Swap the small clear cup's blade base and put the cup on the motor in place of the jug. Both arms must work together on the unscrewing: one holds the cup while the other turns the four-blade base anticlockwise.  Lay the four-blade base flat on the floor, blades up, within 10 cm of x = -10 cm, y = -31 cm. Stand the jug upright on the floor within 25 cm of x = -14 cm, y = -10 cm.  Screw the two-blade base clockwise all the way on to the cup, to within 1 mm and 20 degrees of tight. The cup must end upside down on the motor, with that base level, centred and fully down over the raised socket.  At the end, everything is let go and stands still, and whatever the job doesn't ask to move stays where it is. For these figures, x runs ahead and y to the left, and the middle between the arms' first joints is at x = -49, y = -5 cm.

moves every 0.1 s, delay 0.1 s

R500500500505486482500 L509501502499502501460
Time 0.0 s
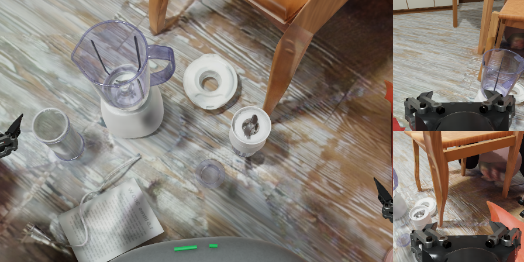C574 R585720294478561576596500527097e578678149 L414717321518560578598499478097e385670173

R500500500510472464500 L517502504497504503460
R496502498510465458500e546457491 L523501506496505503460e475482526
R495502499510465458500e543460496 L524500507497505503478e472476530
R496502499510465457500 L523502505497506504490
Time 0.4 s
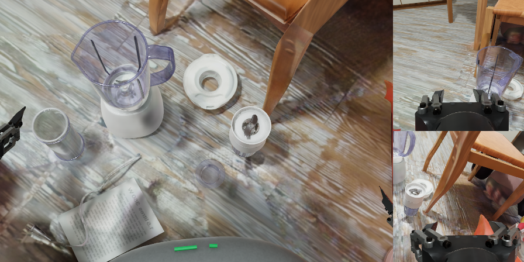C574 R586720294479560578568452555097e588668147 L419718323519563575597501474052e380667179

R496502499510466458500 L524503504496506503500
R496501499510466458500 L523501505496505503500e480480534
R496501499511466458500 L523501506497505503500e478473538
R495501499511466459500 L523502505497506503500
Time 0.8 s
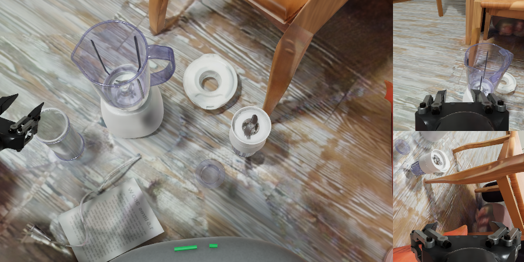C574 R587720294480560578494420560097e600656147 L428719325521568570595504468046e372661191

R495501498510466459500 L523503504496505503500
R497502498510466458500 L521502506496505504500e491489536
R498502499510466458500 L522502506497505503500e492489537
R488511505506476474500 L517503505497504503500
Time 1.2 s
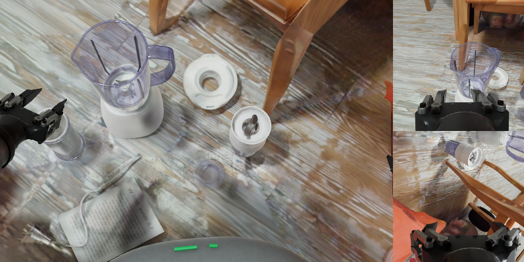C574 R586720294478559578424440525097e607649150 L438720327523572565592506460046e367656205

R478520511503485488500 L516504503497504503500
R474523512502489494500 L512502505498503503500e496487527
R474525511501490494500 L512503504498503502500
R474526511501489493500 L513502504497503502500
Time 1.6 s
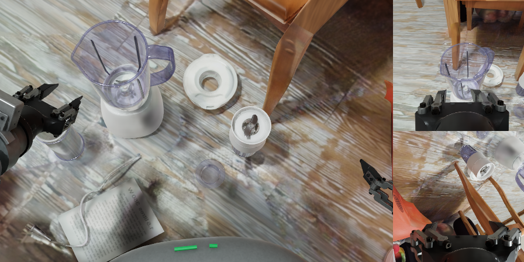C574 R579727298474559576410456504097e616650158 L444721329524576561589507456046e366652217

R474524511501489494500 L513502503497503502500e499487527
R475525511501489494500 L511502504498503503500
R474526511501489493500 L512504504498503503500
R475525510501489494500 L513503504498503503500
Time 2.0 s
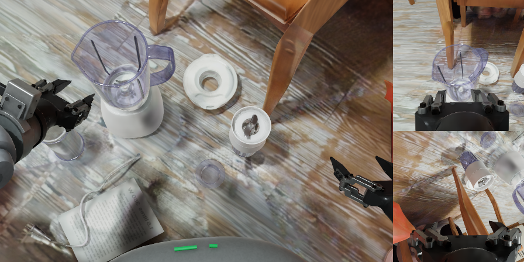C574 R569736303469560574407465489097e625655170 L450721331525578557587508452046e365648227

R475525510501489494500 L513503503497503503500
R475526511501489493500 L514502504497503502500
R476525510501490493500 L513502504498503502500
R476526508501490493500 L512503504498503503500
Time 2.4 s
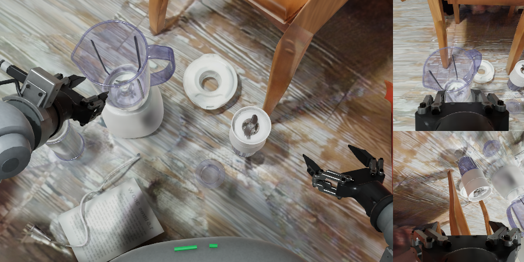C574 R559744309464561571407475474097e629663183 L456722332525581553585508448046e367644238

R475528509501489493500 L513503504497503503500
R476526509500490494500 L513502505498503502500
R476526509500490494500 L512502505498503502500
R475525510501490493500 L512503504497503503500e510484525
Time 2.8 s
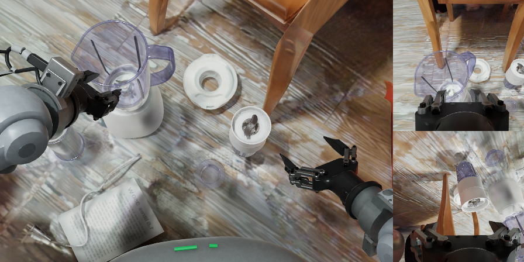C574 R550753313460563567410485460097e628672193 L461723334525584549582509444046e369640247

R477524509501491494500 L511501505498503503500e510484524
R484516504500494497500 L506501504
R488514503500495497500 L505502503499501501500
R488513504500495497500 L506501502499501501500
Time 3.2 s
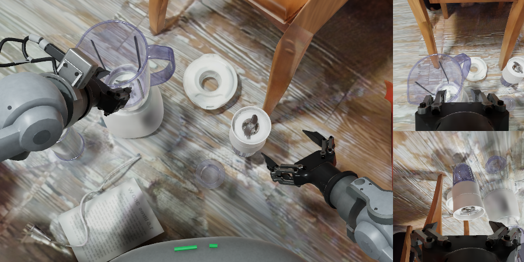C574 R543760317457565563414493450097e625680200 L465723335524586546580509441046e372635255

R488513504500495498500 L506500503499502501500e507484514
R491511503500496498500 L504501502e507480513
R493509503500497498500 L502501503
R493507502500498498500 L502502501499501501500
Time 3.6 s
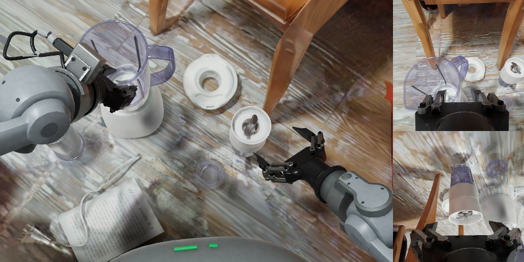C574 R539764319456565561417496444097e623684204 L468723336525586544579509439046e374630259

R495506501500498498500 L502501502
R495506501 L502500502e507483510
R496506502500498499500 L502500501e508478511
R495506501 L501500501500501502500
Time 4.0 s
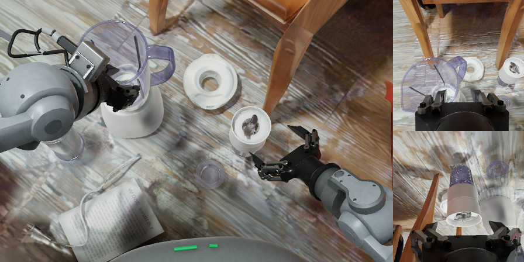C574 R537766320456566561418498442097e622685206 L469723336525587544578509438046e376627262

R497504501500498499500
R497503499e503498506
Re503497505 Le503492503
R501502499 Le503492503
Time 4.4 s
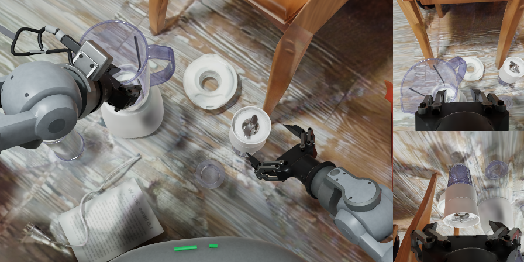C574 R535767320455566560420499441097e622686208 L470724336524587543578510438046e377624264

hold
hold
hold
hold
hold
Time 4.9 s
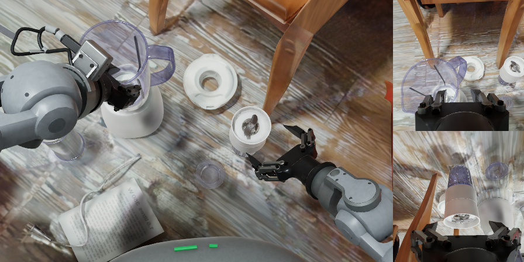C574 R535767320455567560420499440097e622686208 L469724336524587543578510438046e378623264

hold
hold
hold
R495508508 L503514506
R489516516 L506527513
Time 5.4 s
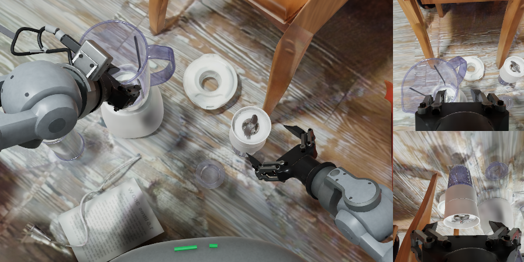C574 R535768321455567560420499440097e622686209 L470724337524587543578510438046e379623265

R487516515 L503528511
R488515511 L502524510e515498517
R490514511 L504523511e517497518
R490515510e492508516 L503522510
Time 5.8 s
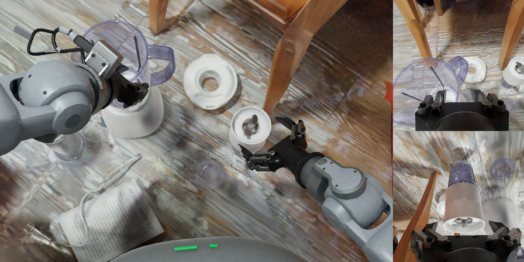C574 R532773327455566560420499441097e617692213 L472734341524587543578509438046e383625272

R490515510e494507516 L502520511
R494509505500500500471 L501512506500500500460
R496504500500501500471 L499504502500500500460
R498501499500501500479 L499501500500500500466e502496502
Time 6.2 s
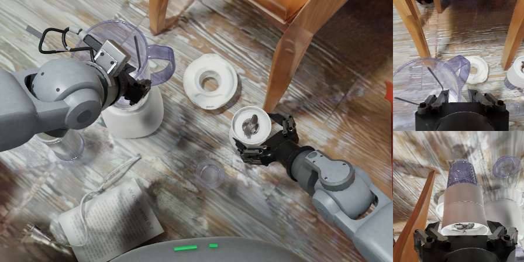C574 R529777330455566560419499441088e614694218 L473740344524587543577510437025e388626276

R498501498499500500483 L499501500500500500486e502496502
R498501498499499500483 L497501500500500501494
R498501498499499500483 L497501500500499501495
R499501498 L497500501500499501495
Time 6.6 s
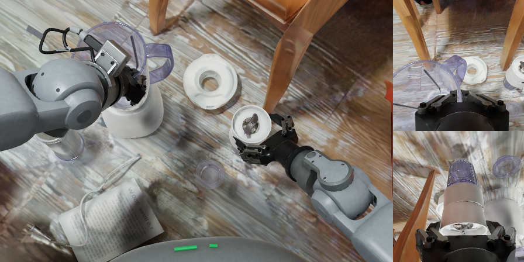C574 R529777330456566560419499441086e614695218 L474740344525587543577509437007e388625276

R499497499 L498486498
R499492499 L499471496500501500495
R500493500 L503474498
R501491502 L510485487501506498495
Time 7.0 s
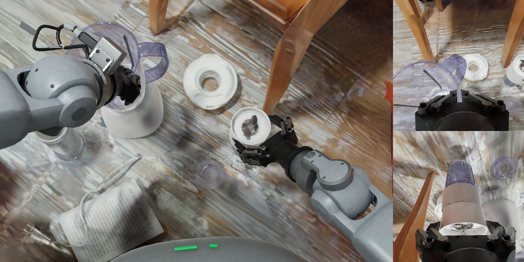C574 R528777329455567559420499441086e615694218 L472736343523588542577510437007e386622274

R501491502 L513494472501510499495e496487495
R500490503e507494504 L512496468500510499495e497486495
R500490503e507494505 L512496468500510499495
R500489502 L512497467501511499495
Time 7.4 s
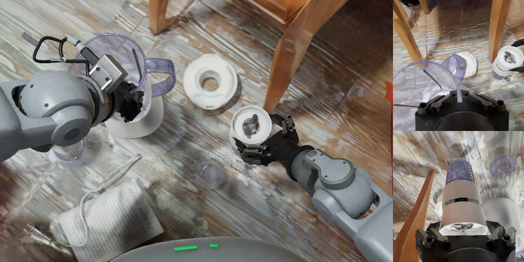C574 R529774329456567559419499441086e616693218 L474734333528588539569510429007e384619272

R500489502 L513499463501512498495
R500492502 L511498475500507498495
R501492503 L510498477500507499495e501491499
R500491503 L511498473501510499495e501491499
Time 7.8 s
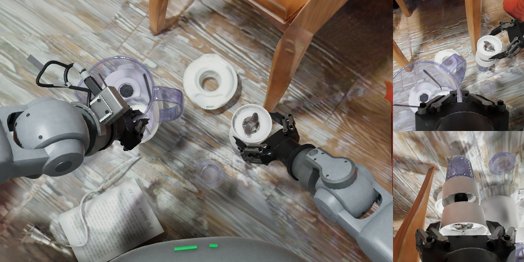C574 R528772329455567559420499441086e617692219 L477735321532588535560510421007e382618269

R500490503 L514500463500512499495
R500492502 L511499475499507498495
R501492503 L511504480500506498495
R500491502 L512509478501508499495
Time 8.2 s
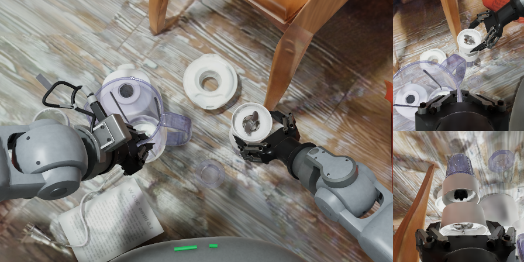C574 R528770329455567559420499441086e618691219 L480737310537588531550509414007e382616269

R500490503 L513513470499509500495e509503511
R492490507501498500490 L516518472499508500495
R485491510501496500490 L516523478500507500495
R479490513502494501490 L515526479499506500495
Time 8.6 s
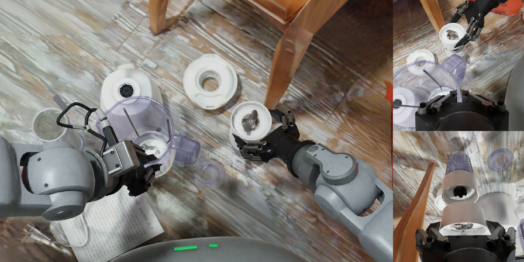C574 R527768330455567558421499439086e617691220 L484744301539588527540510409007e385619273

R474494514501492501490 L513527482500505500495
R470496517500491500490 L514528485500505500495
R466495519500490500490 L514529483499505501495
R477496512501494500490e495500526 L510517491500503500495
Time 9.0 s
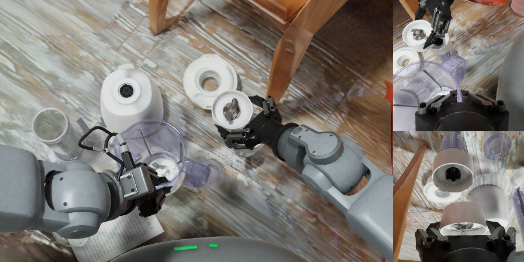C574 R516765335448567553428499430086e614694229 L488756293539589523533509406007e392628280

R478497512501494500490e496498527 L511517491500503500495e508520505
R473499512500491500490 L513523489500504500495e511526506
R467495518500490500490 L515529483499505500495
R478497512500494500490 L512516490500503500495
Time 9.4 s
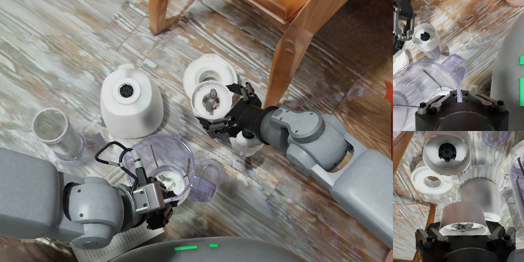C574 R505764340442567547437499423086e610694240 L491766288538590520528509404007e396636283

R476498511501495501490 L507504499
R471501512501494500490e487497530 L505498502
R463498517501493501490e482496537 L505497502
R477499510500496500490 L506496501
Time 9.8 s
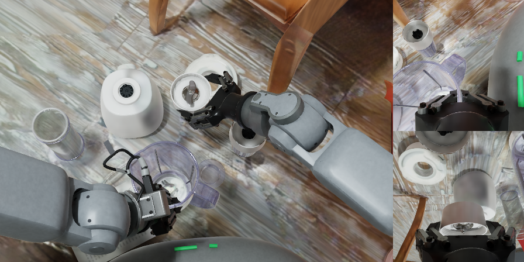C574 R495764344438567542443499418086e604695250 L492770286537591519526510404007e399639285

R477504507500497500490 L506496501
R470505509 L505497500
R462503512501497501490 L503498500
R474501507e485497520 L502498499
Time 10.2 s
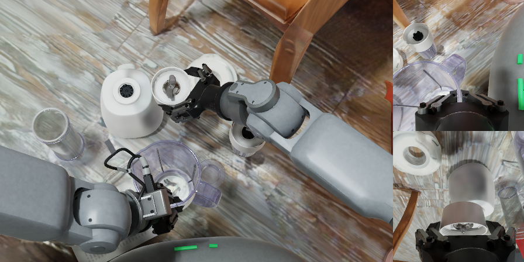C574 R484766347437567539447499415086e597695257 L493769286538590520527510404007e399639285

R476503507e485497519
R473508507
R465509506
R473503505
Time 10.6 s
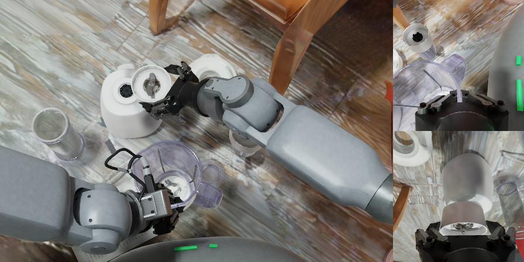C574 R474769349436567538448499415086e589696263 L493769286539590520526510404007e399639285

R479502506
R482503507e485498512
R481502506e485497513
R485501505
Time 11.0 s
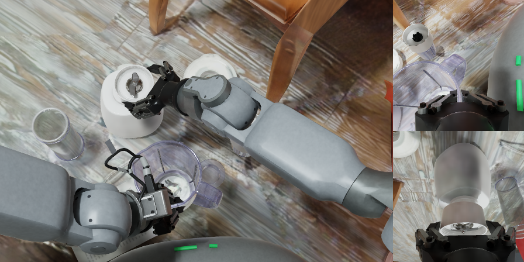C574 R465771351436567538448499415086e582697267 L493769286539590520526509404007e399639285

R488501504
R490500504
R491499504
R492499504
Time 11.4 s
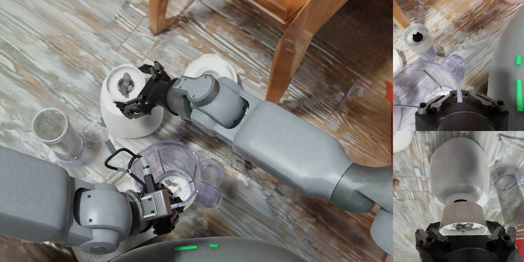C574 R461772351436567538448499415086e578697269 L493769286539590520526510404007e399639285

R493498505
R493498504
R493498504
R495498503e498496507
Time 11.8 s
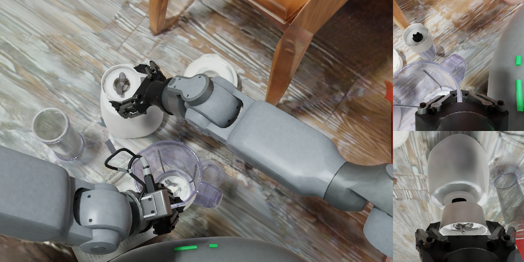C574 R459773352436567538448499415086e576697269 L493769286539590520526510404007e399639285

R498497504e500495506
R500498503
R502499503
R501498503
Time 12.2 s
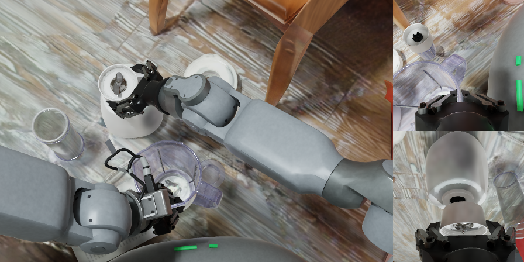C574 R458773352436567538448499414086e575696271 L493769286539590520526510404007e399639285

R501498503
R501498502
R501499502
hold
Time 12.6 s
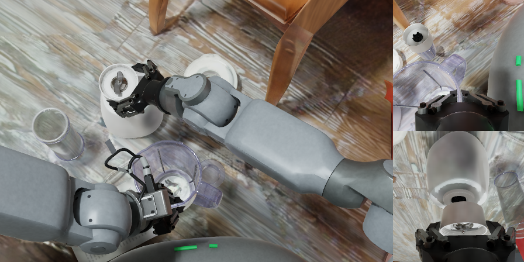C574 R458773352436566538448499415086e575696271 L493769286539590520526510404007e399639285

hold
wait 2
R504510501 L500504500
R508521501 L500508500
R507523500 L499511500
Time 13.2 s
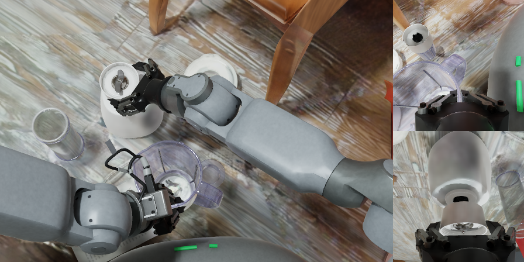C574 R459774353435566539448500415086e575696271 L494769286539590520526509404007e399640285

R502517497 L498511501
R498507497499499500514 L498507501500500500530
R498503498499499500512 L498504501500500500530
R499501499500500500510 L497503499500500501524
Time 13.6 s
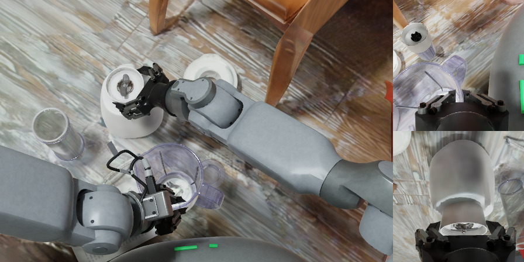C574 R460780353436566538448499414090e574697270 L494771286540590520526510404020e400641285

L496504499500500501507
L496504498
R499501498 L496504497
R499501498 L496503498
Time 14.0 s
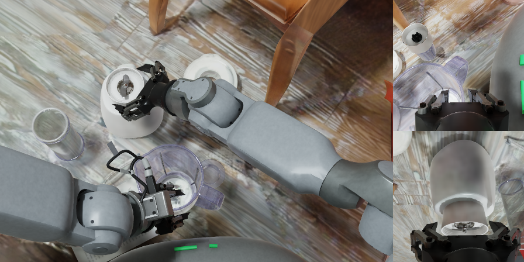C574 R460780354436566539448499415097e574697270 L494772287540589520526510404035e400641285

L497502499
R510481493 L493489497
R521462488 L488476495
R531464491501503501500 L489472493
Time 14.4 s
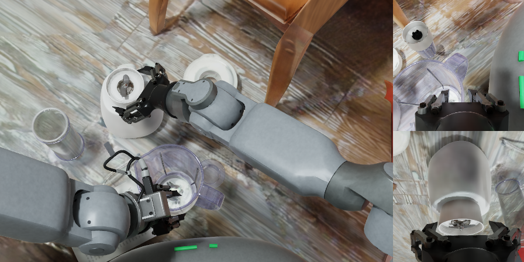C574 R462776351436567538448499414097e578696269 L492769286539590520527510404035e398640284

R535475495502506502500 L492476492e481485487
R536485492501506501500e535494483 L492479492e482486487
R536485493501506501500e534492484 L495477499500503499540
R537485494501506501500 L497475503500506498540
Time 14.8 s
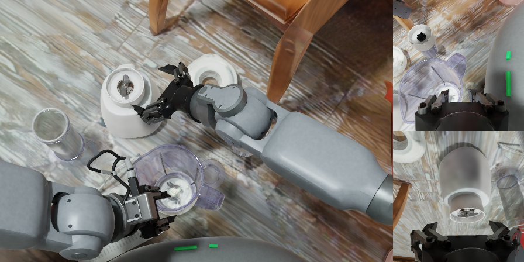C574 R473766348437565543443499418097e591695264 L488761284539590520527510404035e392634280

R537488492501506502500 L496475507500506498540
R524492497501504501500 L497485504500503498532
R525495495501505501500 L498484505501504498520
R530494491502506502500 L497480503500506498510
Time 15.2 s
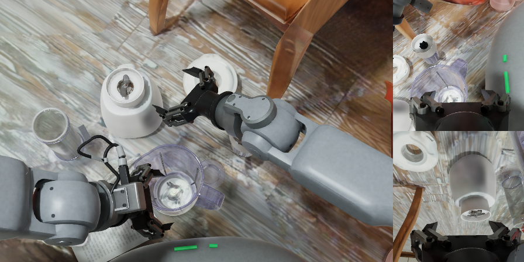C574 R486761346439562549437499422097e603692256 L486753286543589517519509402091e388624276

R536497489502507502500 L497476508501506498500
R536500489502507502500 L496476507500506498500
R535503487503507502500 L496475507500506498500
R535507485503507502500 L496476508501505498500e487486482
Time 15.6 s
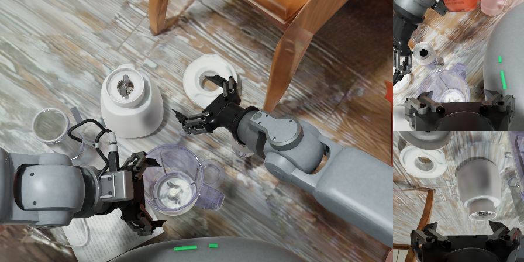C574 R498760342442558557430499429097e611691247 L485744288546588513510509401097e384616271

R534510484503506502500 L497477506501506498500e487489481
R533513484503507502500 L497476506501506497500
R534515483503507502500 L498475509501506497500
R521510488502504501500 L497486506500503499500
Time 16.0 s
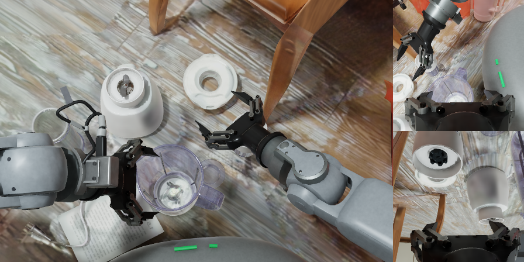C574 R510764336445553565424499436097e618688237 L484734290550586509501509400097e380610265

R523510490502504500500 L497486507501503499500
R527510488503506502500 L496481506500505498500
R531517482502507502500 L496478509501505498500
R523513488501504500500 L497486508501503499500
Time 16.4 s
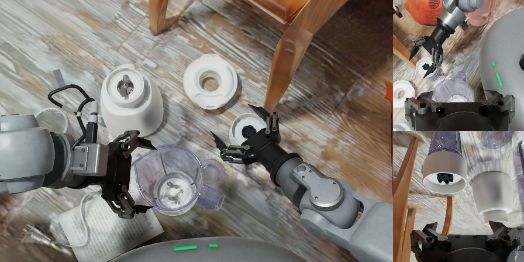C574 R519767331448548570419499441097e621687230 L482728292552585505495509401097e378606261

R520510492501503500500 L498489505501503499500e494500491
R519507494502504501500 L497489505501503499500e494501490
R519511491501504500500 L499487506501502498500
R515509493501503500500 L499489505501502499500
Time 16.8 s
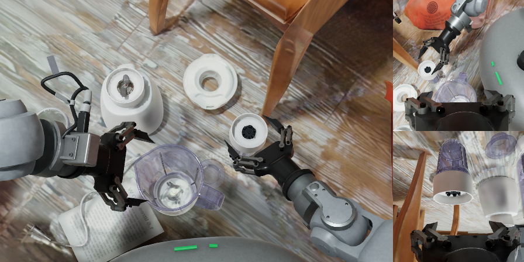C574 R525771327451546574416499445097e623685226 L481723294554584503491510401097e377605257

R513507495 L499492504500502499500
R512506496501502500500 L499493504
R510504497 L499495504
R509505497 L500495503501501499500
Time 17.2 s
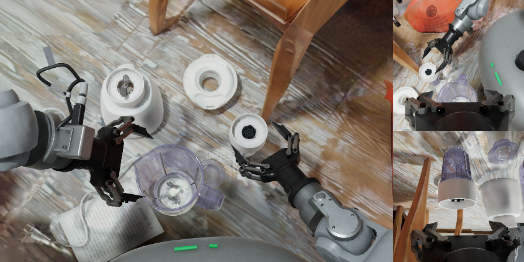C574 R529772325452544576415499447097e623685224 L481720295554584502488510401097e376604256

R509504498501502499500 L500495502
R509505498 L499495503
R507505497 L500495502500501500500
R505503499 L500497502
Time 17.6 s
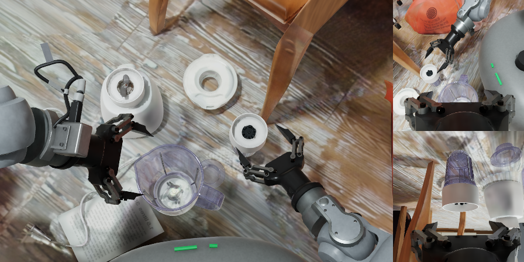C574 R531773324454543577414499449097e623685223 L480719295555584502487510401097e376604255

R504502499 L501498502
R503502500
R503502500
R503501500
R502501500
R502501500
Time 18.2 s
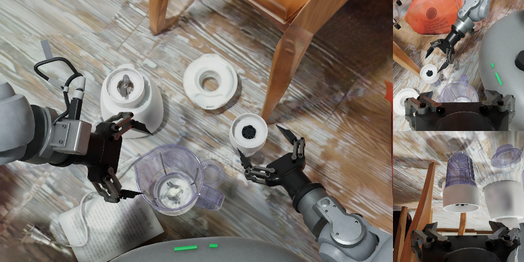C574 R532774324454544577414499449097e623685223 L480718296555584501487510401097e376603255

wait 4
R497513506504500503500
R493526513508500505500
R494527510505501503500
R493521509503501502500
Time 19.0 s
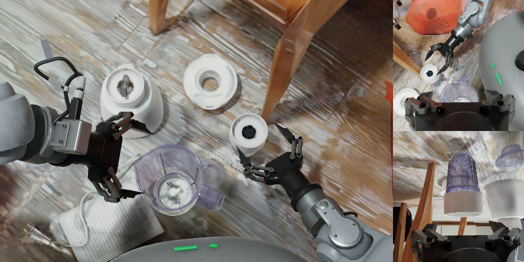C574 R531779326452537580414499449097e619690223 L480718296555583501487510401097e376603255

R493515511503500502500
R493516511
R493514510e483514500
R494507507500500500470e489509497
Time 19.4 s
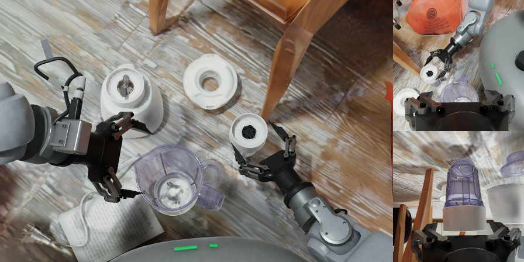C574 R529786330452533581414499449097e612696225 L480718296555583501487510401097e376603255

R498502504500501500470
R499500501500500500477
R499500500500500500486
R500500500500500500486
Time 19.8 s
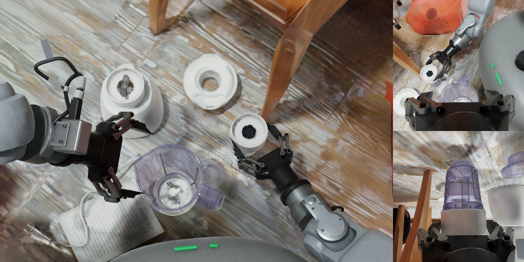C574 R528787331452533581414499449082e610698224 L480718296555583501487510401097e376603255

R500500500500500500486
R500485500499500500490 L505497501502502500500
R500470500498499501490 L510494503503504500500
R500460502 L513493502504504500500
R502458501497496503490 L513493503504504500500
R503459497493494505490 L514493501504505501500
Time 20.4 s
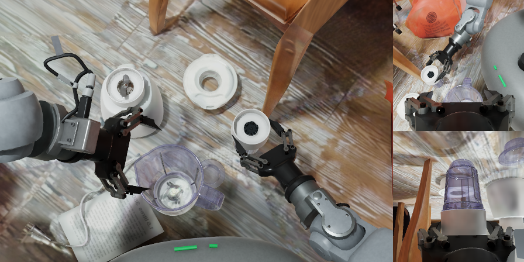C574 R528778330450536579415497448082e616692224 L484716297555583503483515403097e378602257

R505461500494494504490 L512493502503504501500
R505460502494493504490 L512493502503504501500
R504460499492492505490e523469500 L513493503504504501500
R506462501493494504490e519473499 L513493503503504500500e504501507
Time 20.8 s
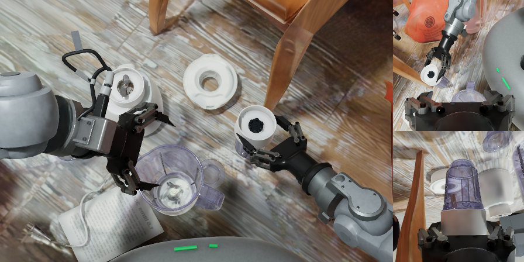C574 R530766328441543569421484441082e626681224 L489713298554584503477519405097e381600261

R507461502494494504490 L513493502503504500500e504502506
R504460498492492505490 L513494503504504501500
R506462501493493504490 L511494503504504501500
R506462501493493504490 L512494502503504500500
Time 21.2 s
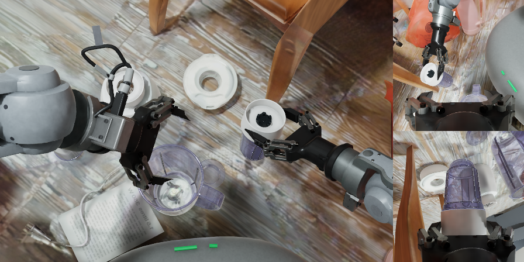C574 R532752327432547557428472437082e633670225 L495710300554584505471524407097e384599264

R505462498492493505490 L513493503504504500500
R506464501494494504490 L512493504504504500500
R504479502482507512490 L513493504504504501500
R501491501468520521490 L516491505504505501500
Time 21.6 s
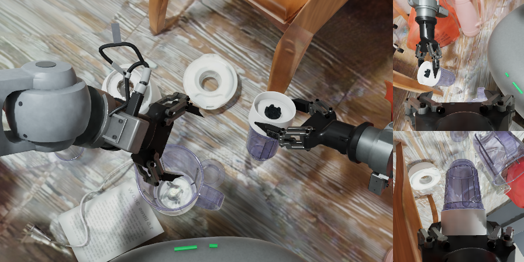C574 R534740326425548546434456439082e637661226 L500707301554584505466528410097e387597267

R498497499463524524490 L519489506505506501500
R497497500464524524490 L518489507506506501500e511498510
R497496501464524524490 L518489506506506501500e510500509
R497496501464524524490e496512491 L518490505505505500500
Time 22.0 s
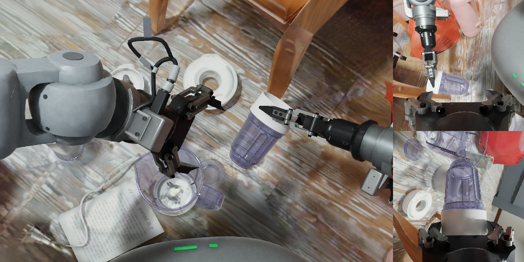C574 R535740326425549546444417497082e637662225 L507703303553584507458534416097e392594272

R496495501464524524490e495512491 L519490506505506501500
R496494502464524524490 L518490507505506501500
R497494502464524524490 L519489507506506501500
R498496501463525524490 L518490507506505501500
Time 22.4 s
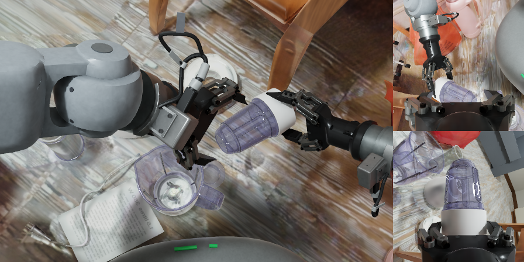C574 R535740326426549546484421559081e636666222 L515699304553584508450539422097e398592276

R497497500463524524490 L518489506505505500500
R497496500464524524490 L518489508505505500500e512499508
R505493495477508518490e497506495 L518490507505506501500
R513490488491492513490e498503499 L519492506505506501500
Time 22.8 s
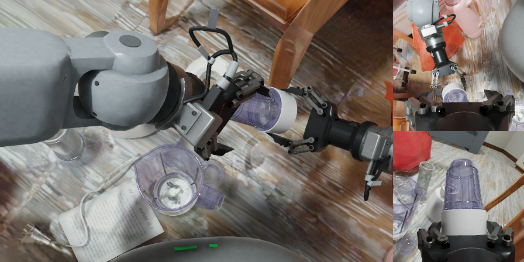C574 R534739325424548543528464589081e635668221 L522695306553584510444544430097e404590279

R523490492496488512490 L517497506504504500500
R524491492496488512490 L516500506504503500500
R516495499498494507490 L509502504
R513497498498495505490 L507506503
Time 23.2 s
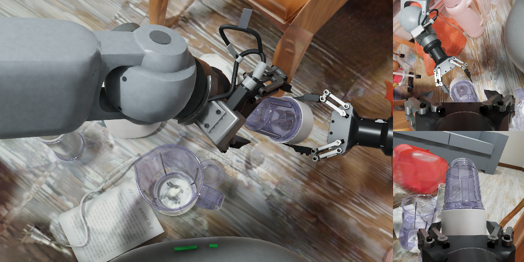C574 R541735320411538527518476595082e634669222 L529693308553584512440547436097e410589282

R510493492497492508490 L507510504
R513494495498493508490 L507511503e507511509
R508498499499497504490 L504506503e503509506
R505498498499497503490 L503505502
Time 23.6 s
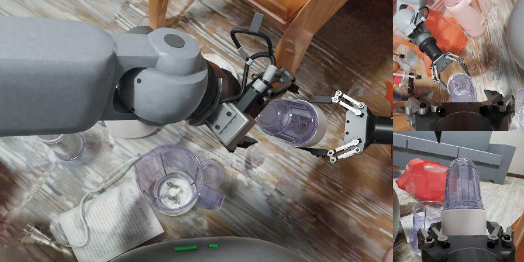C574 R546734317406530517511481597082e632672225 L532696309553584512440547436097e412591285

R504495496498495504490 L504506502
R506495499499496504490e493511505 L503507502
R505496499499497504490e493510503 L502506503
R504495500499498504490 L502506503
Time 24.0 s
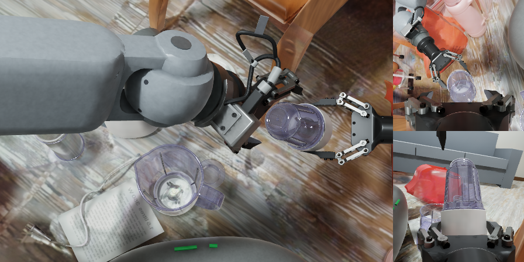C574 R548733315404526510506484598082e631674227 L533698309553584512439547436097e414593286

R504496499499498504490 L502507502
R504496499500497504490 L502507502
R502497500500498502490 L501505502
R500498502 L500503502
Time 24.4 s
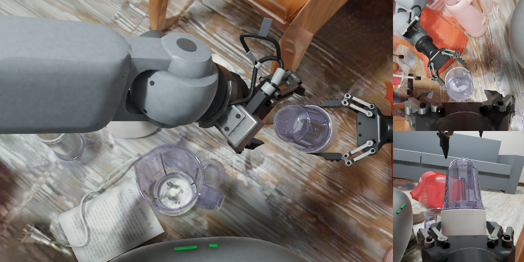C574 R550732314403522506503485599082e629677228 L535700309553584512440547436097e415594287

R499497501 L499502502
R499497501 L499502502
R499497501 L499501502
R499497501
R499498501
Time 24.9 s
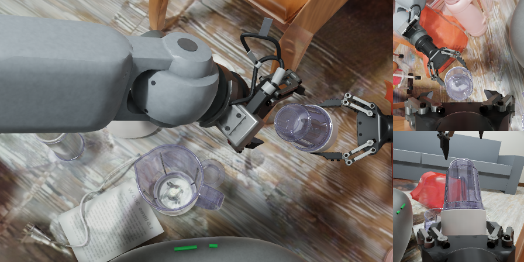C574 R550732314403522506503485599082e629677228 L535700310553584512440547436097e415594288

hold
hold
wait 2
L505514503500500500488
L511528506500500501488
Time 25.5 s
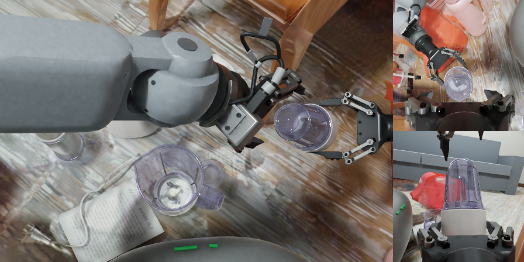C574 R549731314403522506503485599082e629677228 L535701310553584512440548436095e416595288

L509525504500500501491
L511520504e510520511
L513521505e510524511
L516524502
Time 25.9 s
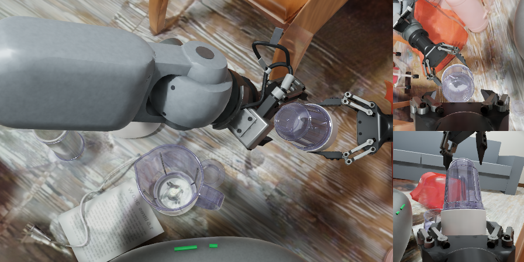C574 R549731314403522506503485599082e629677229 L539711312552584513439547436085e422601293

Re503495504 L517522504
Re503495504 L510513503500500500461
R501501498 L503505501500500500461e500509502
L500499501500500500471e496505500
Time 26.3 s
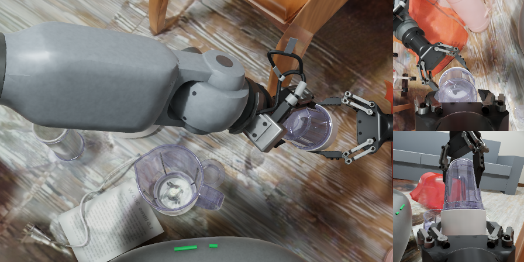C574 R549731314403522506503485599082e629676229 L544718313552584512439547436073e427608296

L499500500500500500477
L499500501500500500477
L499500501500500500477
R500501500499500493515
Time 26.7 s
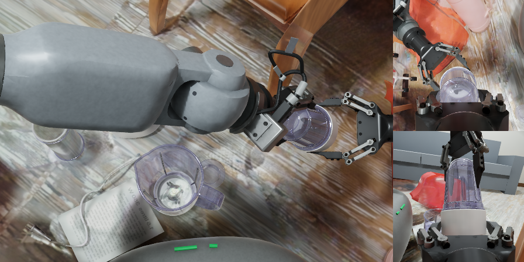C574 R550731314403522506503485599082e630675229 L544718313553584512439547437070e426609297

R501502500498499485515
R502501499498499480512
R501500499498499480500 L501498500
R501501497498498481500 Le495508500
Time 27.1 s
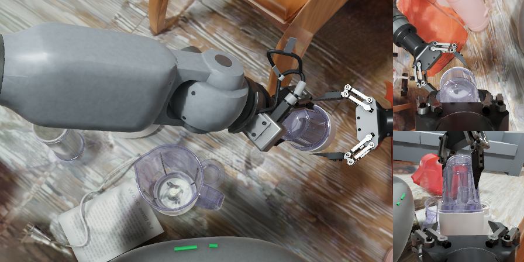C574 R550732315409541506500487599095e634668229 L543718313552584512439547436070e426609296

R501501498499499481500 Le494510500
R501501498499499480500 L502500499
R500500497499498481500 L501500500
R500500498499498481500
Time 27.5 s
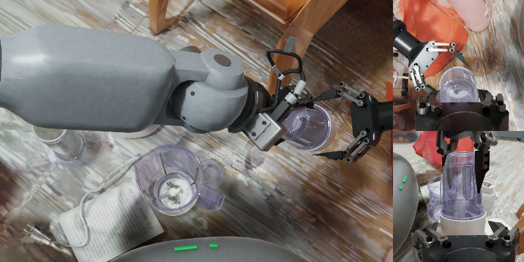C574 R551733315424565504496489599095e637661230 L544718313552584512439547436070e425611297

R501502497499498481500
R499500498500498481500
R499501498500498481500
R497500498500498482500 Le495507500
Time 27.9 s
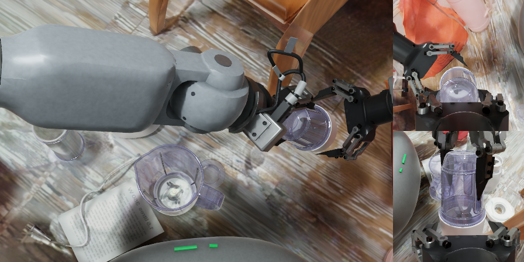C574 R552733315445584502492492599095e637659235 L544718313552584512439547437070e425612297

R497501498500498482500 Le495508500
R495501498500498490500
R494501498
R500503499499500499471
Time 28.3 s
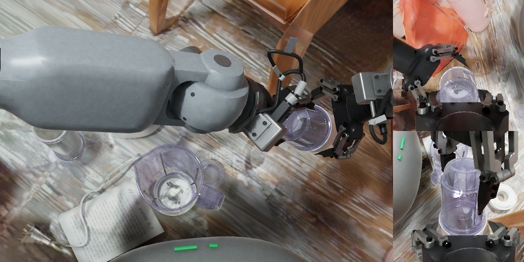C574 R551733314462592502488493599095e634661241 L544718313552584512439547436070e424613297

R501502500499501499471
R501502500500501500479
R501502500500501500482
R502501500500500500482
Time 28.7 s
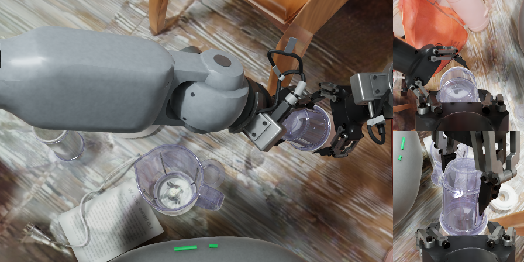C574 R551733314462592502488493599086e634661241 L544719313552584512439547437070e424613297

R502501501500500500482
R502500502504507500490
R501500502508514501490
R502500500510517502490 L501499498
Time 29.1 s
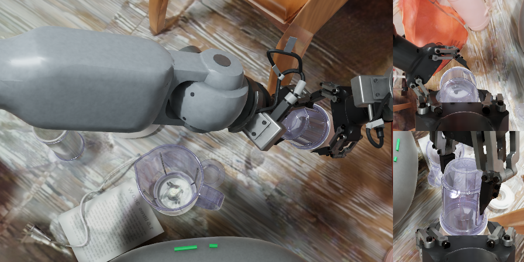C574 R551733315461592508494489599086e635660238 L543719313552585513439547436070e423614297

R503500500511516502490 L501499498
R503500500511516501490 L502498498
R503499500510516501490 L502499498
R503499499510516501490 L501499497
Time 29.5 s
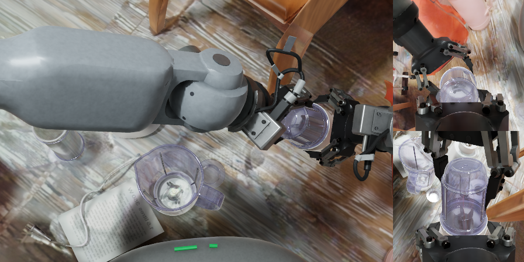C574 R550733316462587531519475595086e640654227 L543719314552584513439547436070e423614297

R503500500510516501490 L501499498
R503500499510516501490e506477496 L501499497e497505500
R503501499510516501490 L500500497e497506500
R503503496509516501490 L500501496
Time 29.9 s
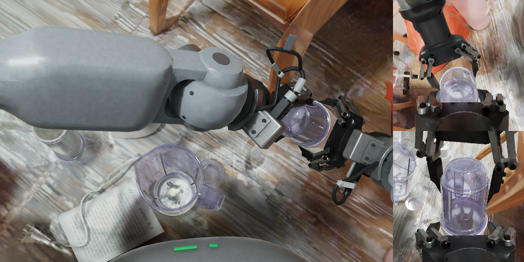C574 R551732317469580552542462582086e642648223 L543718314552584513439548436070e423614297

R502503497509516501490 L500502496
R502503498510516501490 L499502497
R501503499510516502490 L499502498
R501503499509517503490 L498502498
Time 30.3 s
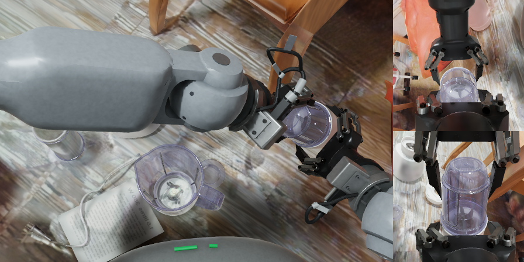C574 R552732317482570569560452564086e641651223 L544718314553584513439548437070e423615297

R501503499509517503490 L498502498
R502503500510517502490 L498502499
R502503500510517502490 L498502499
R501503501510517503490e477542497 L498502500
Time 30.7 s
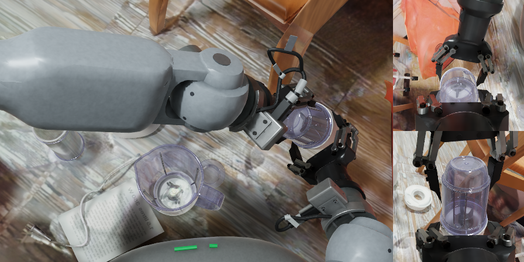C574 R553732317498558581574446540086e635668219 L544717313553584513439548437070e423615297

R500502501510517503490e475539499 L498503500
R499500501511516503490 L498503501
R498499502512516504490 L497503501
R505509503507510503490 L498502501e497505500
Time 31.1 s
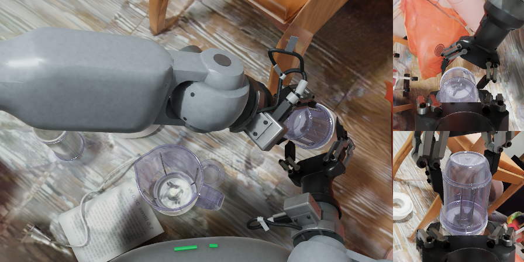C574 R554732317516546587582445514086e625683216 L544717313553584512439548437070e423615297

R510518504502504501490 L498502501e497505500
R516521505
R516523504500501501490 L502496505
R511529505499502504490 L489499511499494501490
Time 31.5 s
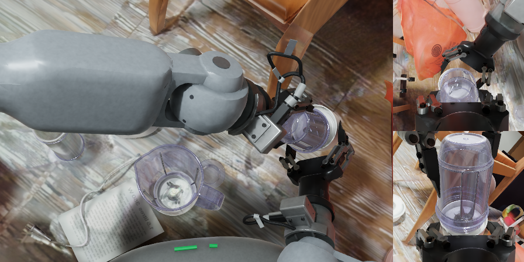C574 R557739318520543588584446507086e621687215 L544719312552585511438546436070e422616297

R505534507497504507490e490510493 L477502516497489504490
R501533507497505508490e486514493 L474504516496489504490
R500531508497506509490 L476503514496490504490
R499534508497505509490 L473504516496488505490
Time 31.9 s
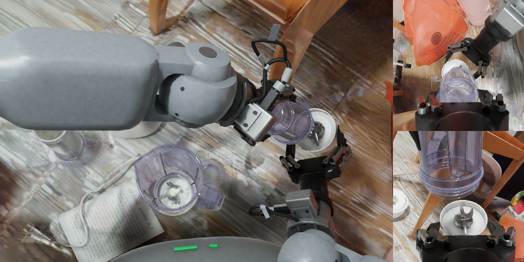C574 R559753320520549585589454505086e619690213 L536720316547587513445541427070e418616295

R499533509497505509490 L473503517497488505490
R500534508497506509490 L473503517497489505490
R500533509498506510490 L473504517496489504490
R499530508498505509490 L475504516496489504490e497488497
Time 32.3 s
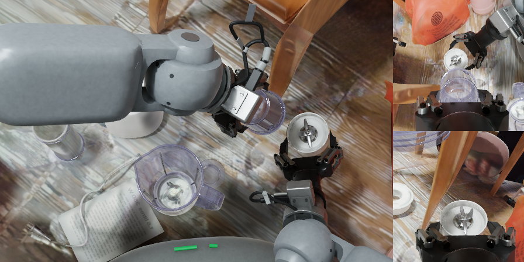C574 R558767323519556581594466501086e615694214 L525721321539591515455533417070e415615294

R501518506498503505490e489509495 L483502512498493503490e502485498
R500514506499503504490e489508495 L486501511500495503490
R500515505499503505490 L487502508498495502490
R499516504499503505490 L487502509498494502490
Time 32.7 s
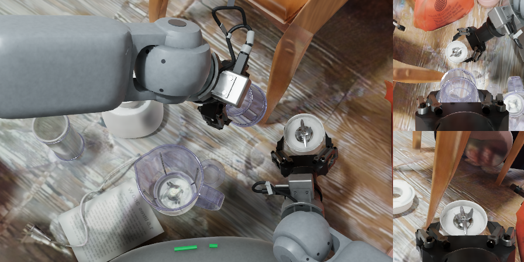C574 R558776325518560578596474498086e611697213 L518722325534593515463527411070e415611293

R500511505499503504490 L488501509499495502490e506485499
R499509504499502503490 L491501507499496502490e509481499
R500506504500501503490 L492501507500498502490
R500505504 L494501506500498501490
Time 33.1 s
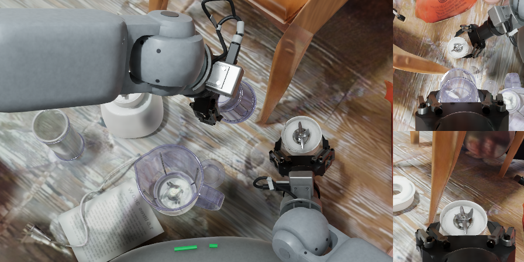C574 R558781325517562576598478497086e609699213 L514723327530594514468524409070e416606292

R500504504500502502490 L495501505500498501490e507488499
R499504504500502502490 L494500505500497501490e509484499
R499504504 L494500506
R500503503500501502490 L495501504500499501490
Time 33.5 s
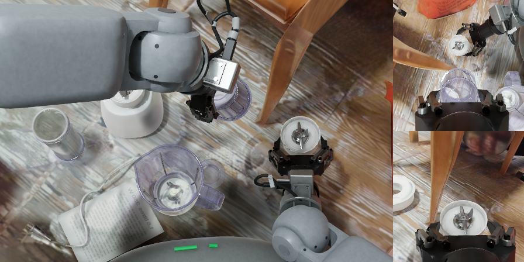C574 R558783326516563576598480495086e608700213 L512723328529595515470524407070e418603292

R500501502 L498501502
R500498503 L499500502e505494500
R500498503 Le505494500
R500498503 L499500503
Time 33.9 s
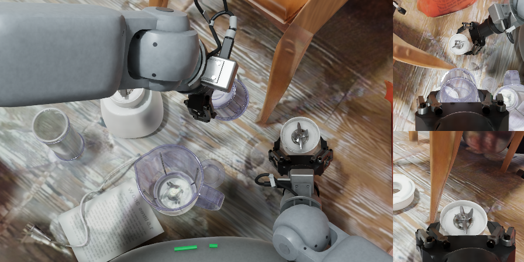C574 R558785326516564575598481495086e607700214 L511723328529595514471523407070e418601292

R500498502
R499498501
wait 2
R499514503499502503490 L495503503499497501490
R498529505498504507490 L489506506498495502490
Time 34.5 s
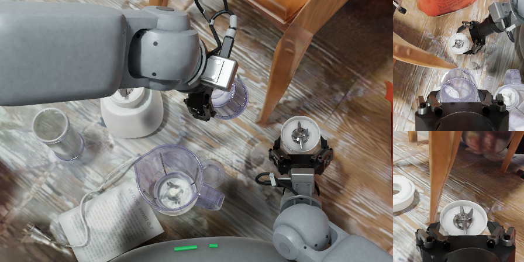C574 R558784326516564575598481495086e607700214 L511724329528595515471523407070e419601292

R500537505497504507490 L487509507498494502490
R502537504497504506490 L486510506498494502490e507494500
R502538505497504506490 L485509507498494502490e509491500
R501537505497504507490e480512502 L485508509498494503490
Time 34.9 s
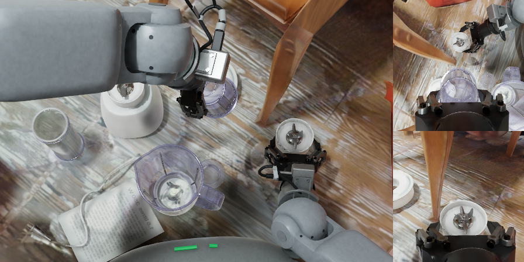C574 R556798329513568572599493490086e601704216 L506727331525596514479519404070e420601292

R501534503497504506490e480511501 L484510509498493503490
R502531501497504505490 L482512509497492503490
R501522498498502502490 L480514509497491503490e508499502
R502512498 L479513511497491503490e510497502
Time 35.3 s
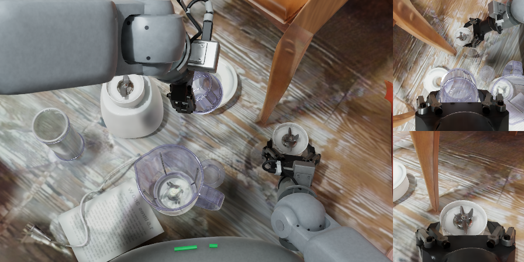C574 R556810330510571569599500485086e595707217 L499731334520597512488515402070e421601293

R500506498500500500514 L479512512497492504490
R500505496499499500512 L480512512497491503490
R500490491499499500510 L483512509497492503490
R499475487 L485510507498494503490e510498502
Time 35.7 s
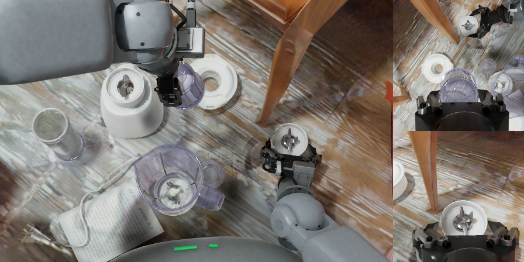C574 R556811330510571569599501485095e595708217 L491736338514599510500510400070e423601294

R498465487 L486508508498494502490e512496502
R499476493e507495486 L491505506499497502490
R493477497500495500500e508494489 L488506507499495502490
R487472497500492500500 L486509506498494502490
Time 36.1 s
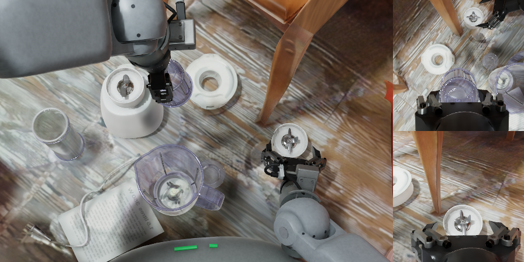C574 R555801326509572569599500487096e600705212 L487739340511599508507507401070e426601294

R488474499501493500500 L487509506498495502490e508501502
R485478502502489500500 L486509507498494502490e510500503
R478479504501484499500 L484510509498493503490
R484484503501488499500 L486508508498495502490
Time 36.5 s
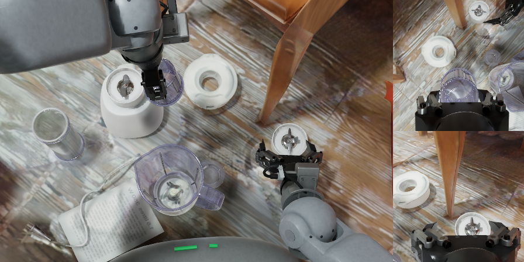C574 R549792326499571571600501500096e605702211 L481742343508600506515505401070e428602295

R483482505501488500500 L487509507498495502490
R477481504501484500500 L485510508498494502490
R484482506502487499500 L487509506499496502490
R484483504501487499500 L486509507499497501490e507502502
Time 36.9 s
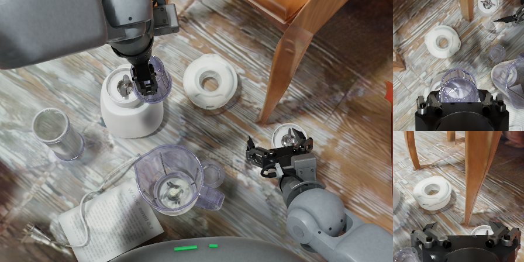C574 R541784329485569571598501519096e610698215 L476746345505600503522502403070e429605296

R477481503501484500500e512491510 L483511508499497501490e506504503
R484483505502488500500e508493508 L484509508500498502490
R485485504501489499500 L486510507
R478482506501485499500 L484512508
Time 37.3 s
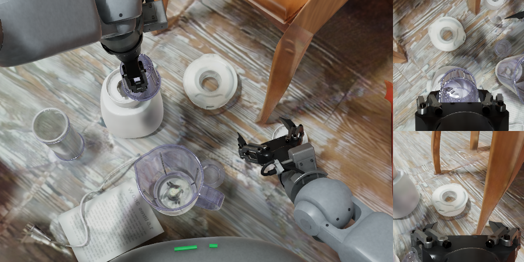C574 R533777331473568568593501536096e614695219 L471749348503600503525502403070e430607297

R481483506501488500500 L484511507
R482487507501490500500 L484510507
R475488508501488500500 L485511508
R476487511502489500500 L483511507
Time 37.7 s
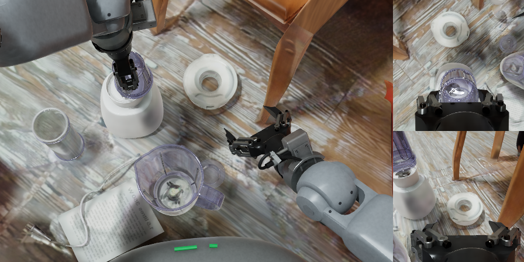C574 R523770334460566563585501552096e616693226 L465753351503600503525502403070e429610298

R476490512501491500500 L490506504
R473492513501490501500 L496501502
R470490516502490502500
R483496509501494500500
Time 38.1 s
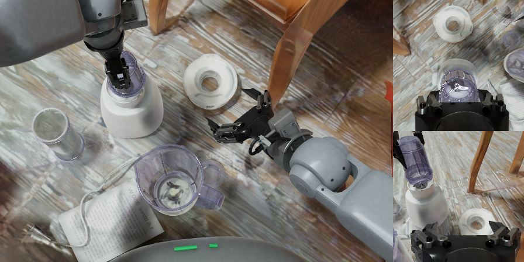C574 R512764339450564559577501564096e614693234 L462755352503600503525502403070e429612298

R480498508501494500500e495498520
R473498510501492501500e492499525
R468494514502491502500
R467501510501491501500
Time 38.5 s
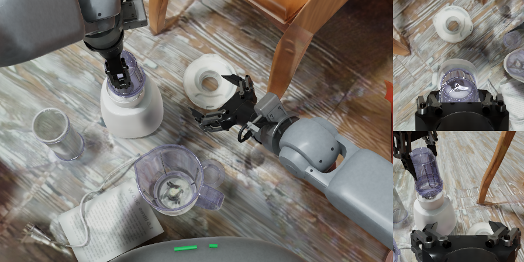C574 R502761344443561555570501572096e610693243 L462755352503600503525502403070e429612298

R465506508501492501500
R466509506501493502500
R466513503501494502500
R467517502501495501500
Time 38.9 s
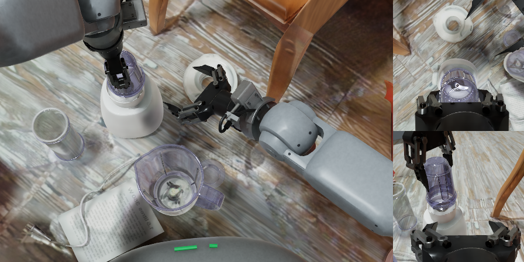C574 R489761348436558550562501579096e603695251 L462755352503600503525502403070e429612298

R467517500501495501500
R478513499501496501500
R483512499500497501500
R484512500500498500500
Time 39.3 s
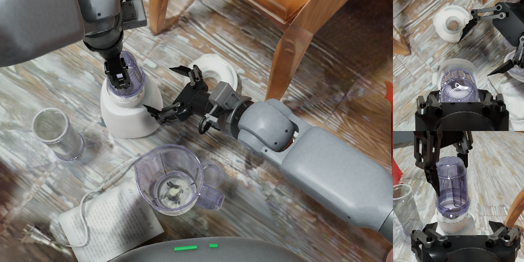C574 R478766348431555547557500582096e595698255 L462755352503600503525502403070e429612298

R483510500501498500500
R486508499501498501500
R490508499
R493507499500498500500
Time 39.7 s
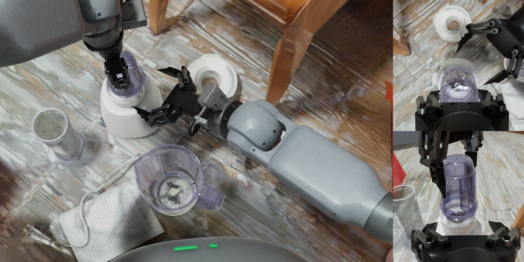C574 R472768348429554546555500584096e590700257 L462755352503600503525502403070e429612298

R493505499
R495506500e493504499
R495506499
R495505499499499500500
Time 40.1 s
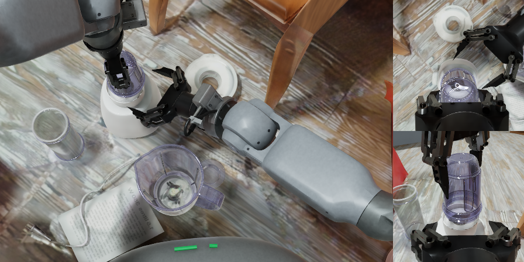C574 R469769348428553545553500585096e588700258 L462755352503600503525502403070e429612298

R496506499
R498504500
R499503499
R501503499
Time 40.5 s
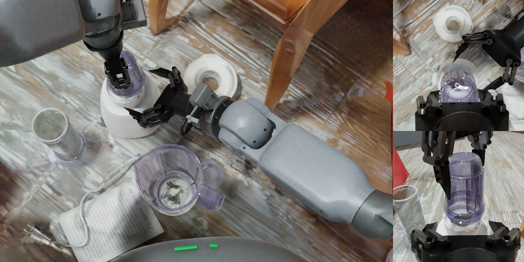C574 R467770348428553544553501585096e586701258 L462755352503600503525502403070e429612298

R501503499
R501503499
R501503499
R500502499
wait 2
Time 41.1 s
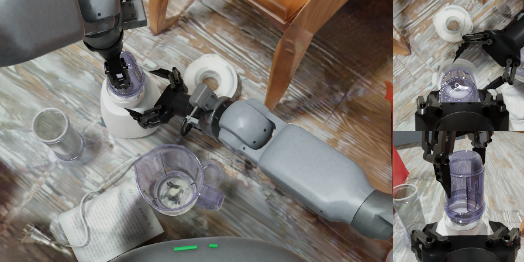C574 R467771348428554544552501585096e585701258 L462755352503600503525502403070e429612298

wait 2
R493511505 L499503500499499500490
R486520509 L499505500
R484522509 L499505501
R485516508 L499505500500500501490
R488512508 L499505500
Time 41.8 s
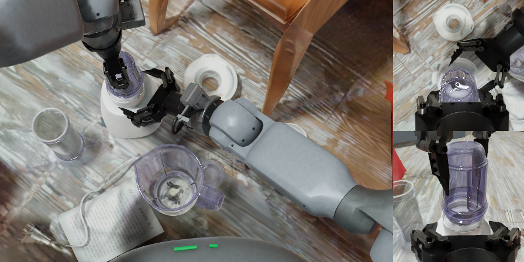C574 R463777351428554544552500585096e578702260 L461757352503600502526501404070e429614298

R491507505 L500505500
R495504502 L499505501499500501490
R497502501 L499506501
R498500501501500500470 L500504501
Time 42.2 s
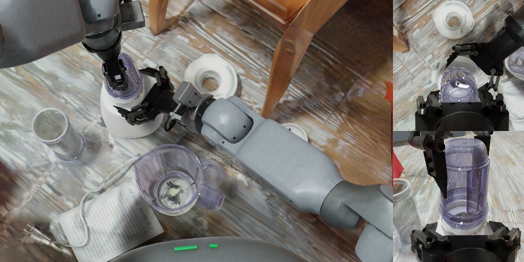C574 R460780353428554544553501585096e574702262 L460759352502600501527500404070e429615299

R499499501501500500470
R500500500500500500478
R500500500500500500482
R500500500500500500482
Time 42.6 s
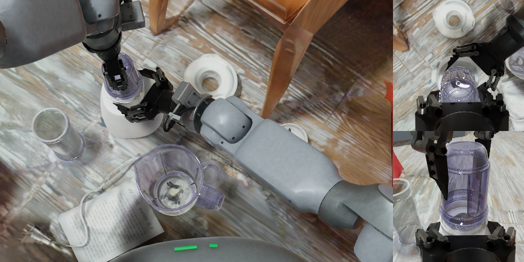C574 R459780353428554544552500585086e573702262 L460760352502600501527500404070e430616299

R500500500500500500481
L501503499
L500506499
L500506500
Re502496505 L500505500
Re503496506 L500505500
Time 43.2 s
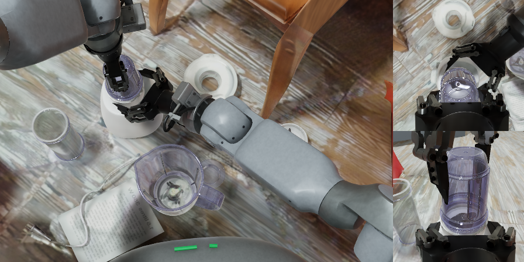C574 R459780353428554544553500585086e573702262 L460761352502600501526500404070e430618299

L501505500
L501503500500509500490
L501501500500517500490
L500500500500519500490e496503500
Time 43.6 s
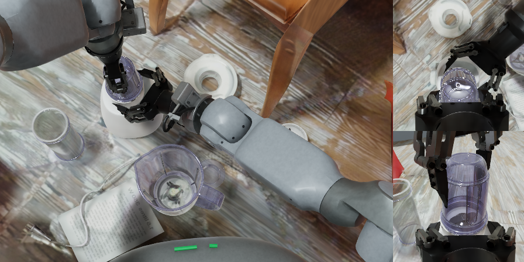C574 R459780353428554544552500585086e574701264 L460763352502600501518501402070e431619299

L500500500500519500490e492505499
L501500500500518500490
L501500500500518500490
L501499500500519500490e496503499
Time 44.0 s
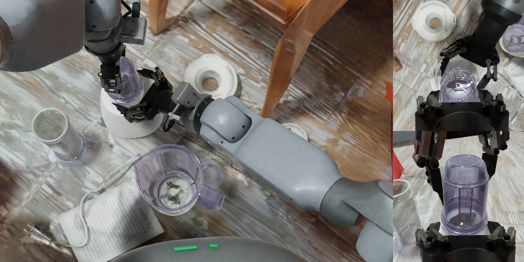C574 R459780353428553544552500585086e574701264 L460764352501600501490501401070e430620299

Re502496505 L500499500500519500490e492504499
Re502496506 L501499499499518499490
L501500499499519499490
L501500499500519500490
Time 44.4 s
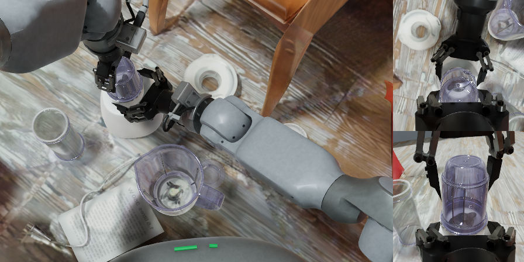C574 R459780353428553544552500585086e574700265 L460763352501600500465501406070e430620299

L501499499500519500490e494504499
L501499499500519500490e491506499
L501500499499518499490
L501499500499519500490
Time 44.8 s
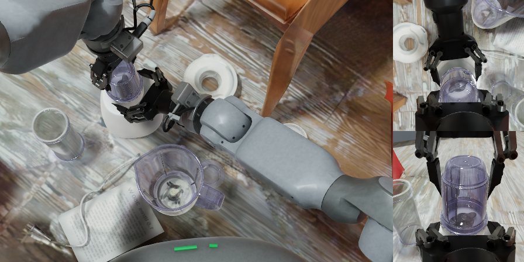C574 R459780353428553544552500585086e574700265 L460764352501600500437501422070e429621299

L501499500500519500490
L501499500500519500490e493504499
L500499499500519500490e490506498
Re502496505 L500500499500518499490
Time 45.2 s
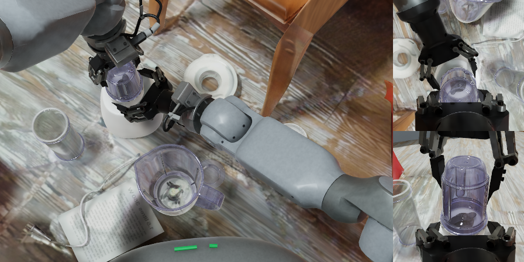C574 R459780353428553544552500585086e575700265 L461764352501600500418500443070e429622299

Re502496505 L500500499500519500490
L500500499499519500490
L500499499499519500490e494505499
L500499499500511500490e491506498
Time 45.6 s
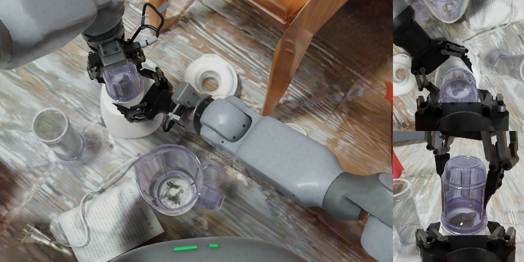C574 R459780353428553544552500585086e575699266 L461764352501600499405500468070e429623299

L500500498
L500501498
L500500498
L500500498
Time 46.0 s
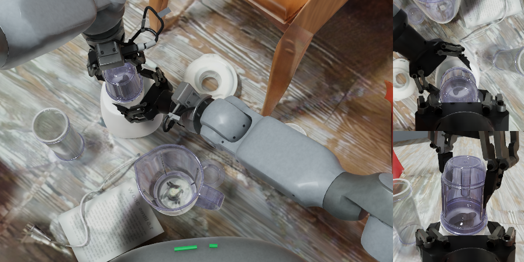C574 R459780353428554544552500585086e575699266 L461764353501600499404501474069e427624299

L500500498
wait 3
R500500501500500500514 L500500499499500500523
R500500501500500500512 L500500499499500500523
R500499501500500500510 L500500501500500500519
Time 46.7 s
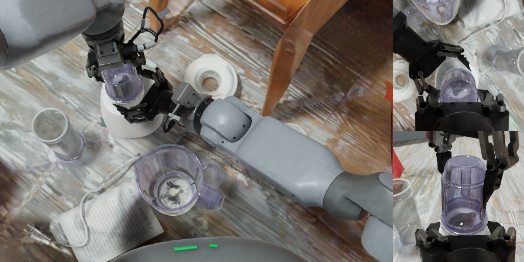C574 R460780353428554544552500585090e575699266 L460764352501600498403500474078e427624299

R498498499 L500500503501500500505
R497498499 L500500502
R497498499
R498498499
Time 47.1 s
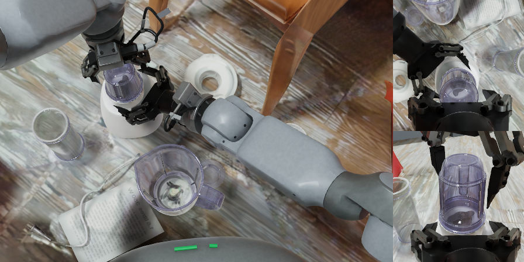C574 R460781353428554544553500585097e576699266 L460764352501600499403500474090e427623299

R510483491 L500478500500500500507
R524468484 L500455500500500500507
R534461481 L501442502501500500505
R535461480 L502444499e476470488
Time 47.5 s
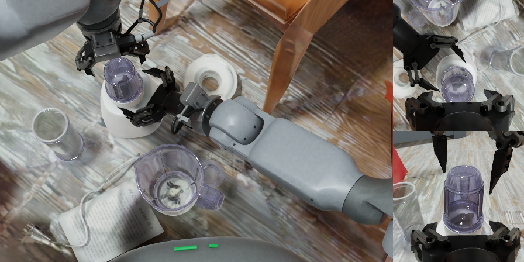C574 R465773349428554544552500585097e584698264 L460752353500600499404500474096e424617297

R520475487 L502468496e481488491
R508491496e509500492 L503490498
Re499503495 L501501496
hold
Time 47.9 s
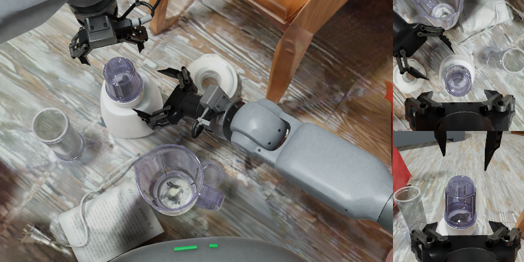C574 R472765346428554544552500585097e595695260 L461741352501600499404500474096e419610294

hold
R499501498
hold
hold
hold
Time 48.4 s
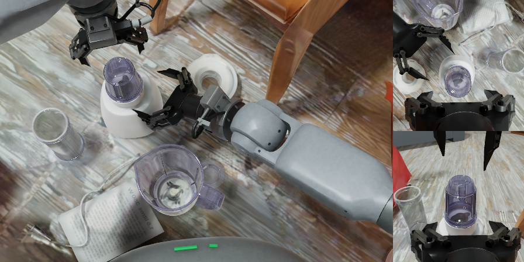C574 R472765346428554544552500585097e595695260 L461741352501600499403500474096e419610294

hold
hold
hold
hold
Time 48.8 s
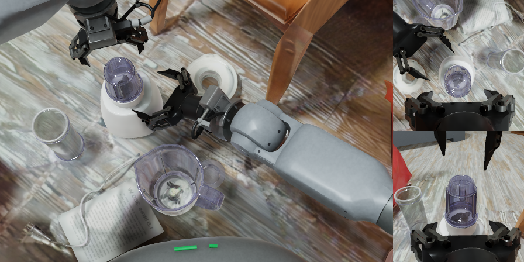C574 R472765345428554544552500585097e595696260 L461741352501600499403500474096e419610294

hold
hold
hold
hold
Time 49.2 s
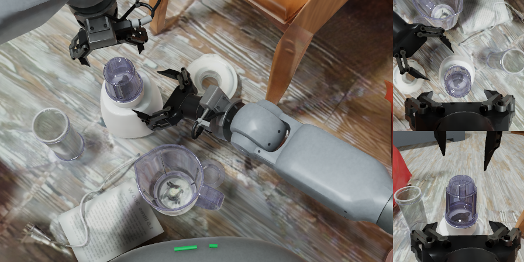C574 R472765345428554544552500585097e595696260 L461741352501600499403500474096e419610294

hold
hold
hold
hold
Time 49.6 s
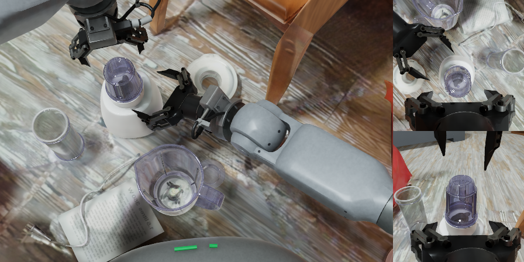C574 R472765345428554544552500585097e595696260 L461741352501600499403500474096e419610294

done
